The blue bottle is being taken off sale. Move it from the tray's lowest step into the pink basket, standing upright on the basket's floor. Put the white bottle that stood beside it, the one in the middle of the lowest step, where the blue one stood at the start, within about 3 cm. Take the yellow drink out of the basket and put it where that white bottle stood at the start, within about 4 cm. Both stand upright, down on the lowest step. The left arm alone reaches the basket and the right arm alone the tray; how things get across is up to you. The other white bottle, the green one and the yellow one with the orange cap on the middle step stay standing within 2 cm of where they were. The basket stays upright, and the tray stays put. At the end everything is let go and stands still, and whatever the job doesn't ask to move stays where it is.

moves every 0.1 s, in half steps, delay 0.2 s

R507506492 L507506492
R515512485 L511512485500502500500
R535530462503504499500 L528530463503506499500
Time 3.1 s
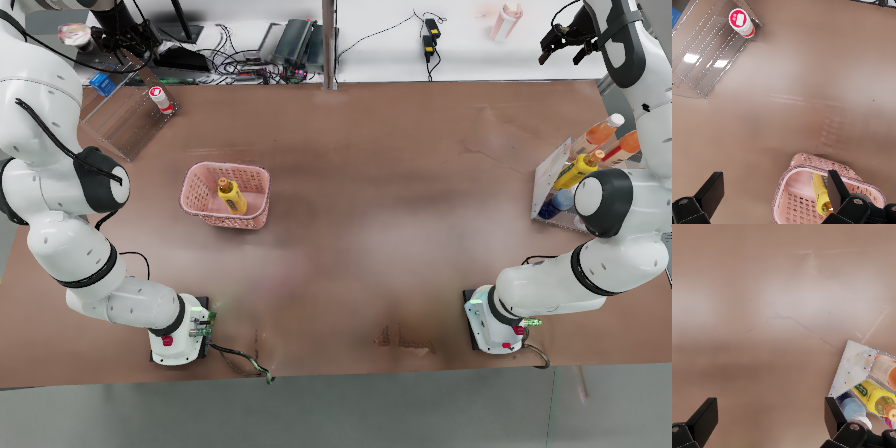C569 R648673428497600503600502503087e640637312 L370684438498600500598502521086e376643323

R556542442505506498500 L543544444507510499500
R582562411508510498500 L563564412512518500500
R599574384511514497500 L576578384513524501500
R608586365514516496500 L584592362516530500500
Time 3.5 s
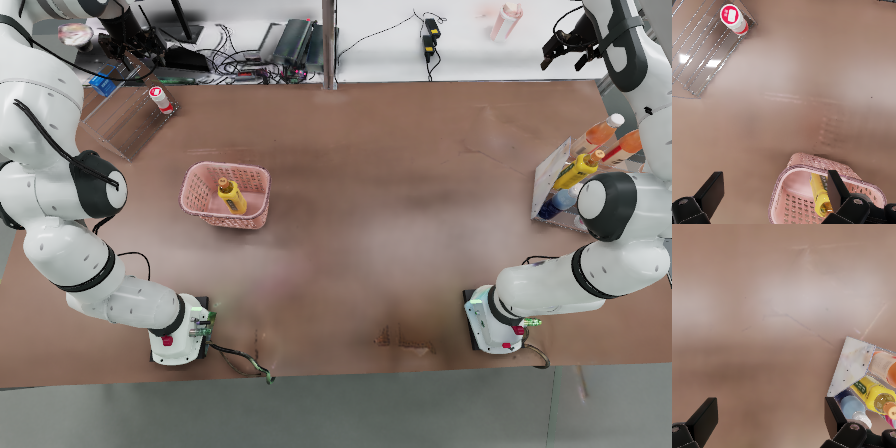C569 R653677425497600502600503500087e640636308 L374689436499600501598501519086e376640318

R609594355516518495500 L588600347519536499500
R604598352517518494500 L585604344521538500500
R601600353518518492500 L582606342522540498500
R599600356518518492500 L579604347522538498500
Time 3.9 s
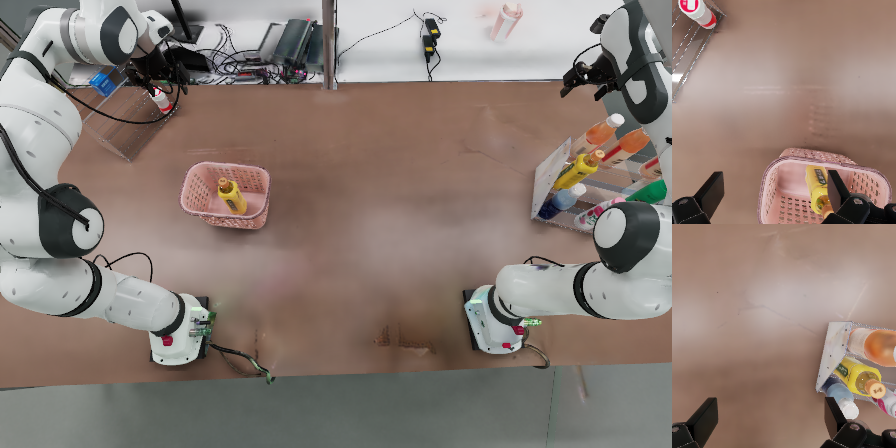C569 R670688410499600507599502489087e640633290 L388702422500600507600500504086e374634298

R597598359520518493500 L577604350522536498500
R594604369517516494500 L572610364519530499500
R591612379517514494500 L566616374518526501500
R578630406515508494500 L551618396513516501500
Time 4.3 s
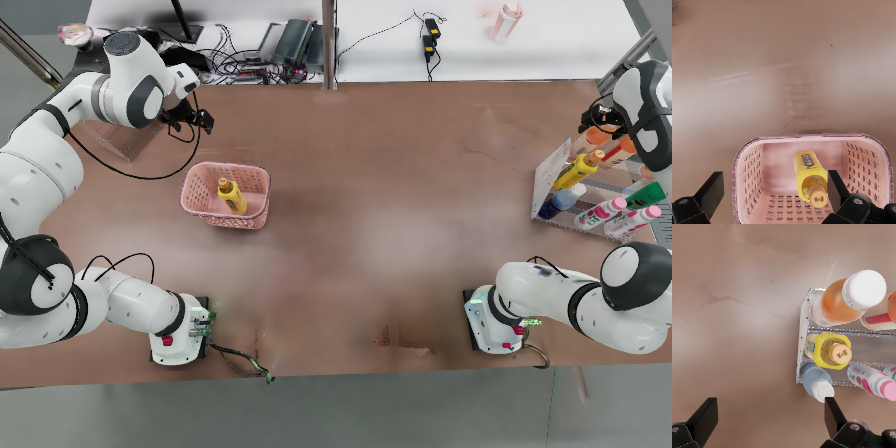C569 R687703391502599513597501477087e638635271 L402718403503599514599499487086e369632279

R566648427510504494500 L541616415511510501500
R543652460507500495500 L528600438509504500500
R529650484505498496500 L523584455506500501500
R519628504503496495500 L516556472506498501500
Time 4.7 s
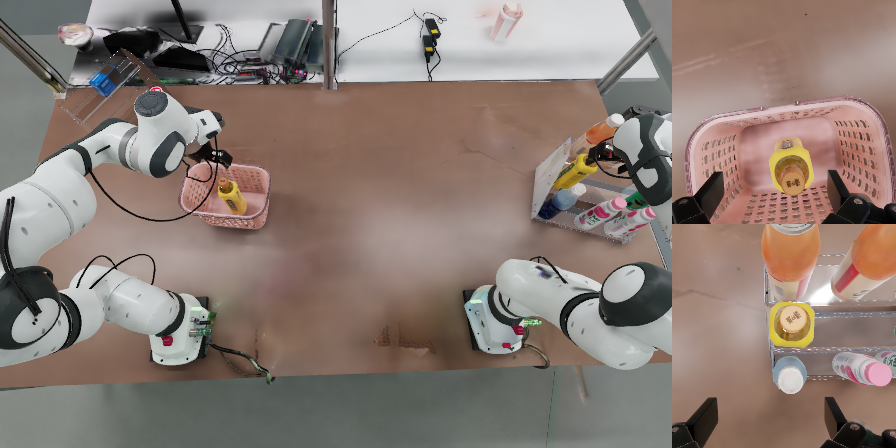C569 R700723377504598519596501471087e637637262 L411737388505598518597499477086e367633270

R516610512500496496500 L512536484
R515576513 L507518495
R514552512 L506508501
R513526510 L505502503
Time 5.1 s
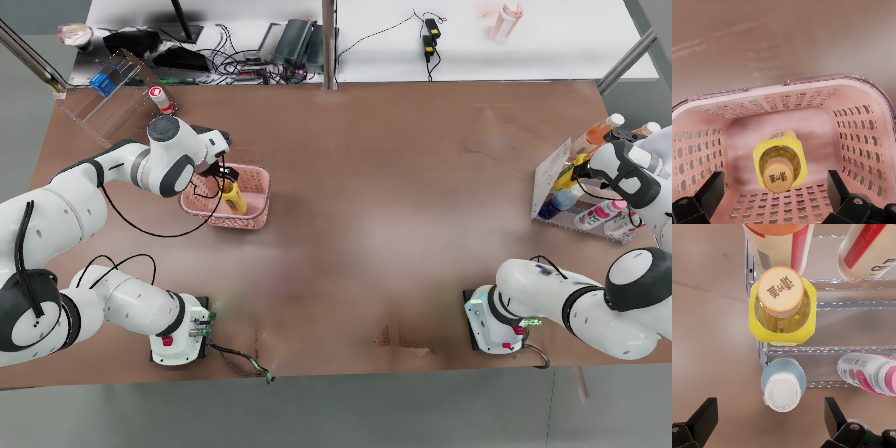C569 R701743376505598520596501471087e639635267 L413747382505598519597499477086e367633270

R509510508 L505500503
R506500506 L505498503
R504496505 L505498503
R504496505 L505500503
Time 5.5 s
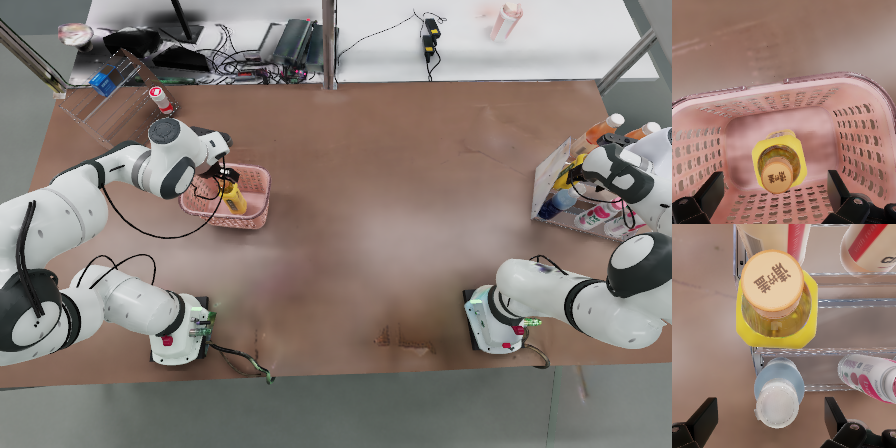C569 R703748377505598518596500471087e641634272 L413748382505598519597500477086e367633270

R503496504
hold
hold
hold
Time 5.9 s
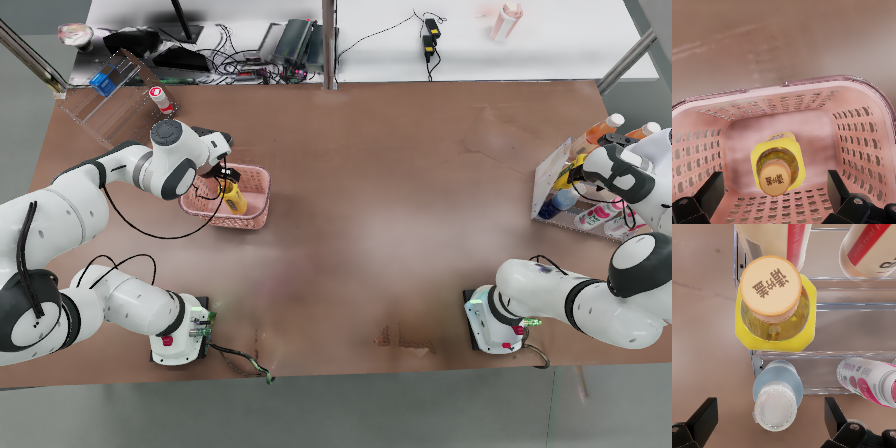C569 R703748378506598520596500472087e641634272 L413748383504598520597500478086e367633270

hold
hold
R501524494500500500460 L498520499500500500460
R504548489500500500460 L497542498500500500460
R505554487500500500460 L495544497498500499460
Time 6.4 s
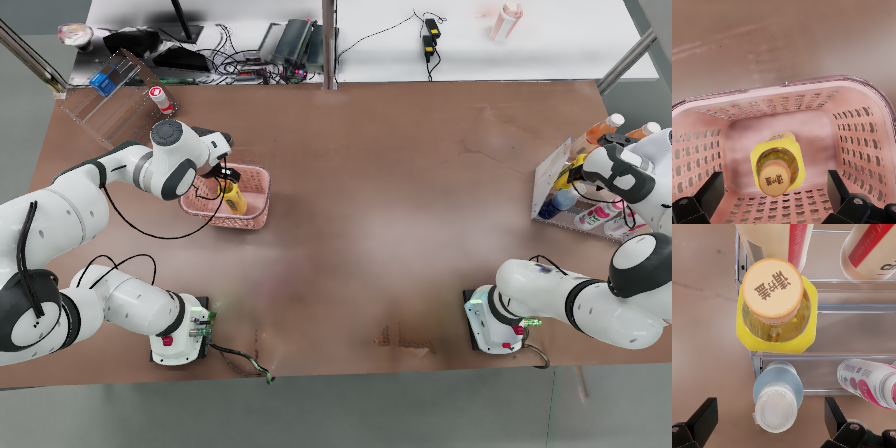C569 R703748378506598520596500472086e641634272 L413748383504598521597500478085e367633271

R504550489500500500460 L495538497498500499460
R503532495498500499460 L495518502500500500460
R502514501498500499460 L494504503500500500460
R501502503498500499460 L494494503500500500460
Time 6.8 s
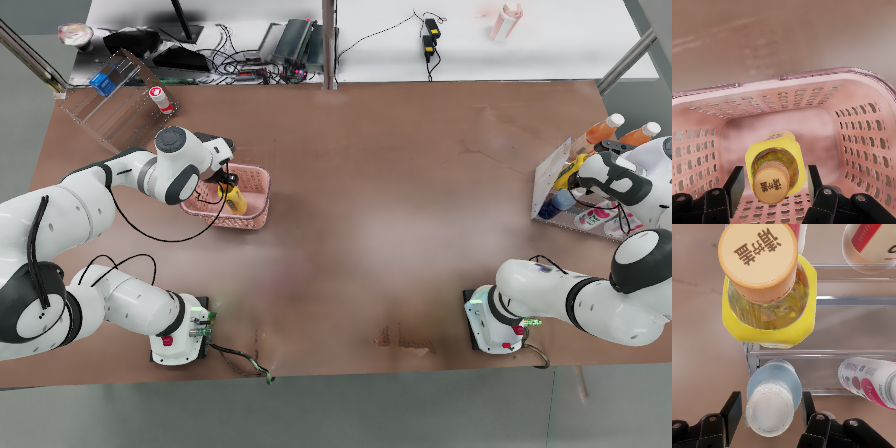C569 R704753376506598521596500472048e642634274 L413754382505598520597500477052e369632273

R501498503498500499462 L494490503500500500461
R501488503498500499462 L494476503500500500469
R501476503498500499462 L494464503500500500470
R500442500 L495428502500500500470
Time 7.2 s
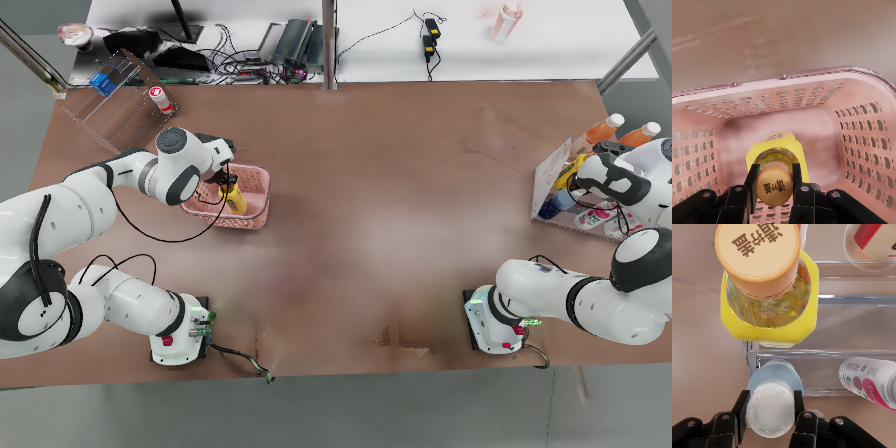C569 R704754376506598521596500473038e642634274 L414754382505598520597500477030e369632274

R499410497 L492396498
R498366492 L491352495
R494334485 L491322491
R483338472 L495302488
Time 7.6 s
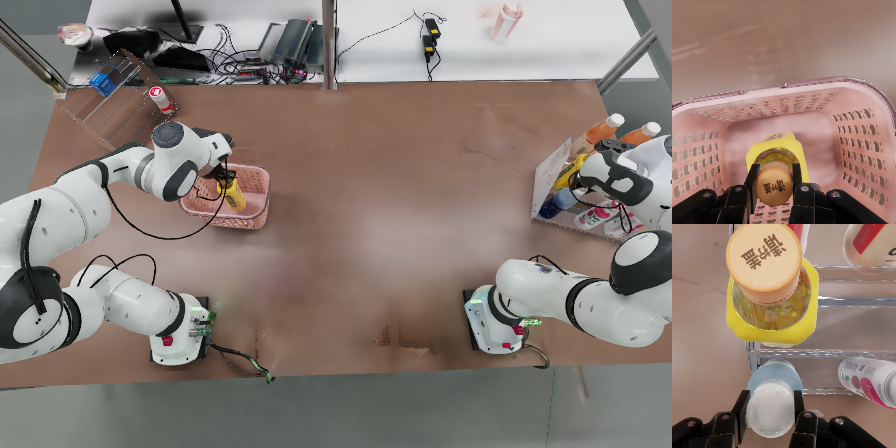C569 R703750376505598520596500474038e641635271 L414747383504598521597500478030e367633270

R475354459501506498490 L497296485497506498490
R451396445499506497490 L512308486497510498490
R431430434499506497490 L528320491494512499490
R398458452497506496490 L564356501492514498490
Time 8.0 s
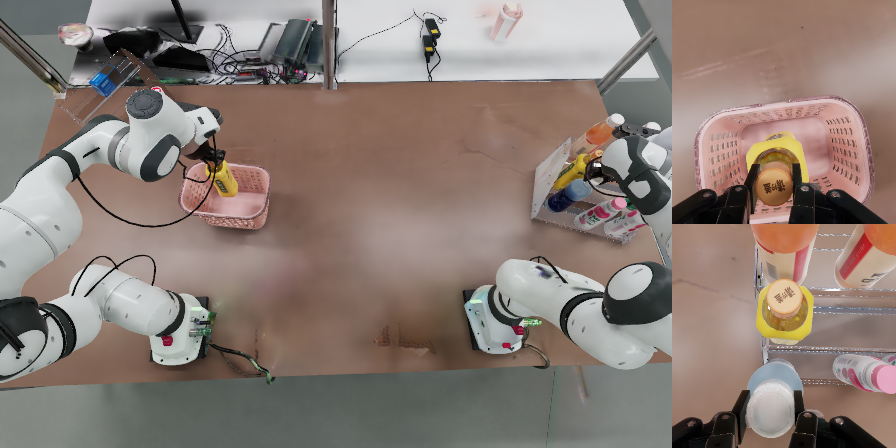C569 R700731374504598521597502475038e637638260 L413720384504597523598501478030e363635260

R373474473500506496490 L595384510492514498490
R351482504500508496490 L639428523489516499490
R335486529502508497490 L667460534488514498490
R325486542502506501490 L685488542487514499490
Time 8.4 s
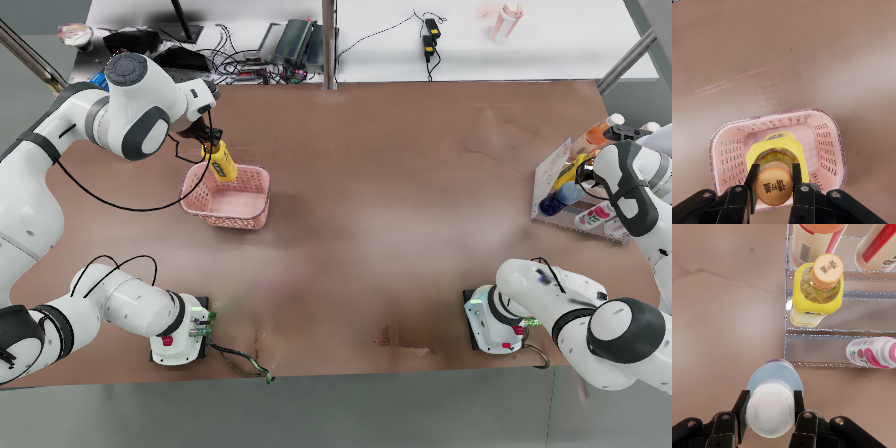C569 R686726369504598520597501475038e631643249 L420697385505597526596502474030e363635261

R322486547502506501490 L692500546485514498490
R325488542502506501490 L691514547488514498490
R327488538502508501490 L689522551488512498490
R327492531502508501490 L684538553490512497490
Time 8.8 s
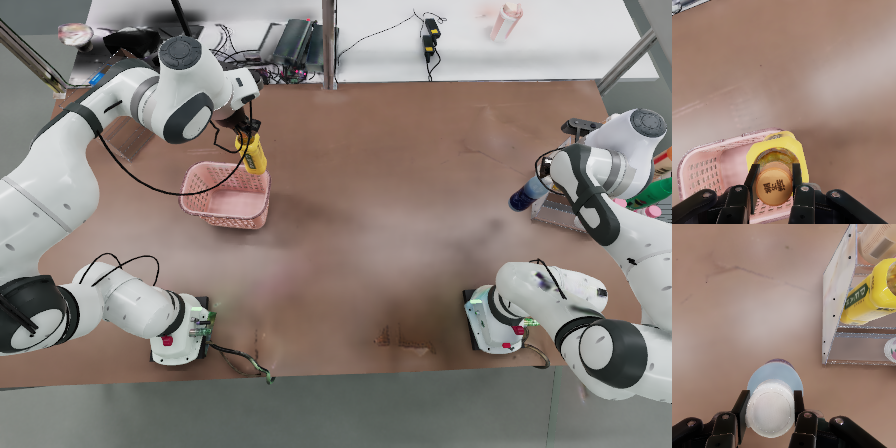C569 R661727375506598520597500475038e630645245 L446696390506597524594503467030e372632275

R325494526501508503490 L681550558492512498490
R323496518501506503490 L671570559494512499490
R321496517501506503490 L664582560496512500490
R319496509501506503490 L658594558498512499490
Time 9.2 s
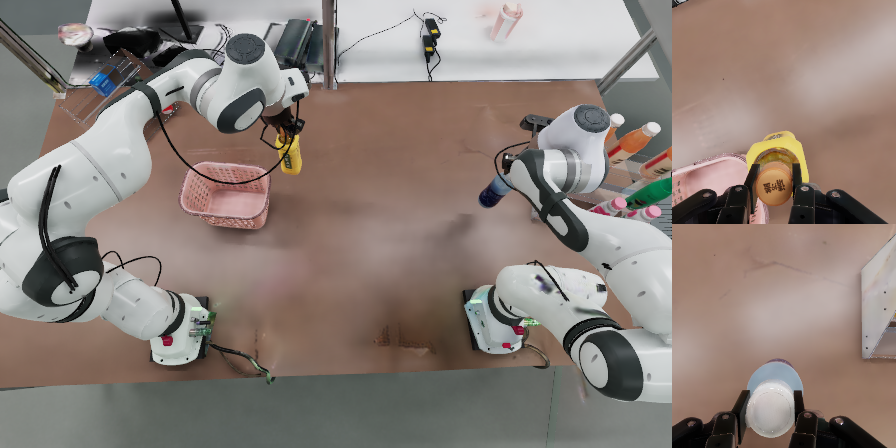C569 R635728378506598520597499475038e631645245 L472703395508598521592501461030e384633293

R317496503501506503490 L656598557498510499490
R314498492501506503490 L652602556498510499490
R315500483500506504490 L650602556498508499490
R314502472500506504490 L627608551498506499490
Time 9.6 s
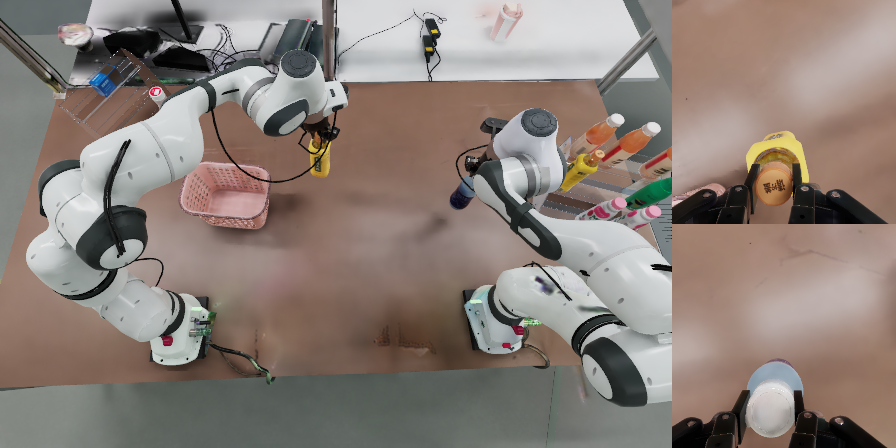C569 R609730376507598520597498475038e631644247 L494719401509598520589501455030e398640309

R315504465500506504490 L606612548
R314504460498506503490 L570610539
R313506457497506505490 L544602532
R319512458497506505490 L522578526
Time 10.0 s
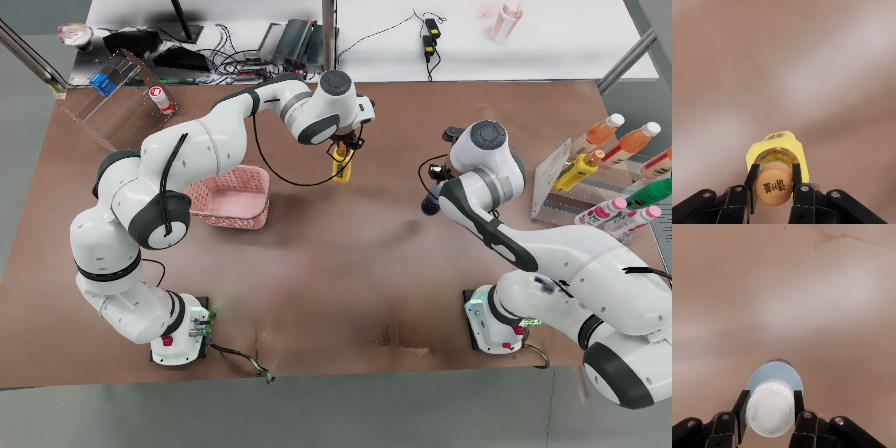C569 R584732371507597521597498475038e630642250 L512737405509598518588500452030e410652321

R324518459496506507490 L511556522
R351544467496506507490 L505532519
R376566476494506506490 L502518517
R418582491495506504490 L501506514
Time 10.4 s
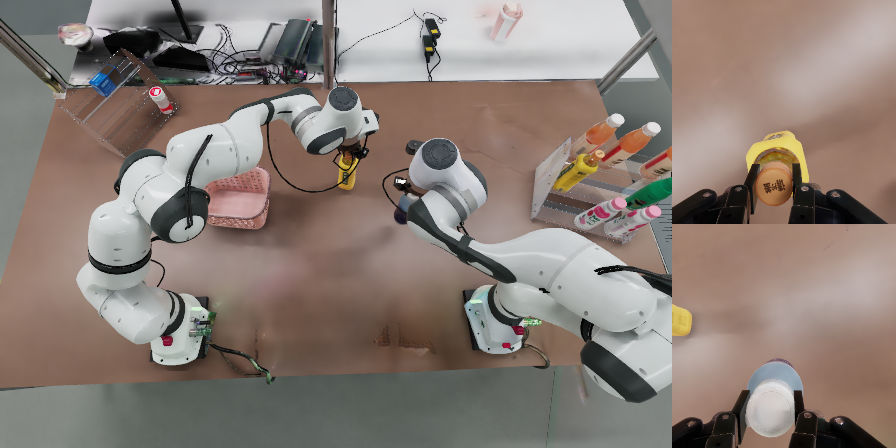C569 R560735363507597523597499475038e626640256 L516752407510598518588500452030e415658326

R450590504496506503490 L499500513
R470574513496506503490 L499496513
R481560514 L498494512
R484540512 L498494512
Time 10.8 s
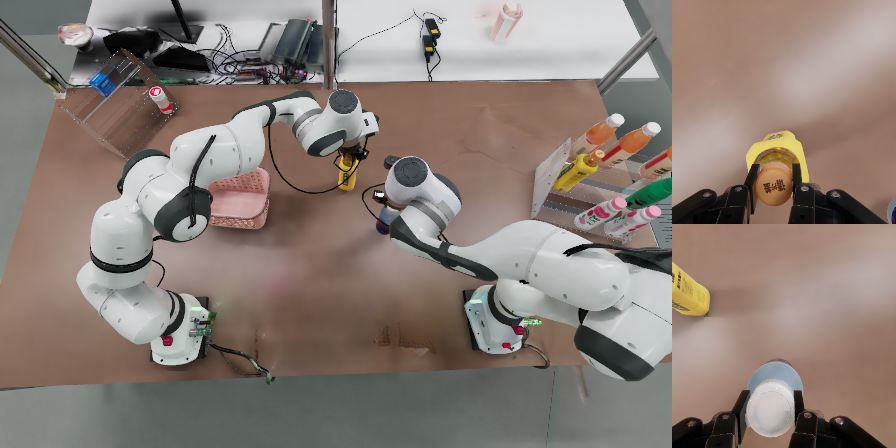C569 R548748359506598521597500474038e622638265 L516754407510598518588500452030e416659326

R485528510 L499494511
R486512508 L499494511
R486504508 L501496507
R486496508 L503498504
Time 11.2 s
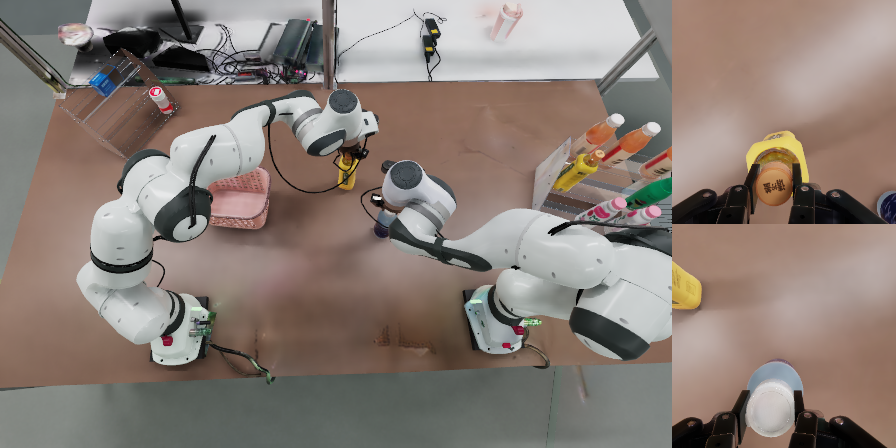C569 R548755359506598519597499474038e620636272 L516754408510598518588500453030e416659326

R489496508
R489496508
R489496508
R489496508
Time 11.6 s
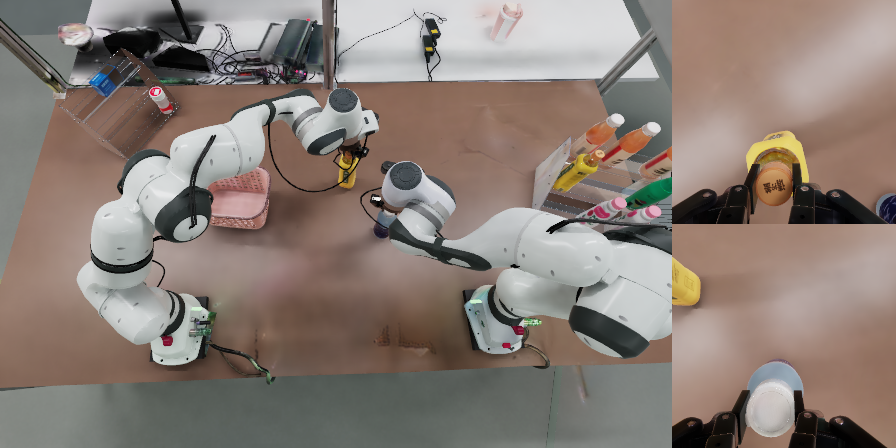C569 R548756359506598519597500474038e620636273 L516753409510598519588500453030e416659326

R492496507
R494496503
R495496502
R496496500 L497498498
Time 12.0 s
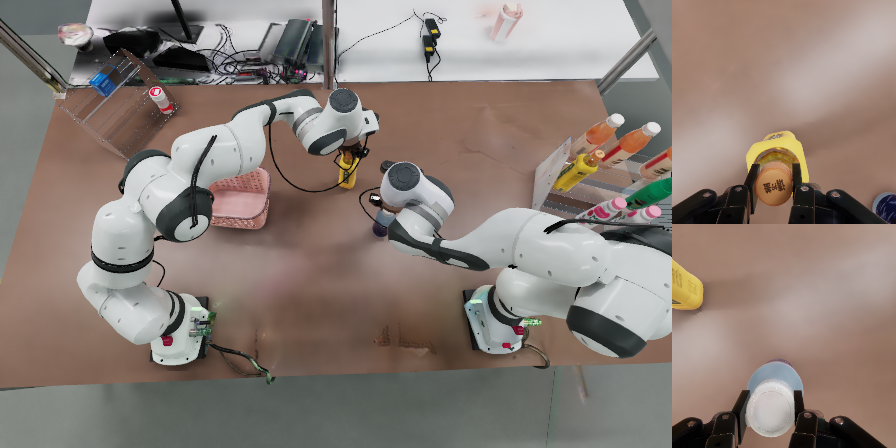C569 R547756360506598520596500472038e619636273 L517754409510598519588500453030e416660326

L497498498
L497498498
L497498498
hold
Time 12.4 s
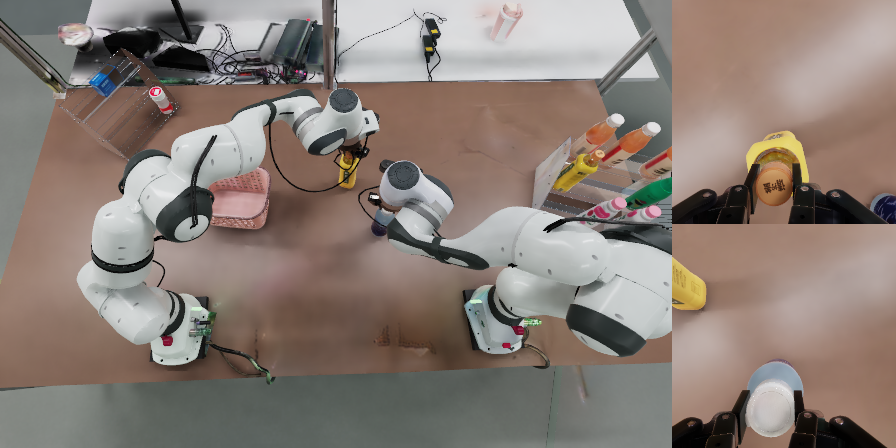C569 R546755361505598520596501472038e619636273 L517754409510598519588500453030e416660326

hold
hold
hold
hold
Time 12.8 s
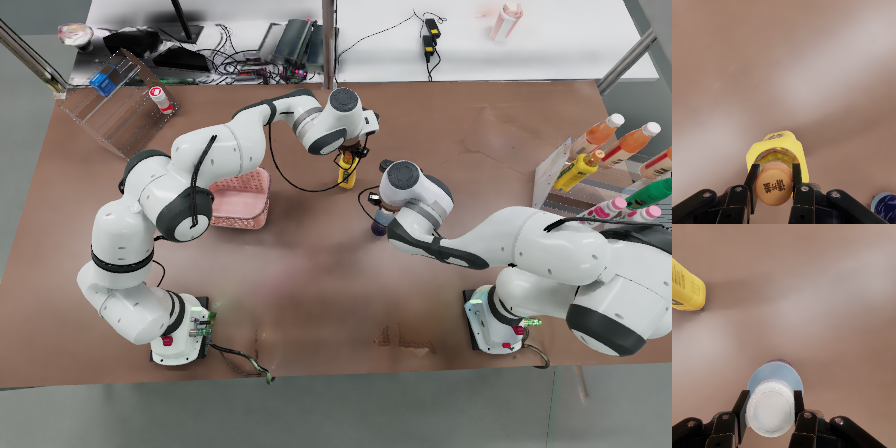C569 R546755361505598520596501472038e619636273 L516754409510598519588500452030e416660326

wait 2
R503498499499500497540 L498498499498500499540
R503496499499500497540 L498496499498500499540
R501484498500500500540 L498488499498502499540
R504474497500500500540 L499482497498502499540
R516450495498500499531 L499464497498502499540
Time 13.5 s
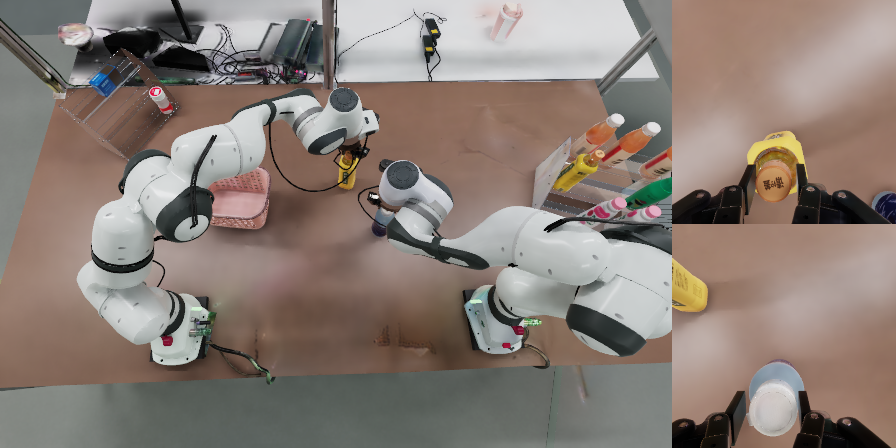C569 R545754361505598521596501473051e619636273 L516753409510598519588500452041e416660326

R525424493498500499521 L498448495498502499533
R548418500498498499511 L504430484498504499524
R569422504 L511420472498506499516
R611452514 L525428452497508498507
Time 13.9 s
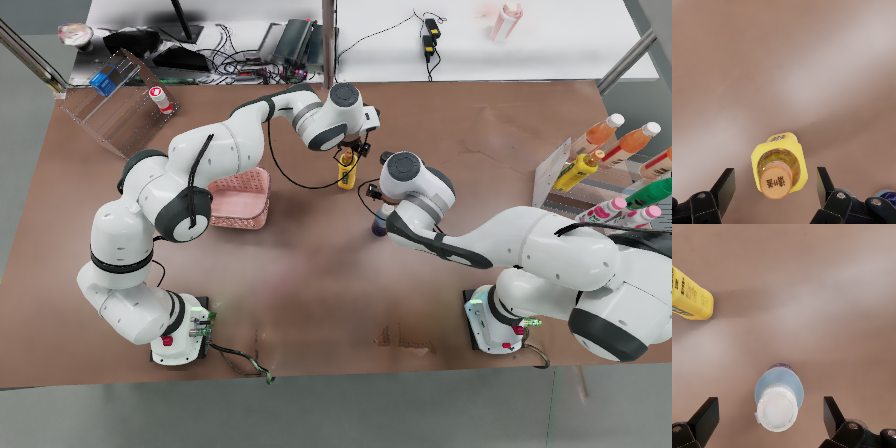C569 R546746363506597521596500471086e620637270 L516748410509598519587501451075e416659326

R643480523 L533442436497508498500
R670506529 L548468414497510498500
R683520529494498503500 L558488397497512498500
R684524527495498504500 L565500385498512499500
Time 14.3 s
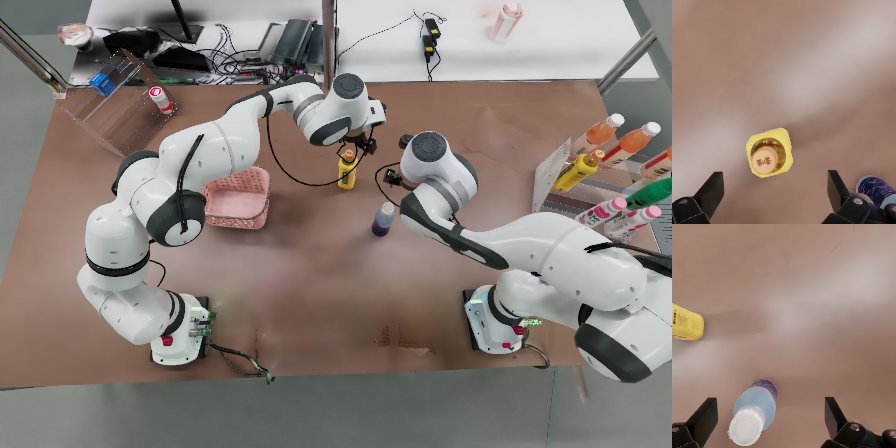C569 R561735369508597522596499471087e624638261 L520737405510598519585501448087e415656323

R681524528497496505500 L565508376497512501500
R681522528500496504500 L563510375497510501500
R683522529503496504500 L560510376500510500500
R688522525503496502500 L556510384500508500500
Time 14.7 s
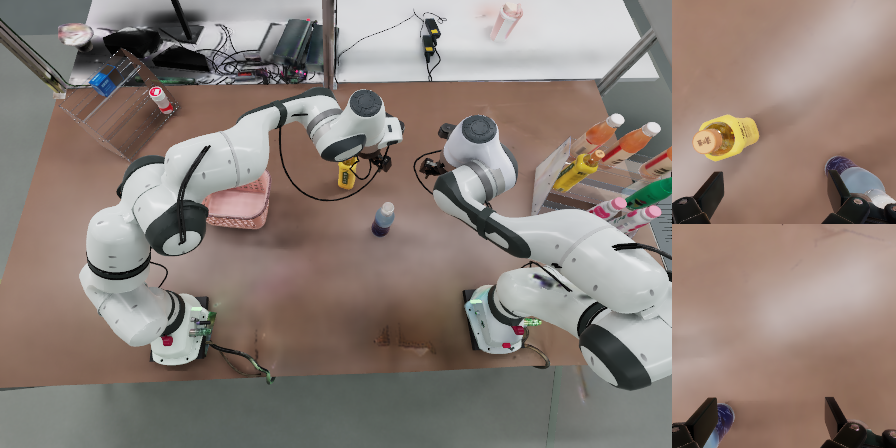C569 R588735376508598519595498470087e628640257 L531736388513598517580500440087e418655319

R689524519503494502500 L552510394502506501500
R688524509503494502500 L543520412
R685526501503494502500 L538532427503502502500
R683526492504494500500 L527552451
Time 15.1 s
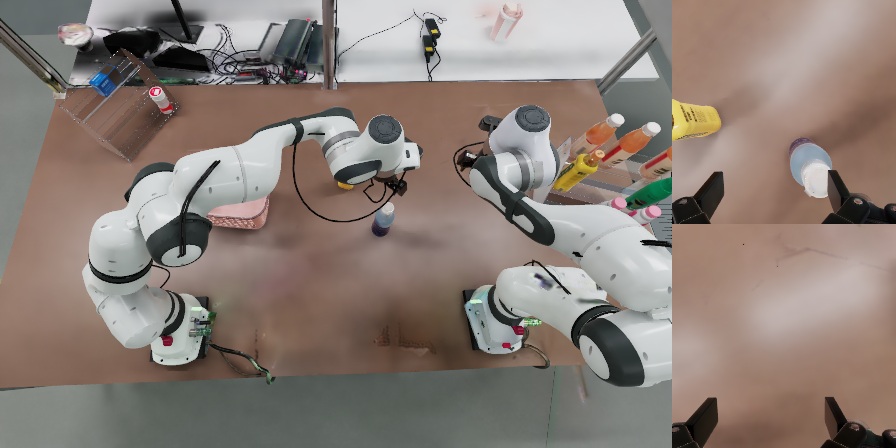C569 R617735382507598519595499470087e629640254 L541737370514598514576499435087e422655314

R681528484503494499500 L521570466
R678528473503494499500 L513574485
R676528468502494501500 L512572495505496496500
R671528461503494502500 L511556501505496496500
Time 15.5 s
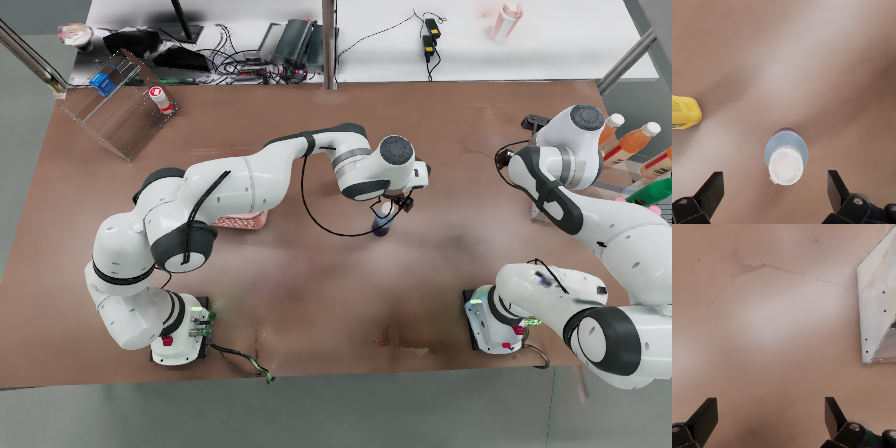C569 R646735382507598519595499470087e629641254 L545742361512598514575500434087e424657312

R669530457503494502500 L508540502506496494500
R667532456502494501500 L507524504506496494500
R666534458502494501500 L507514504506496494500
R669534464502494501500 L507510504505496496500
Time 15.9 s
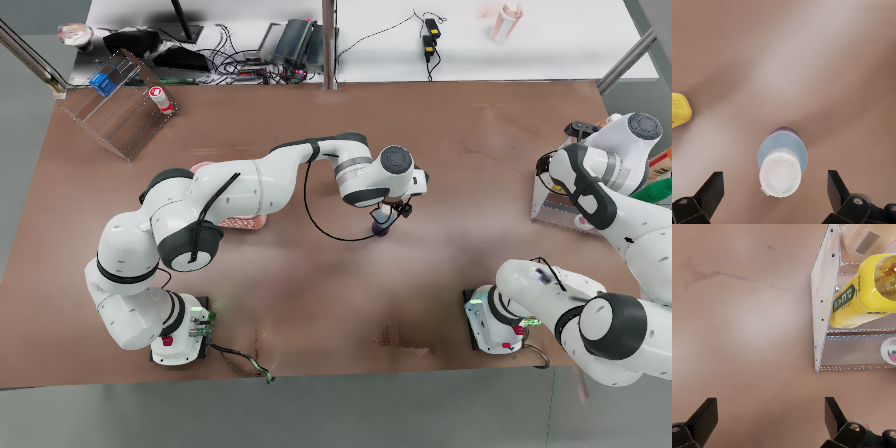C569 R674735376507598519595500469087e629640254 L545750360511598513575500434087e426659313

R672536470500494500500 L507508504505498496500
R677540475498494499500 L507508504505498496500
R678542481497492501500 L507508504505498496500
R673546487497492501500 L505508503505498496500
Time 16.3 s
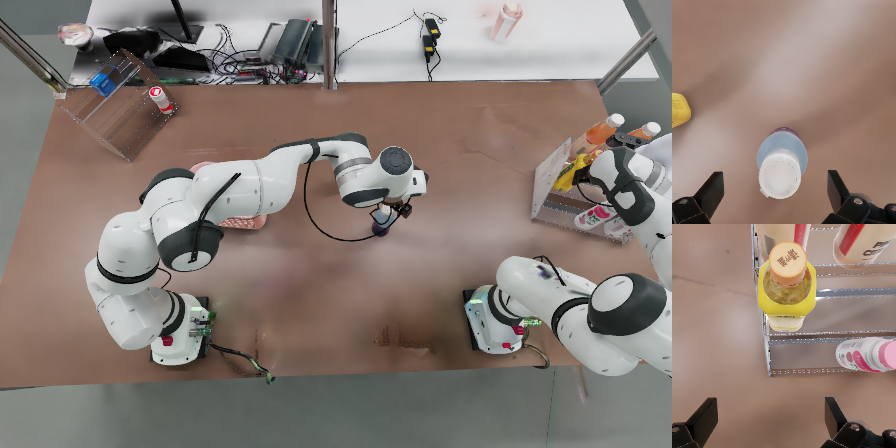C569 R701736369506597521595501469087e632639258 L545750360512598514575500434087e426659313

R668550491496494500500 L502508501
R638566504 L500506500
R610580516
R569598527
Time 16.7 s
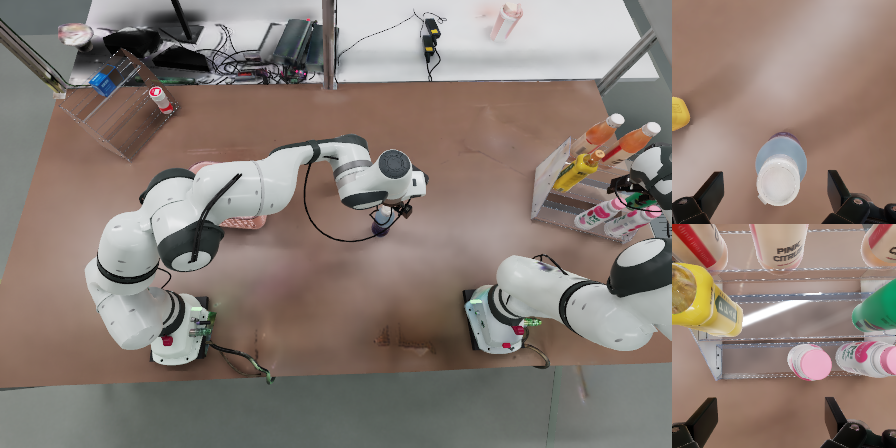C569 R727738363507598520595500470087e641635270 L546751361513598516576500435087e426659313

R540610531 L499496502
R518598529 L497496501
R506580522 L497496501
R503554515 L498496499
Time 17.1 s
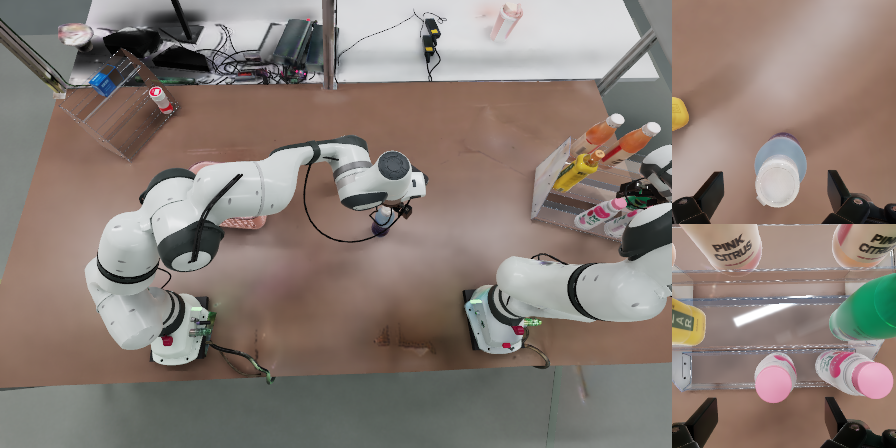C569 R739748364506598519595500470087e649634283 L546752360514598516576500435087e426659313

R500534512 L498496499
R498524508 L498496499
R495520509504498500500 L498496499
R493522508
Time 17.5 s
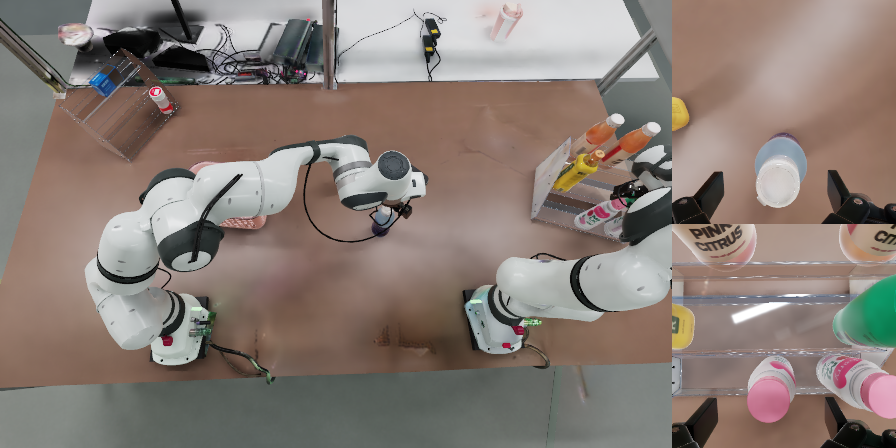C569 R740754366506598518596499471087e651634290 L546752361514598516576500435087e426659313

R493522505
R493518501
R494512499
R496504500
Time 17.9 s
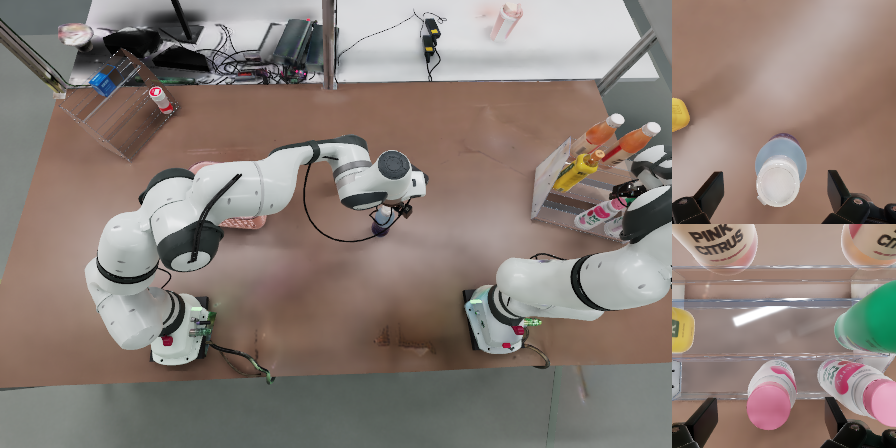C569 R740755367506598519596500472087e652634291 L546751361514598516576500435087e426659313

R497500498
R498498499
hold
R497496501
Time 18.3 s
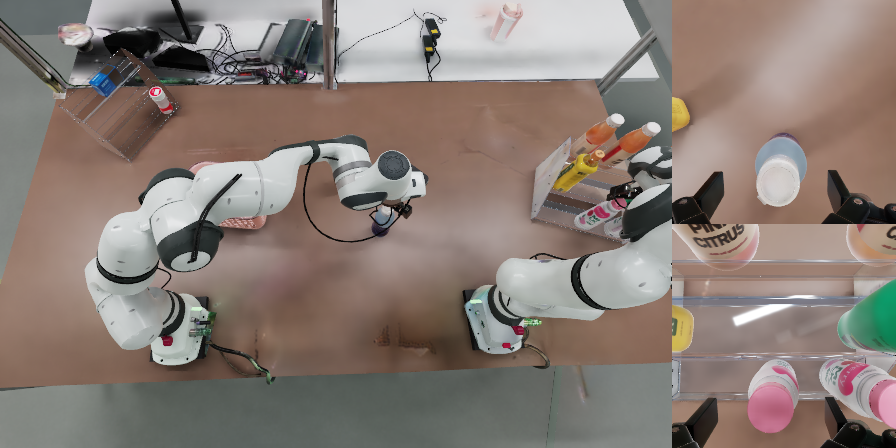C569 R739757367506598519596500472087e652634292 L546751361514598516576500435087e426659313

R497496501
R497496501
R497496501
R497496501
R497496501
R497496501
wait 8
R501514498500500500460 L500514496500500500460
R499526497500500500460 L501528494500500500460
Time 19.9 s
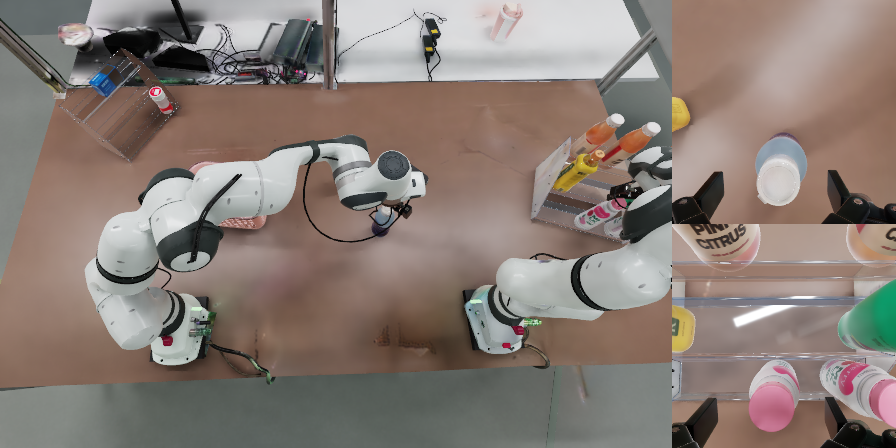C569 R739756367506598520596500472087e652634291 L546751361514598516576500435087e426659313

R501528498500500500460 L502530492500500500460
R505526498501500498460 L507526495499498497460
R511520501499500497460 L512516500500498496460
R513514501499500497460 L514510503500498496460
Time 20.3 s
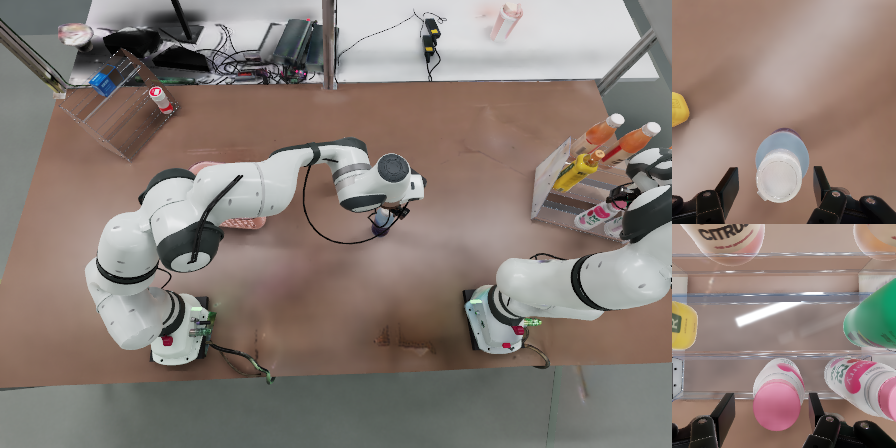C569 R738758366505598520596501472058e652634291 L545754359512598516576501435061e426659313

R515508502499500497460 L515504506500500496460
R515506502499500497461 L515502506500500496461
R512494502499500497461 L515490506500500496462
R512484502499500497461 L515478506500500496462
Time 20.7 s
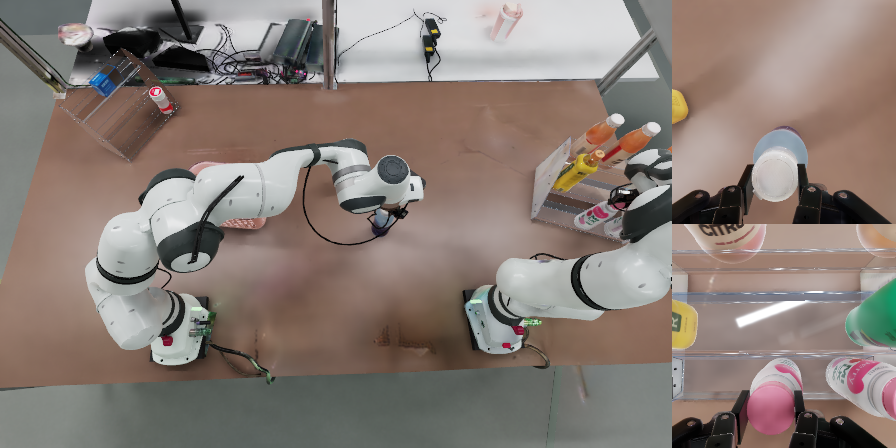C569 R737759366505598521596501472039e652634291 L545754359512598515576501435038e426659313

R496472507 L505444507
R478462511 L498410508
R446468518 L464376512
R418476520 L431354516
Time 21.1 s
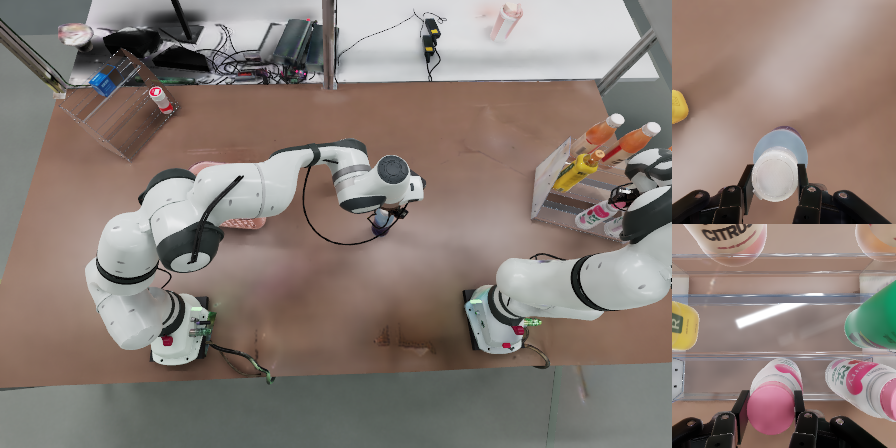C569 R737757367505598521596501472039e651634290 L544753359512598516576501435038e425658312

R398484523 L391358519
R391486524 L357370518
R392488522 L335386513
R394488521 L326394508
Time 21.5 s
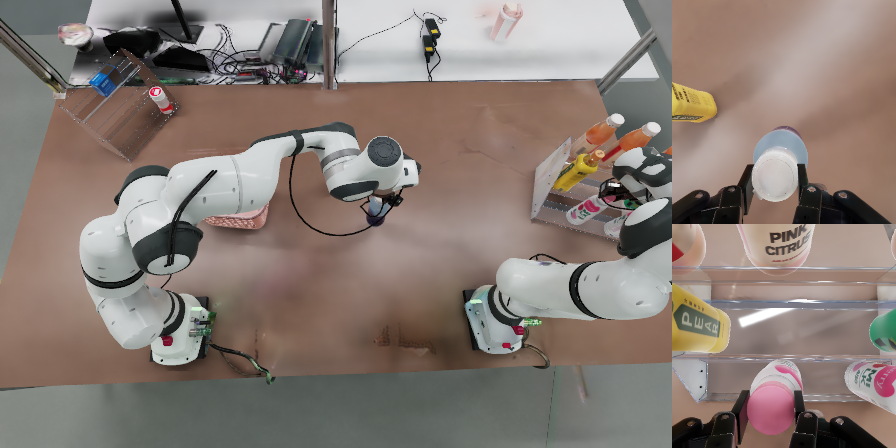C569 R726755371505598521596501473039e648634285 L536737363512598517577502436038e417650309

R411494516 L325398505
R426500514 L329398503
R456514505 L331398504
R478524502 L333400507500504496490
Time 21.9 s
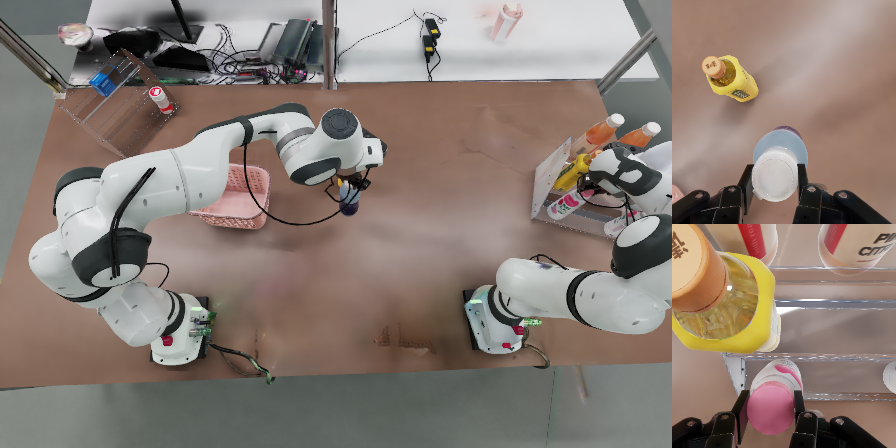C569 R709754376504598521596502473039e644634279 L511723368511598516577501436038e399638300

R497526498 L332408509501504494490
R505526498 L334416510501504494490
R509518500 L331430511501504494490
R512514502 L331440511501506494490
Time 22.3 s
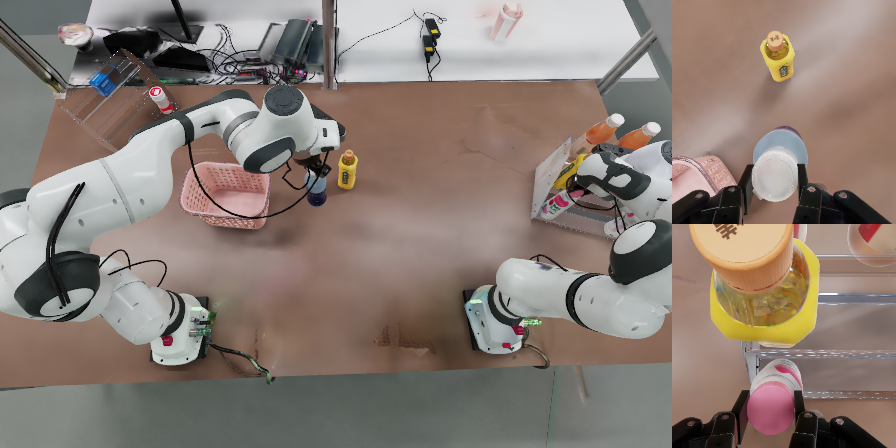C569 R704757376504598521596502473039e643634277 L484711371510598516577502437038e383633287

R513510505 L332454514501506494490
R513510505 L334464515500506491490
R514510503 L335472516502506492490
R514510503 L338476515502506492490
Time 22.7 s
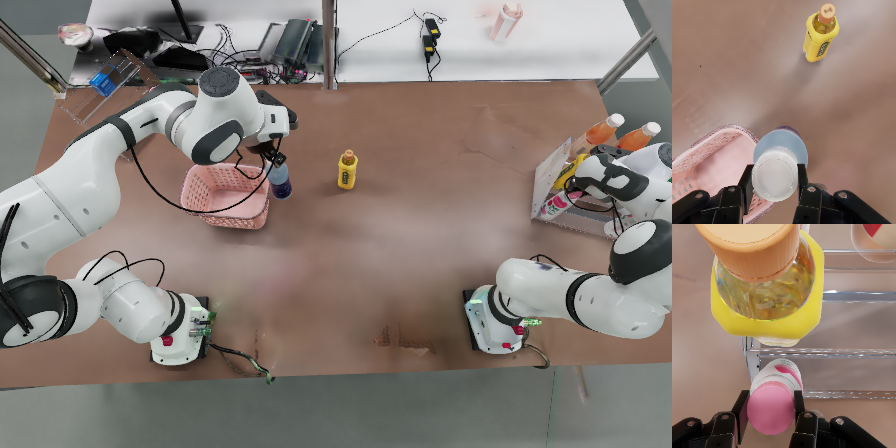C569 R703758376504598521596502473039e643634277 L456706375510598515577502437038e370632275

R512508502 L350478514502506492490
R510506503 L360476516504506493490
R508502502 L386474516506506494490
R505500503 L404472515506504497490
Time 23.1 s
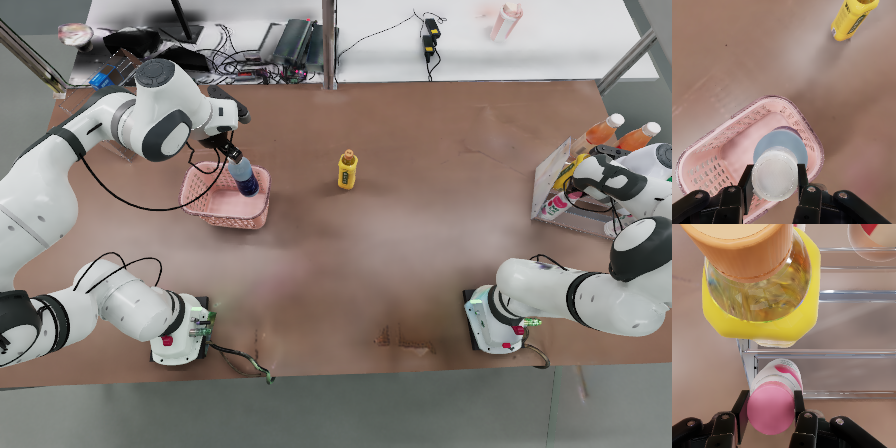C569 R704759376505598521596501472039e643634278 L429707378512598513577499437038e360634266

R503500502 L435470514507504499490
L455468514509504500490
L479468513508506502490
L491466511506506501490
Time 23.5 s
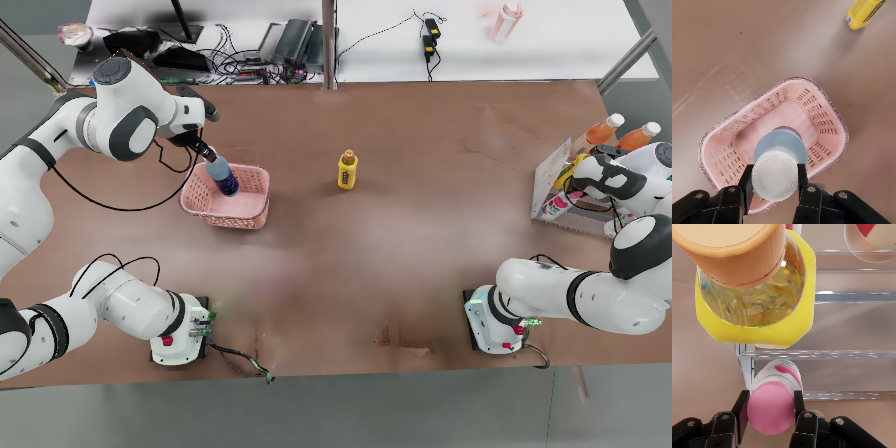C569 R705759376506598521596500472039e643633279 L414707379514598513577497437038e356637260

L498466512506504501490
L499466513506504501490
L499466513506504501490
L499466513506504501490
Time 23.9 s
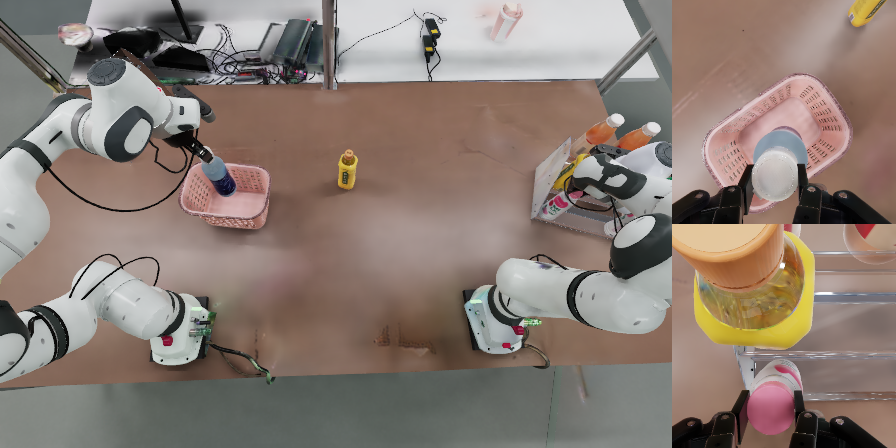C569 R705759376506598520596500472039e643633280 L412707379514598513577498436038e356637259

L499468513506504501490
L500472512
L501484507
L502494505
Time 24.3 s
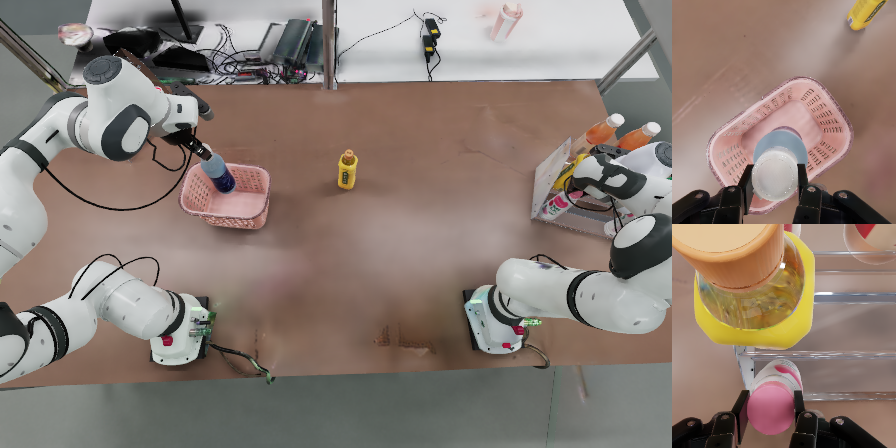C569 R705759376506598520596500472039e643633280 L412705380514598515576499435038e355637259

hold
L501504503
L501504503
L501504503
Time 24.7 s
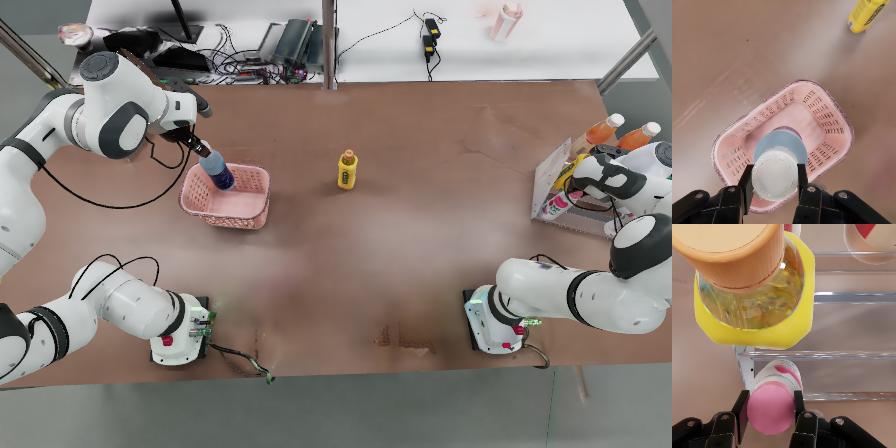C569 R705759376506598520596500472039e643633280 L412703380514598516576500435038e356637258

L501504503
L501502503
hold
hold
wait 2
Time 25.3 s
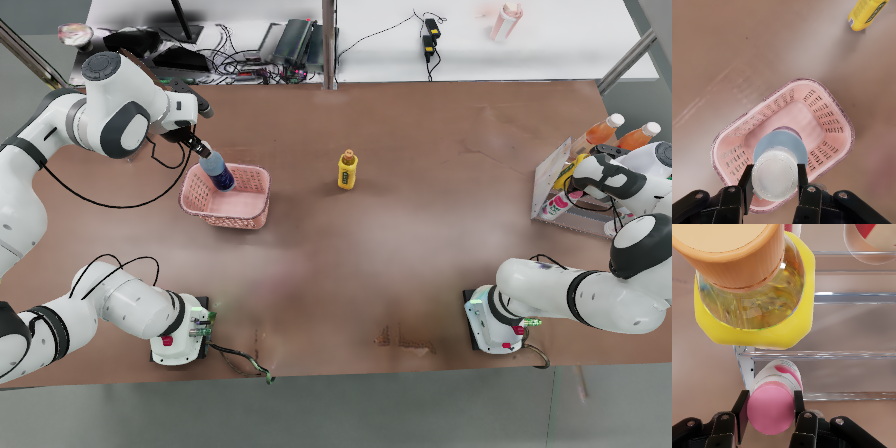C569 R705759376506598520596500472039e643633280 L412703381513598515576500435038e356637259

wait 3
R499498497499500502540 L500514500
R499496497499500502540 L500526500
R499484497499500502540 L500564500
R499470497500500500540 L498598499
R497436494501500498530 L498632499
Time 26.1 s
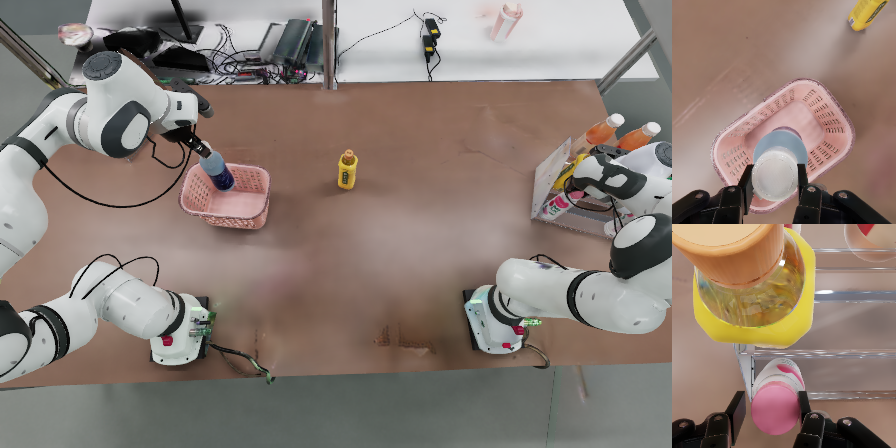C569 R705759376506598520596500472051e643633279 L412704381513598515576500435038e357637260

R492404489503500499521 L497652496
R469386490503500499511 L497660494
R448380491 L495660493
R406402500 L495648493
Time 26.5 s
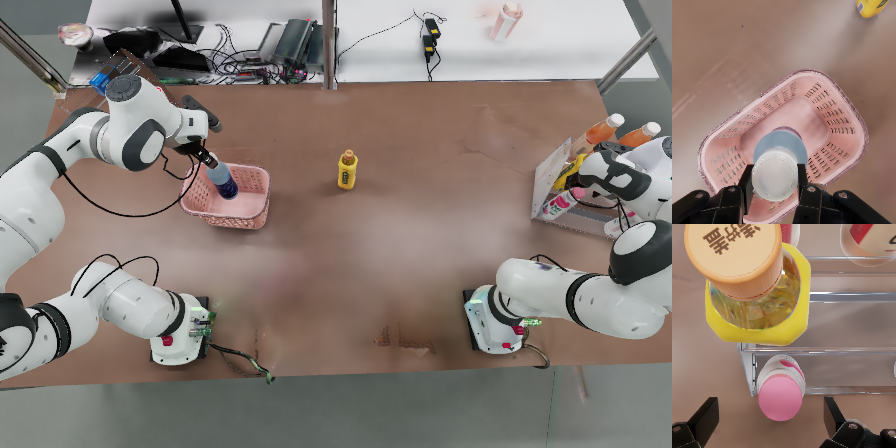C569 R705753376505598518596501472086e642634275 L412721381512598514576500435038e358636262

R375428506 L495636493
R346454512 L495608493
R325472517 L497584494
R316482518 L499558493505498496490
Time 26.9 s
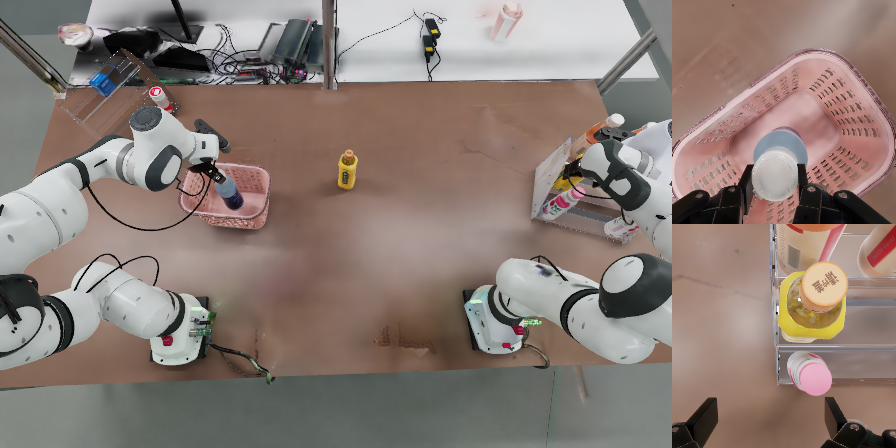C569 R692739378505598519596501472087e636636264 L412743381512598514575500434038e361634268

R313488519 L501542494505498496490
R315492520 L504524493503498495490
R317494519 L502514492503498495490
R319498520 L502508492503498495490
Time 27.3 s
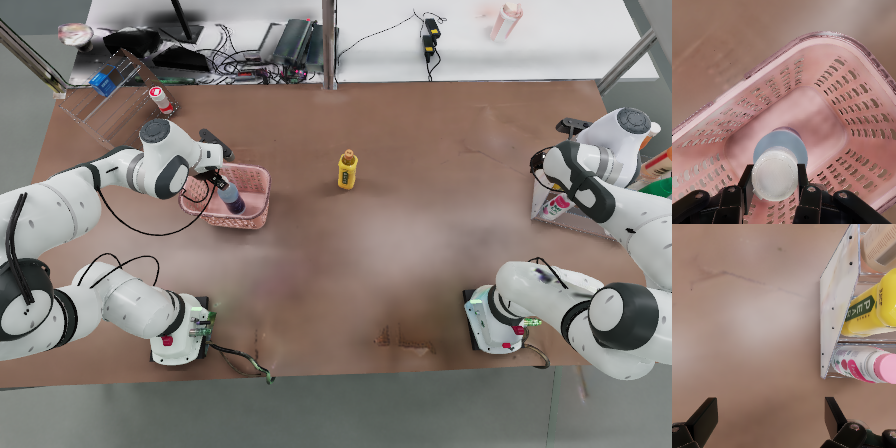C569 R665737382507598519596499473087e633639258 L411752381511598514576501434038e364633273

R320500523 L505506491504498493490
R321500526 L505506491504500493490
R319498532 L503506490503500495490
R318500538 L504506489
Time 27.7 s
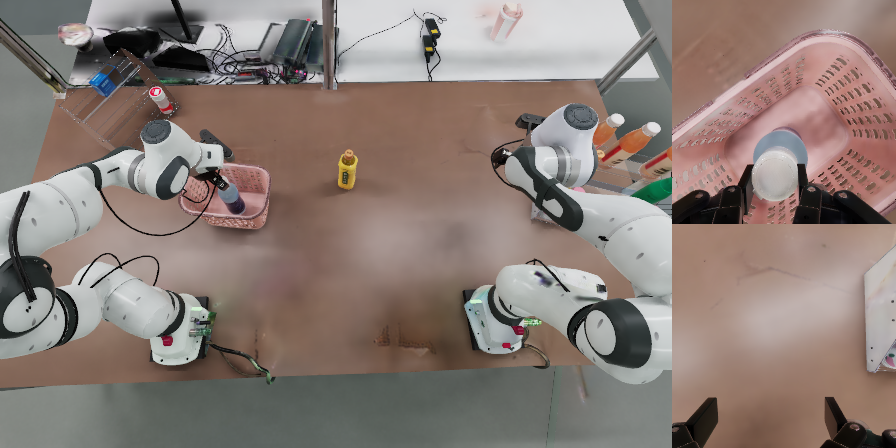C569 R637737386507598520596499473087e632639257 L411753381511598514576501435038e364633274

R316502542 L507502488
R314506545497502505500 L506500490
R312508546496502507500 L506500490
R309510547496502507500 L505500491
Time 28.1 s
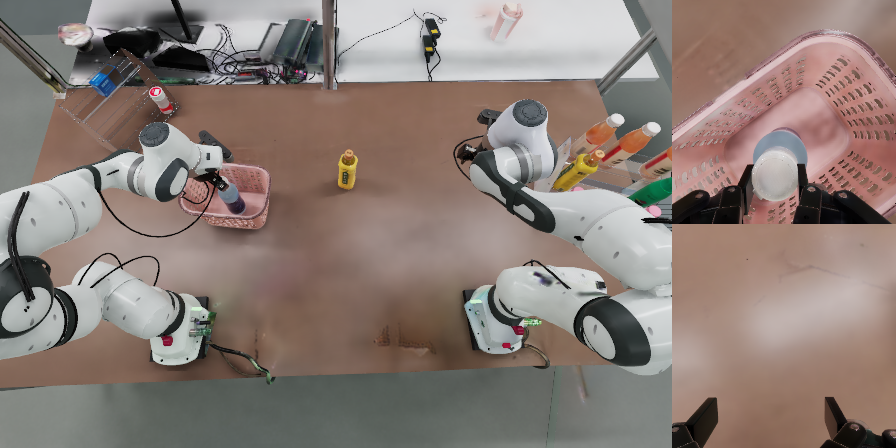C569 R611736390508597522596498473087e630637263 L411754381513598516576501435038e363633274

R309510547496502507500 L504500493
R311510548495502504500 L503500495
R312508549
R314508549495502502500
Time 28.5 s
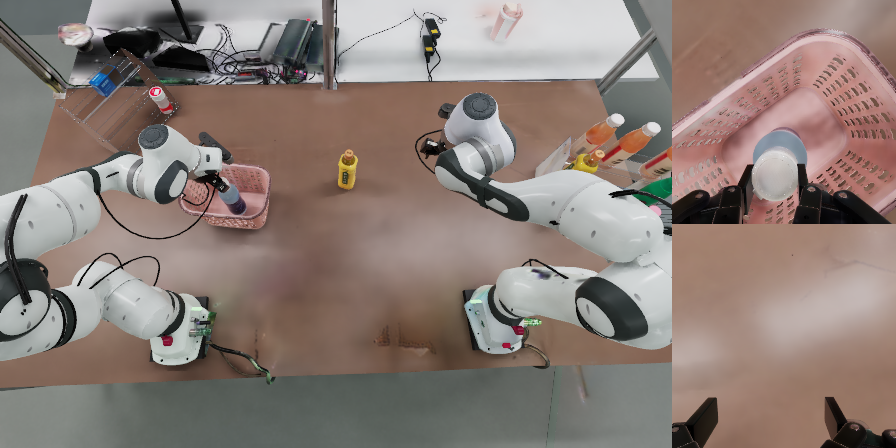C569 R584736394507597522596500473087e627635276 L411754380513598516575500434038e363633273

R313508551494502503500
R310508552493502505500
R309510551492502507500
R311512548492502507500
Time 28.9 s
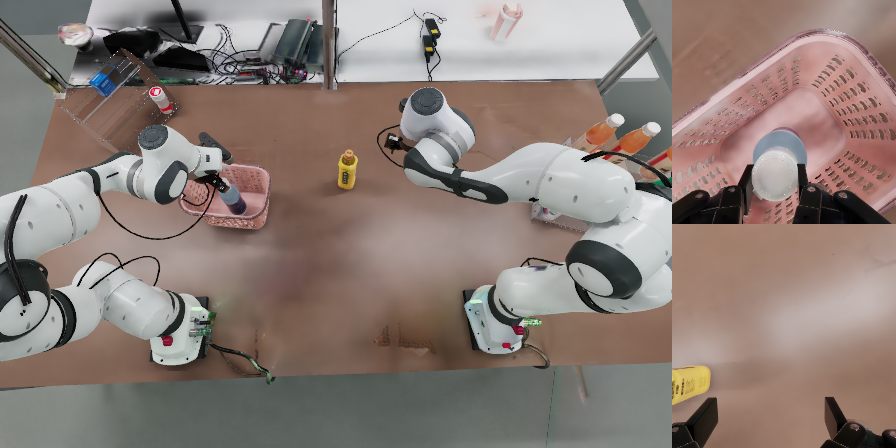C569 R557736400508597524596499473087e624635296 L411754380514598516576500435038e362633273

R313514544492502507500
R337530537491502504500
R362546533491504504500
R403566526491504504500
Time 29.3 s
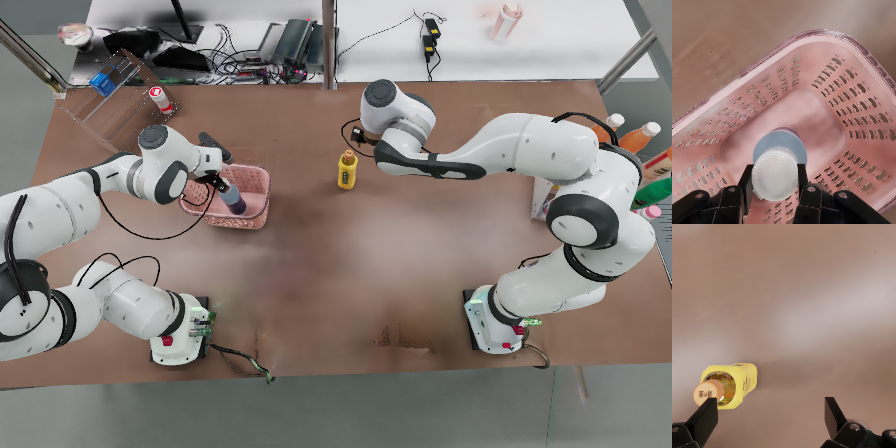C569 R532737405507597524596499473087e619641318 L411754380514598516576500435038e362633273

R436578519494502503500
R463566513
R477546508
R480520507
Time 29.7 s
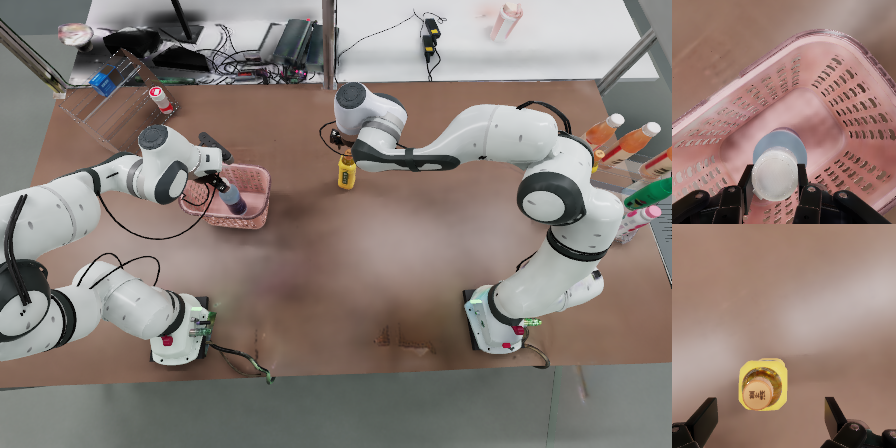C569 R519747408507597521596499472087e612650332 L411754380514598516576500435038e362633273

R481502505501500507500
R481494505501500507500
R482494504501500507500
R483496502501498507500
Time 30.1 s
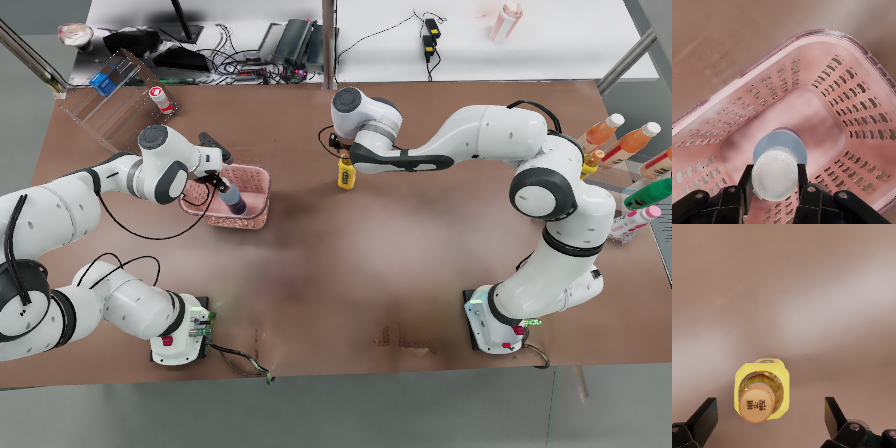C569 R519752409509598520596497471087e611653334 L411754380514598516576500435038e362633273

R484498500
R487498499
R490500497
R495502497
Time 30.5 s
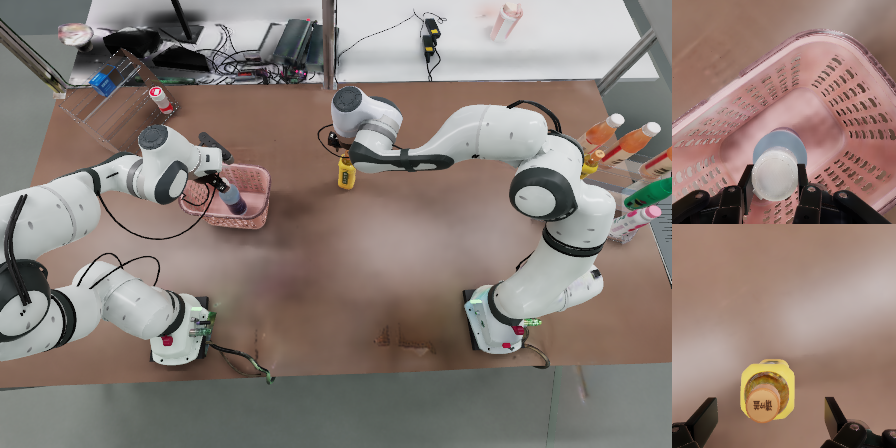C569 R517751409507598521596499472087e611653334 L411754380514598516576500435038e362633273

R497502496
R498502495
R500502496
R500502496
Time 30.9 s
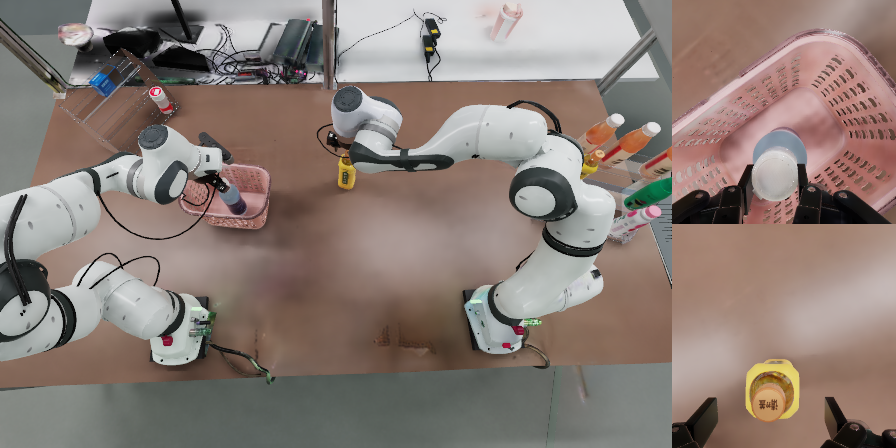C569 R516751410506598521596501472087e611653335 L411754380514598516576500435038e362633273

R500502496
R500500496
hold
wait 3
R498514503501500498460 L499498502500498500540
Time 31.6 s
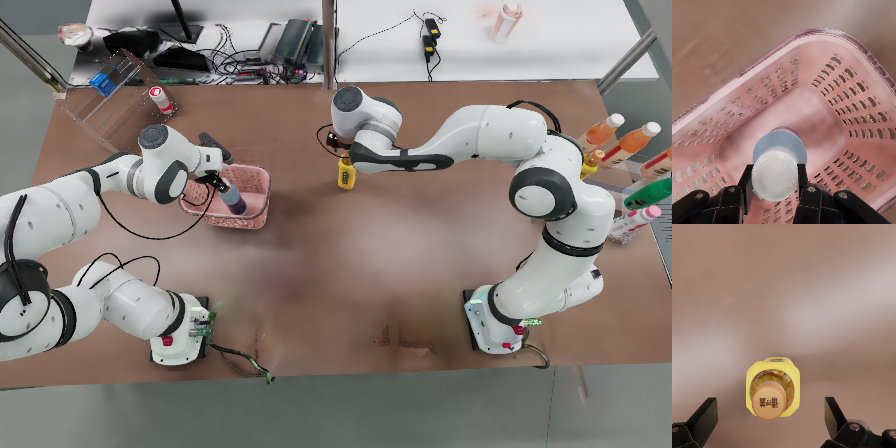C569 R516751409505598520596501472087e611653335 L411754380514598515576500435038e362633273

R495528509501500498460 L499496502500500500540
R493530508501500498460 L499486502500500500540
R493528512501500498460 L498478499500498500540
R495514513503500499460 L495454493500498500533
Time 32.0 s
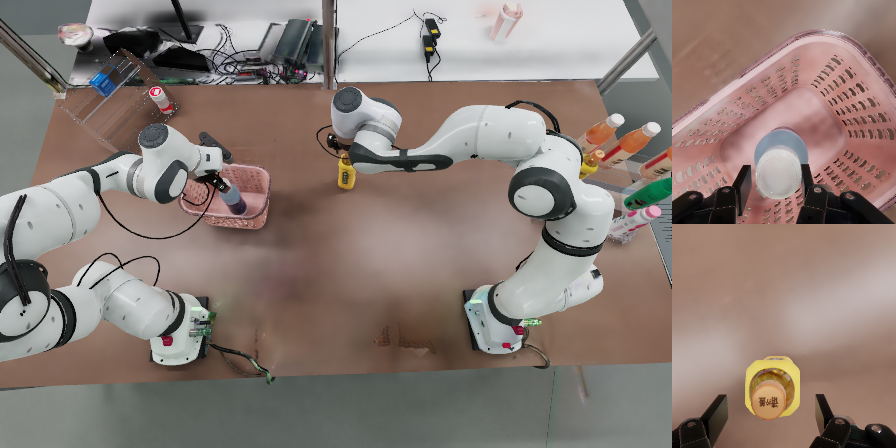C569 R516753409505598519596500472068e610654335 L412753380514598515576500434049e362633272

R497504514503502499460 L492434486500498500524
R499494513505502498460 L489408482501498498516
R499492513505502498468 L487392482503496499507
R499480513505502498471 L487400482
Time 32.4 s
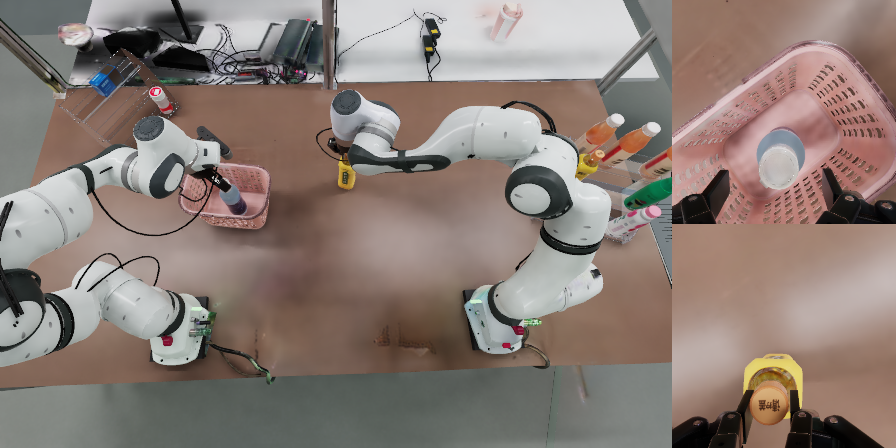C569 R516756408505598518596500472031e610655336 L412745380514598515575499434083e360634268

R499468513505502498471 L486414483
R506434510505502498471 L486444488
R514402503 L488468493
R544388490 L489492499
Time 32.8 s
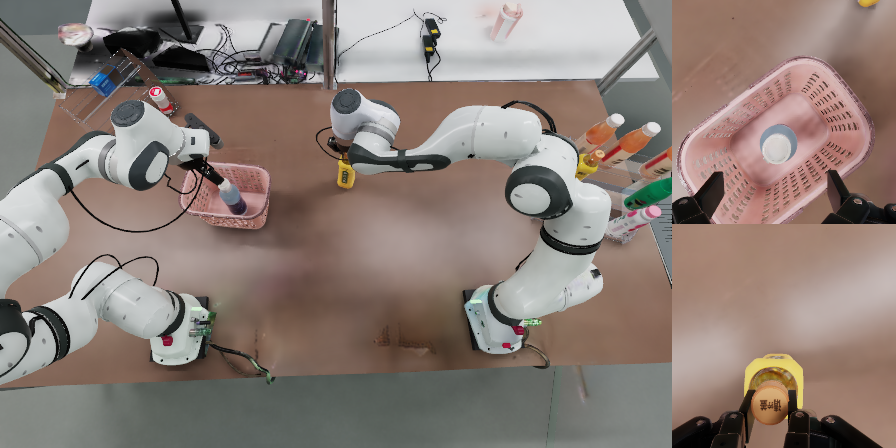C569 R515755409505598519596501472029e610654336 L411729377515598516575499433086e356637258

R574386478 L490506501498496503500
R623414461499500493490 L492512502498496503500
R662444448499500493490 L493514505500496504500
R694474437500502491490 L493512505
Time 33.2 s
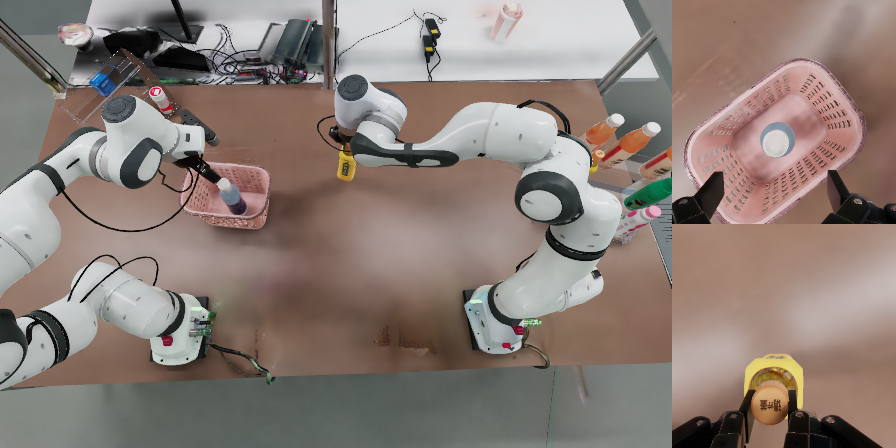C569 R517741409502598520596503472029e613649330 L411724376516598516575499433086e355638256

R707488433505502491490 L493512505
R712494428507502492490 L493512505
R714494425509502491490 L493512505
R713492427511502492490 L494512506
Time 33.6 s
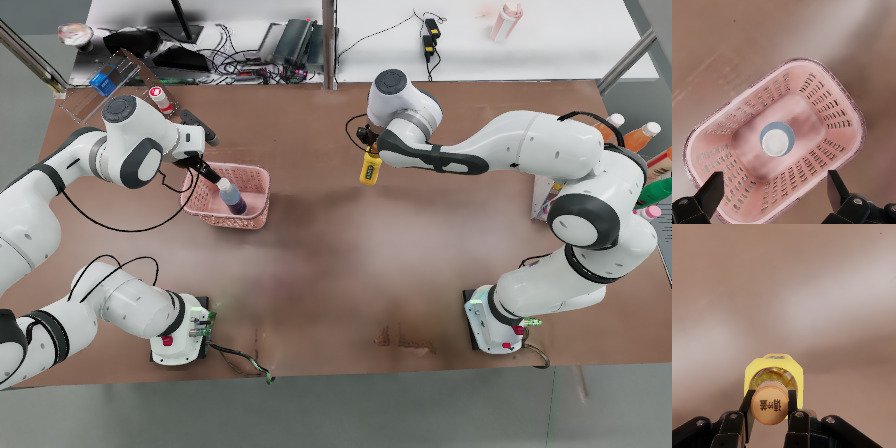C569 R540737403502599516596502473029e622639313 L411725376515598516575499434086e355638256

R712490428513502493490 L497508505
R709488429512500495490 L500504504
R703488428510500494490
R695490426509500496490 L503500504
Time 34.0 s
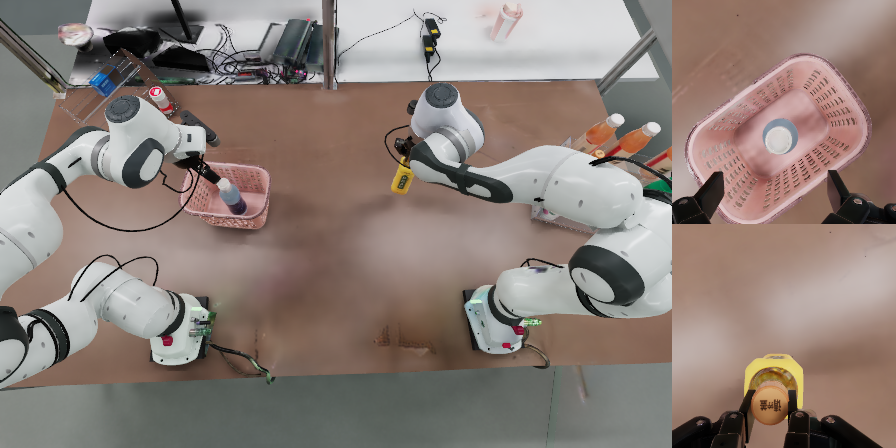C569 R568737394504599516596501472029e626634287 L410726376513598515576500435086e355638257

R686492425509498496490 L503498504
R680492424508498498490
R677494425506498497490
R674494423505498498490
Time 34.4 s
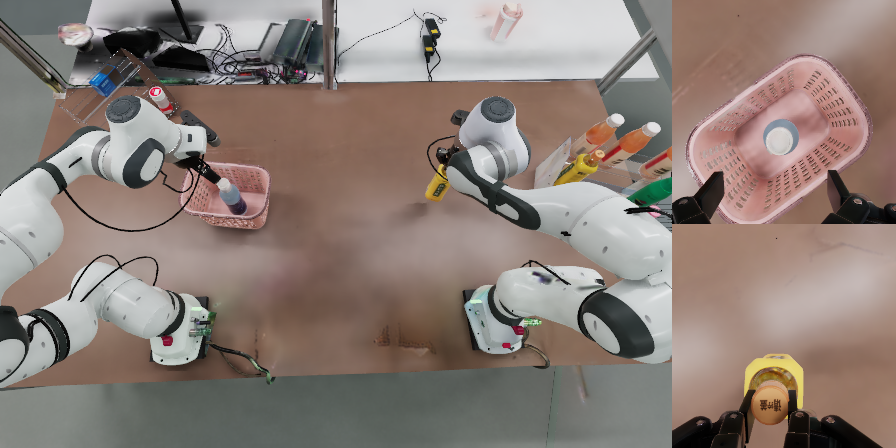C569 R598736386505598517596500471029e630637265 L410726376513598516576500435086e355638257

R675494421
R680494420503498495490
R687492419502498492490
R690492418501498489490
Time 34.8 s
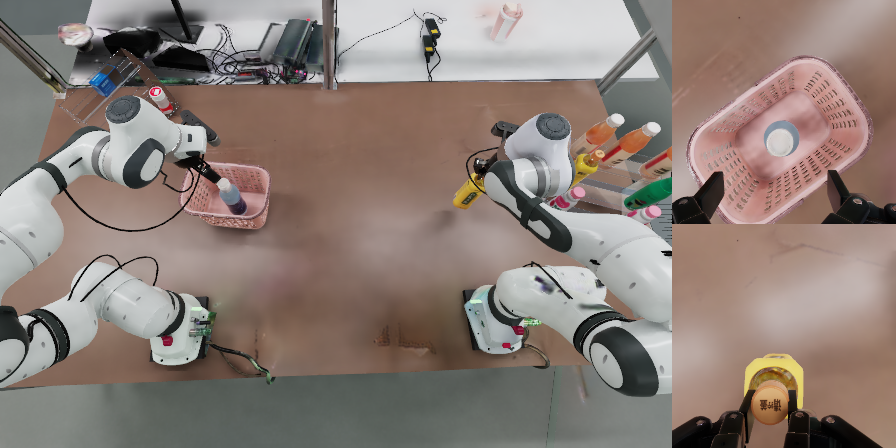C569 R623736377502598519596504471029e634643248 L410726377513598516576500435086e355638257

R688492418500498491490
R686492418499500490490
R686494418499500490490
R686494418496500491490
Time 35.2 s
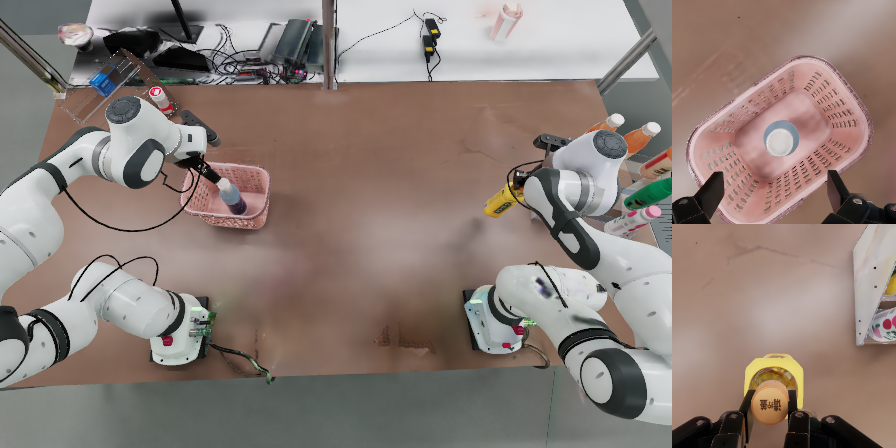C569 R650736368502598521596504472029e632651236 L410726377513598516576500435086e355638257

R684494417496500491490
R684494417495500493490
R686492421493500492490
R690490423492500493490
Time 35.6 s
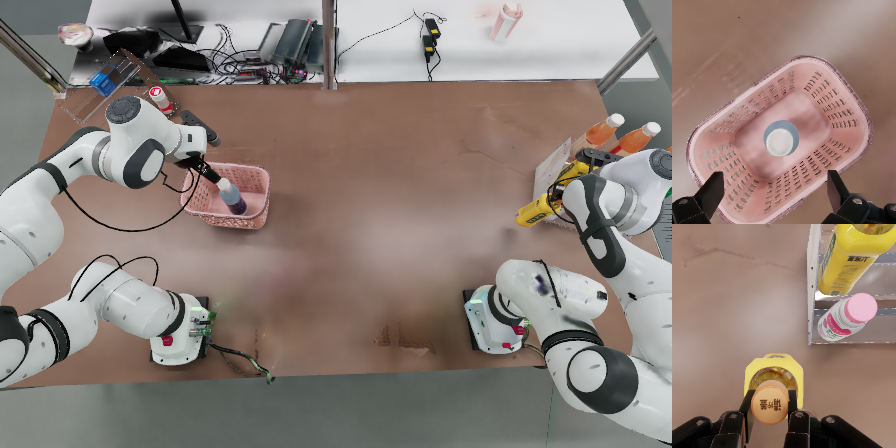C569 R676737358502597523596504472029e626655233 L410726377513598516576500435086e355638257

R695492426491500492490
R700494442489500491490
R701498457489500491490
R688502495486500492490
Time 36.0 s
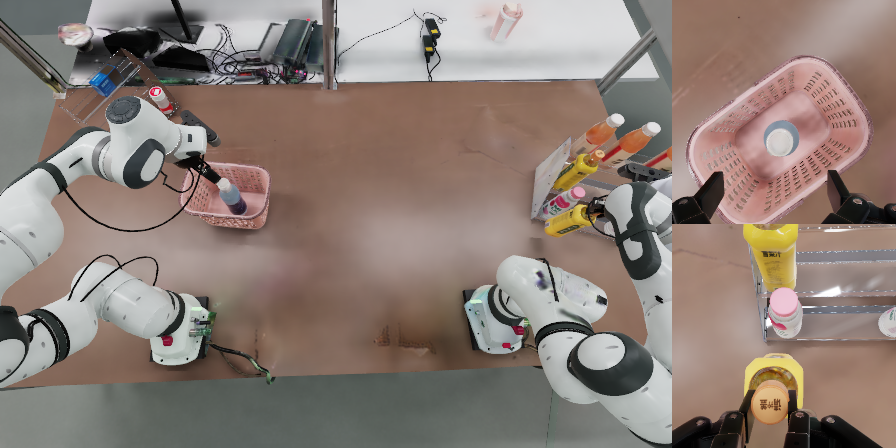C569 R700736348502597526596505472029e626652236 L410726377513598516576500435086e355638257

R674504529486500492490
R643504573485500494490
R618504605487498495490
R593510607487498495490
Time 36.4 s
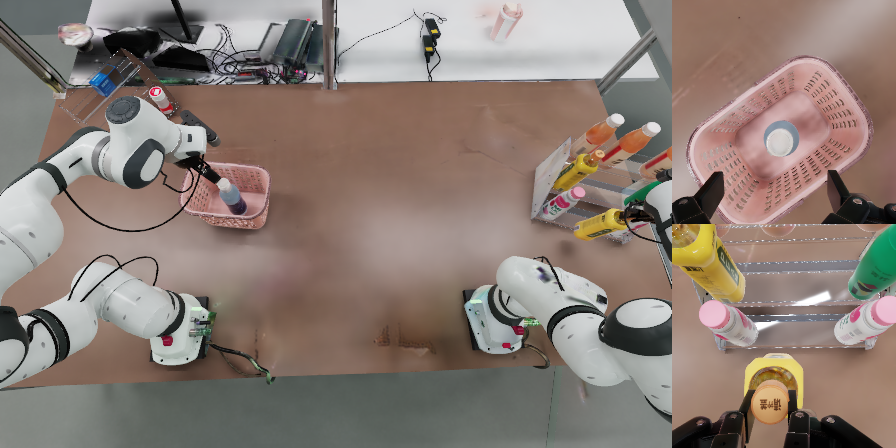C569 R724736346504596526596504472029e636644248 L410726377513598516576500435086e355638257

R578516599487498495490
R561518571490500494490
R549516548491500495490
R536508525493500496490
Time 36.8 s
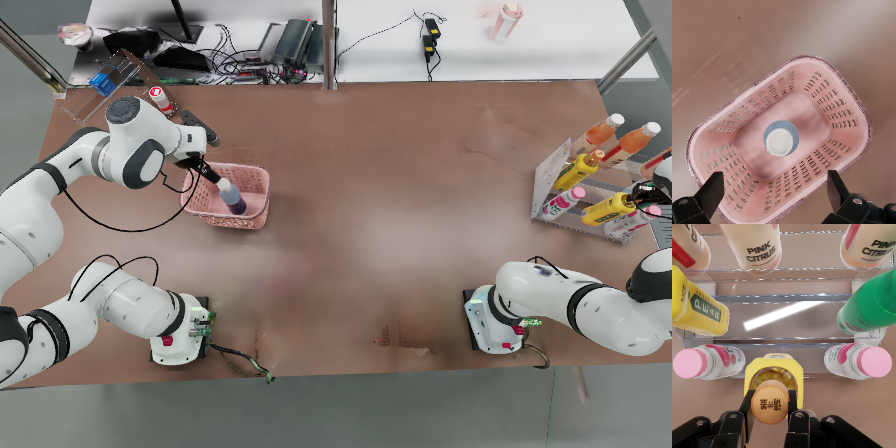C569 R734738361503597524596503472029e648637266 L410726376513598516576500435086e355638256

R528500511496500495490
R522494506
R518490505
R513490505
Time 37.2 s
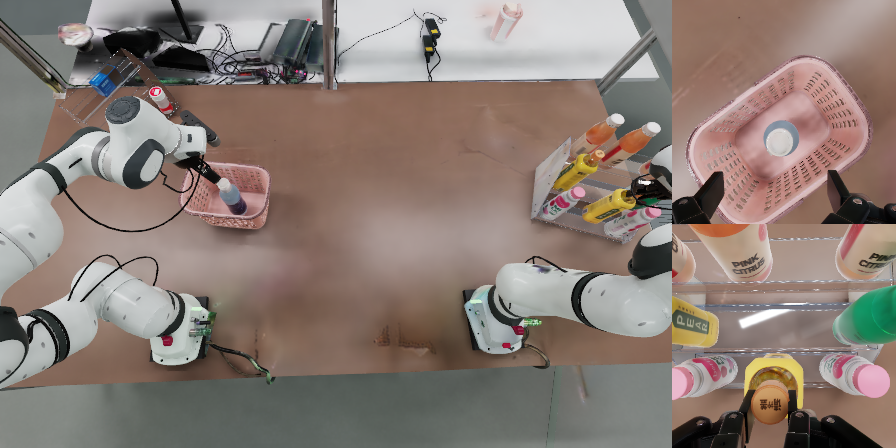C569 R737740365504598521596502471029e650635275 L410726376513598516576500435086e355638256

R513490505
R511492504
R508496502
R504500500
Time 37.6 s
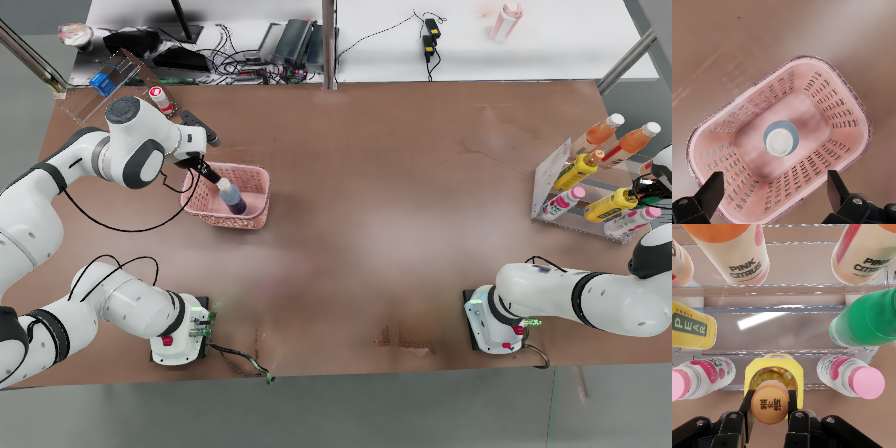C569 R738739365505597522596501471029e650635275 L410726376513598516576500435086e355638256

hold
hold
hold
hold
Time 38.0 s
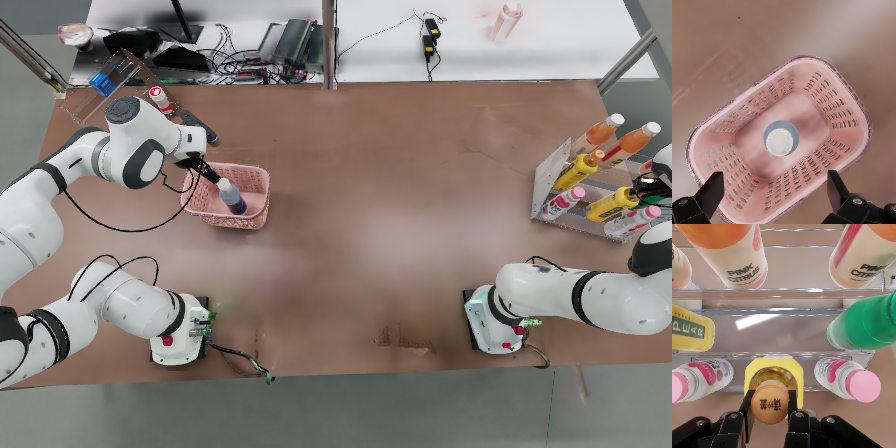C569 R739739366506598521596500472029e651635276 L410726376513598516576500435086e355638256

hold
hold
hold
hold
hold
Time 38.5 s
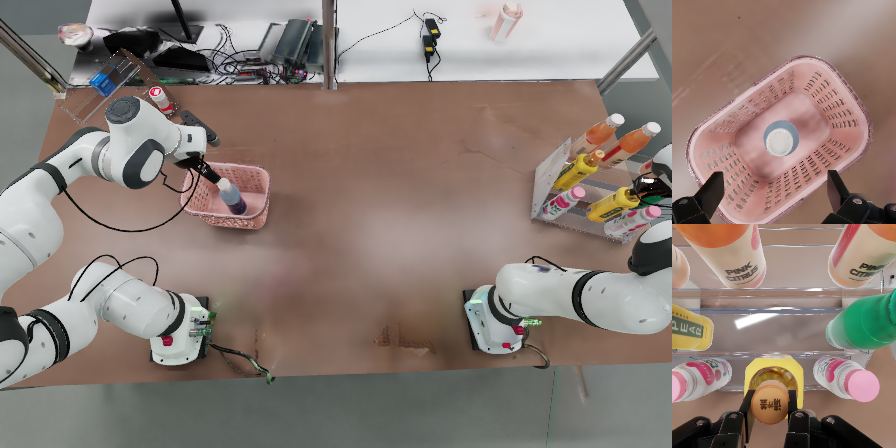C569 R739739366506598521596500472029e651635276 L410726376513598516576500435086e355638256

hold
R496506495
R494512490
R493524487
R492534486
R491546491
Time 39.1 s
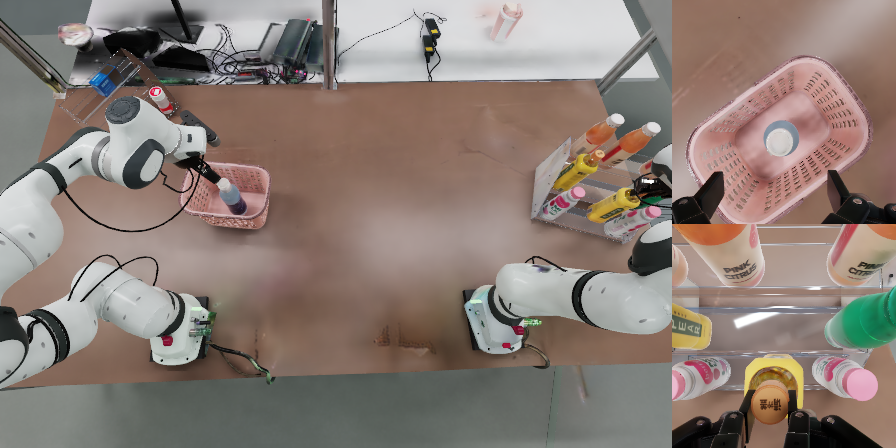C569 R739740365506598520596500472029e651635276 L410726376513598516576500435086e355638256

R495554497
R499556502
R502556505
R502548508
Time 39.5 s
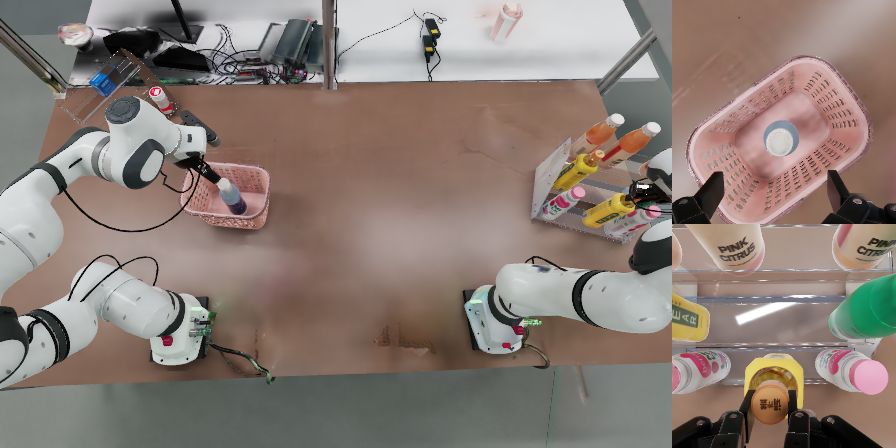C569 R738745363505598519596501472029e651635277 L410726376513598516576500435086e355638256

R501540510
R501528510
R500518509
R501514507
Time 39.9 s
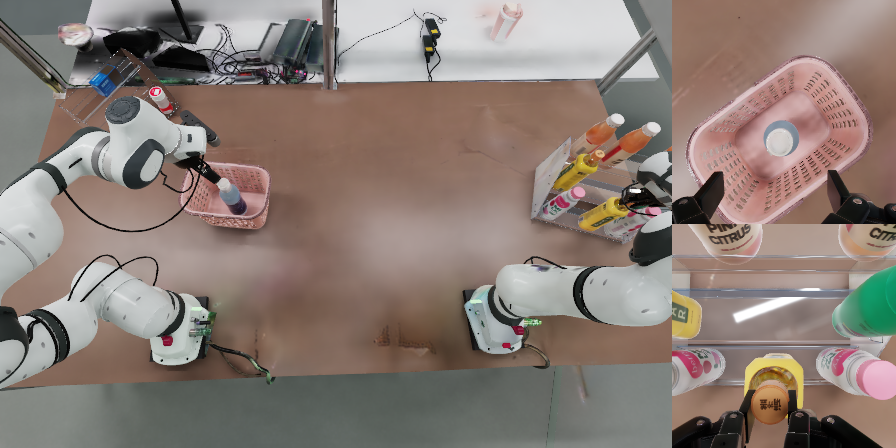C569 R738751363506598518596500472029e652635280 L410726376513598516576500435086e355638256

R501510507
R500510509
R500510509
R499510506
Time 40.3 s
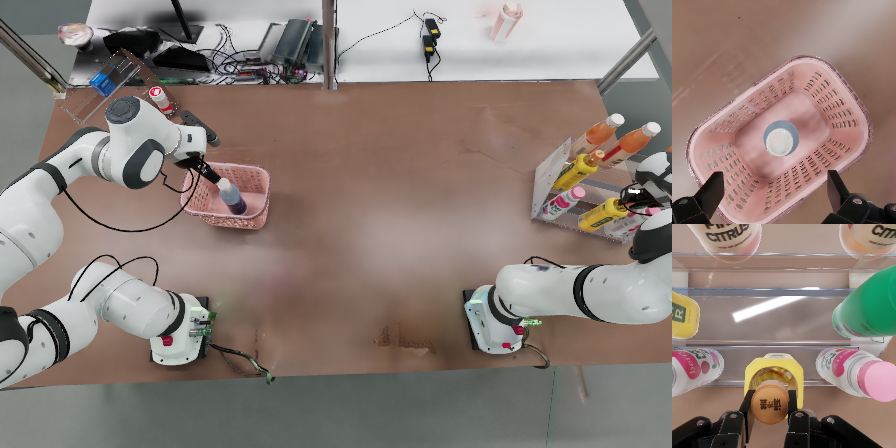C569 R739751363506598518596500472029e652634281 L410726376513598516576500435086e355638256

R498506503
hold
hold
hold
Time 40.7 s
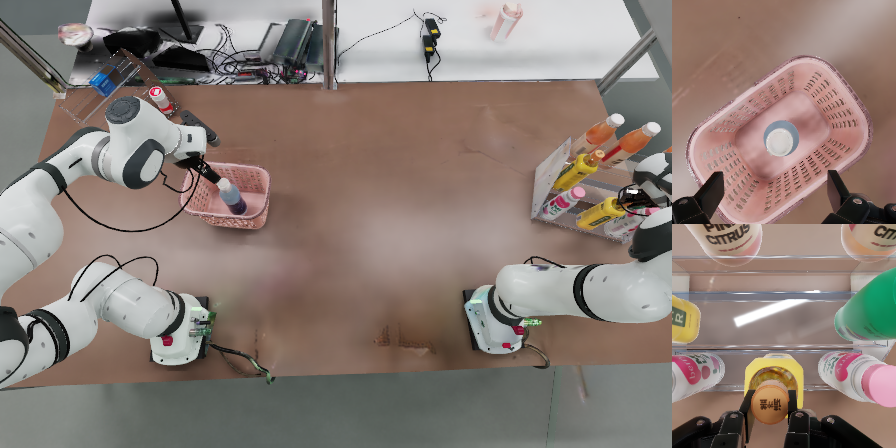C569 R738753364506598520596500472029e653634282 L410726376513598516576500435086e355638256

hold
hold
R500496500500500500540
R500494500500498500540
R501484498500500500540
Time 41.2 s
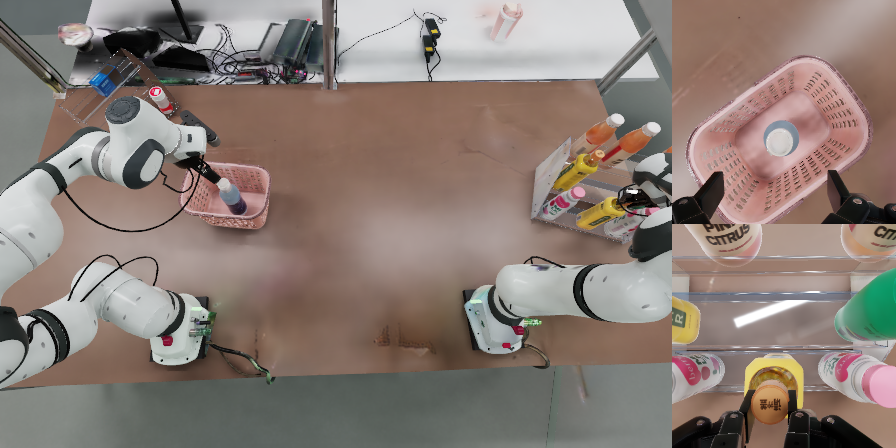C569 R738753364506598521596500472029e653634282 L410726376513598516576500435086e355638256

R499472497500500500540
R498440492500500500540
R494410485499500502530
R489384466496500503520
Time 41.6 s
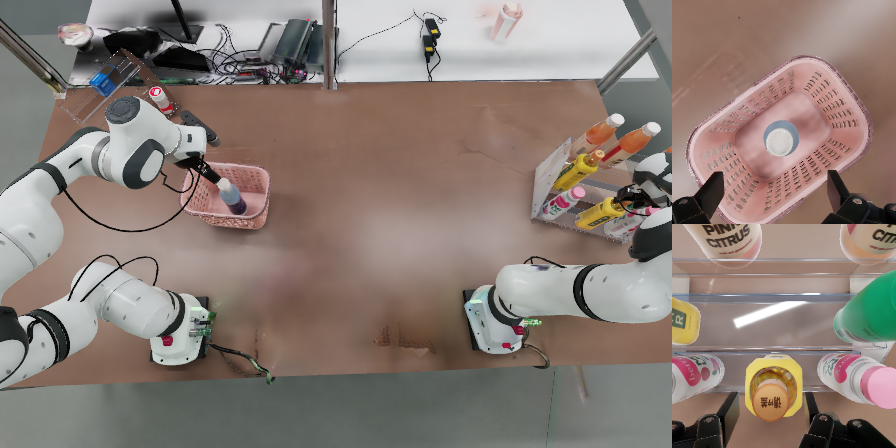C569 R739752364506598521596500472062e652635281 L410726376513598516576500435086e355638256

R484366450496502503511
R481376439
R479392435
R479424443496504500500
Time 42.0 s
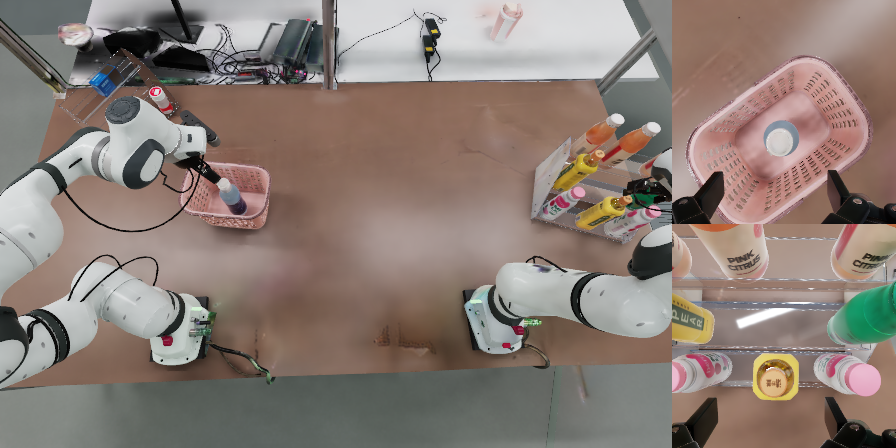C569 R738738363505597522596501474087e649635273 L410726376513598516576500435086e355638256

R483448452494504499500
R487472463491504500500
R491486472491504500500
R492494477491504500500
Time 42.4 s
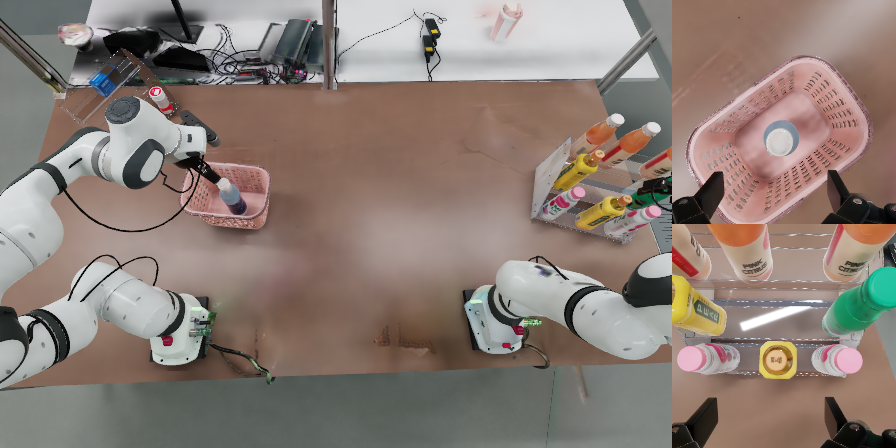C569 R737726357505597524597502474087e645637262 L410726376513598516576500435086e355638256

R494496478489506499500
R494496478489506499500
R495496476491504500500
R496496482494504499500
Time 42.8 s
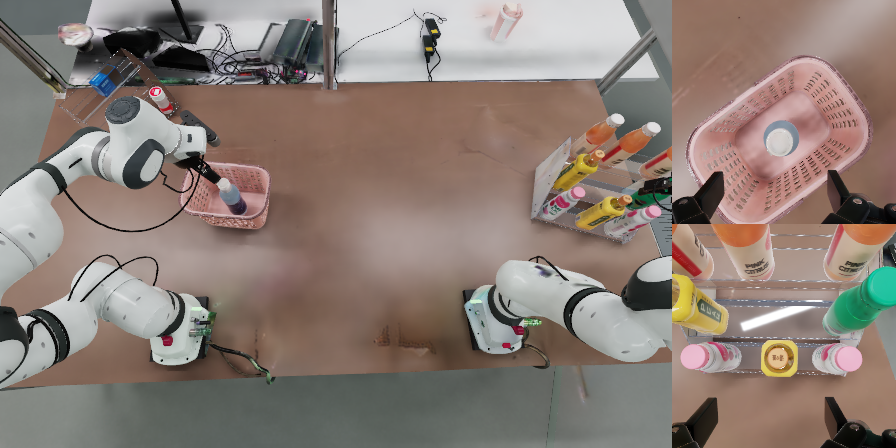C569 R736726357505597524597501474087e645638261 L410726376513598516576500435086e355638256

R499494486
R499496493
hold
hold
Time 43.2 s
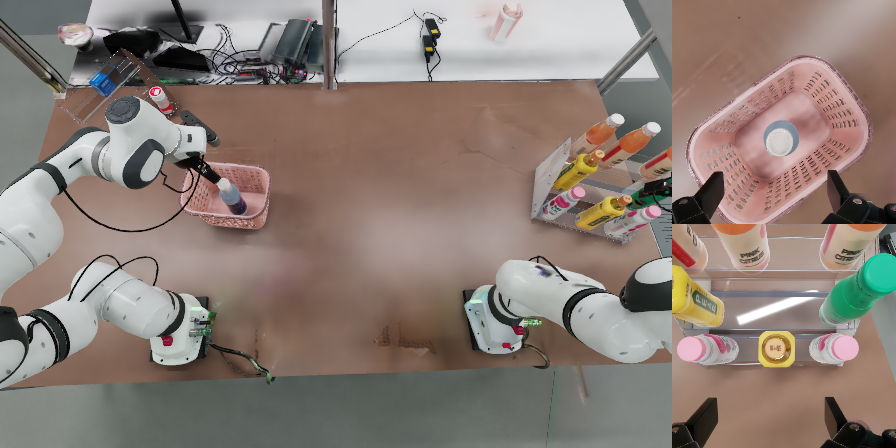C569 R736725354506598520596500472087e644638260 L410726376513598516576500435086e355638256

hold
hold
hold
hold
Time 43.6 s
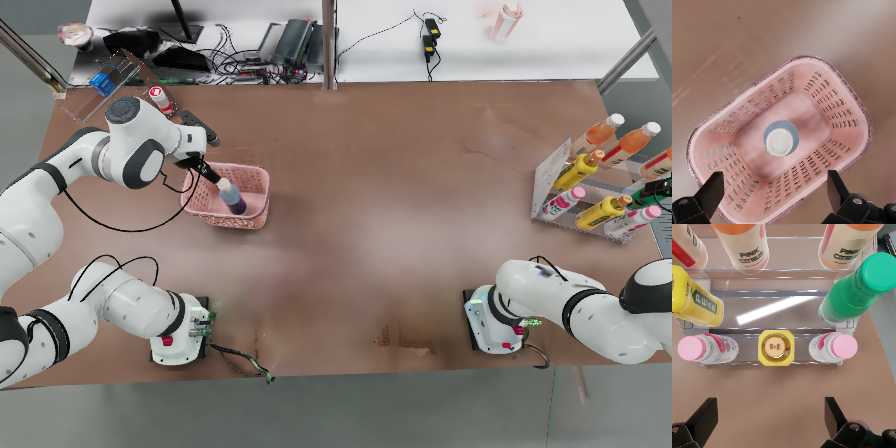C569 R736725354506598520596500472087e644638260 L410726376513598516576500435086e355638256

hold
hold
hold
hold
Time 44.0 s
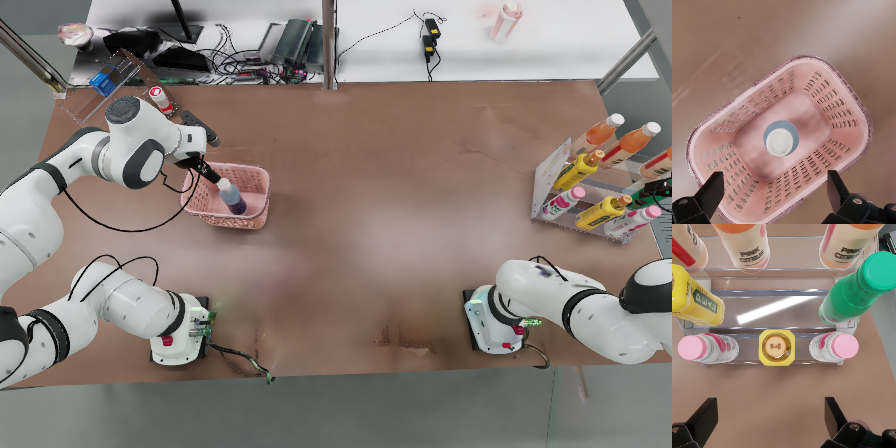C569 R735725354506598520596500472087e644638260 L410726376513598516576500435086e355638256

hold
hold
hold
hold
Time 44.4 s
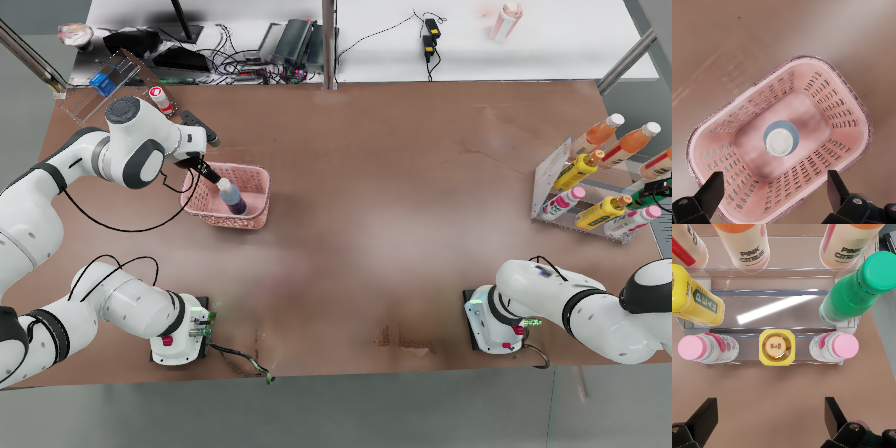C569 R735725354506598520596500472087e644638260 L410726376513598516576500435086e355638256

hold
hold
hold
hold
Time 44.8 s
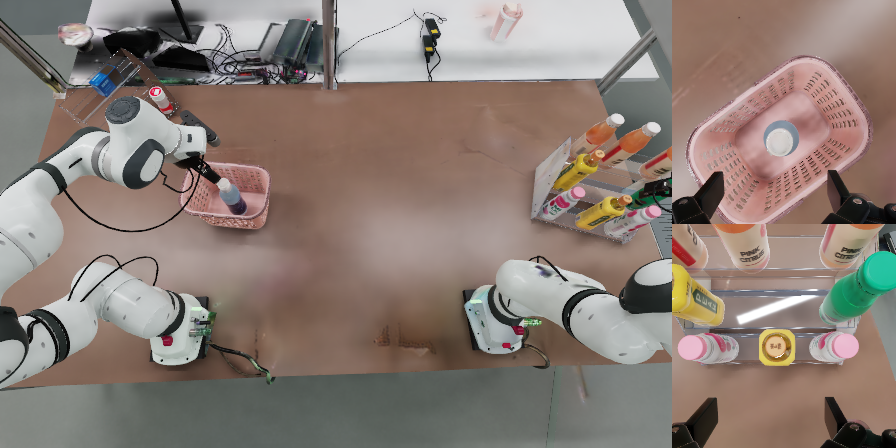C569 R735725354506598520596500472087e644638260 L410726376513598516576500435086e355638256

done
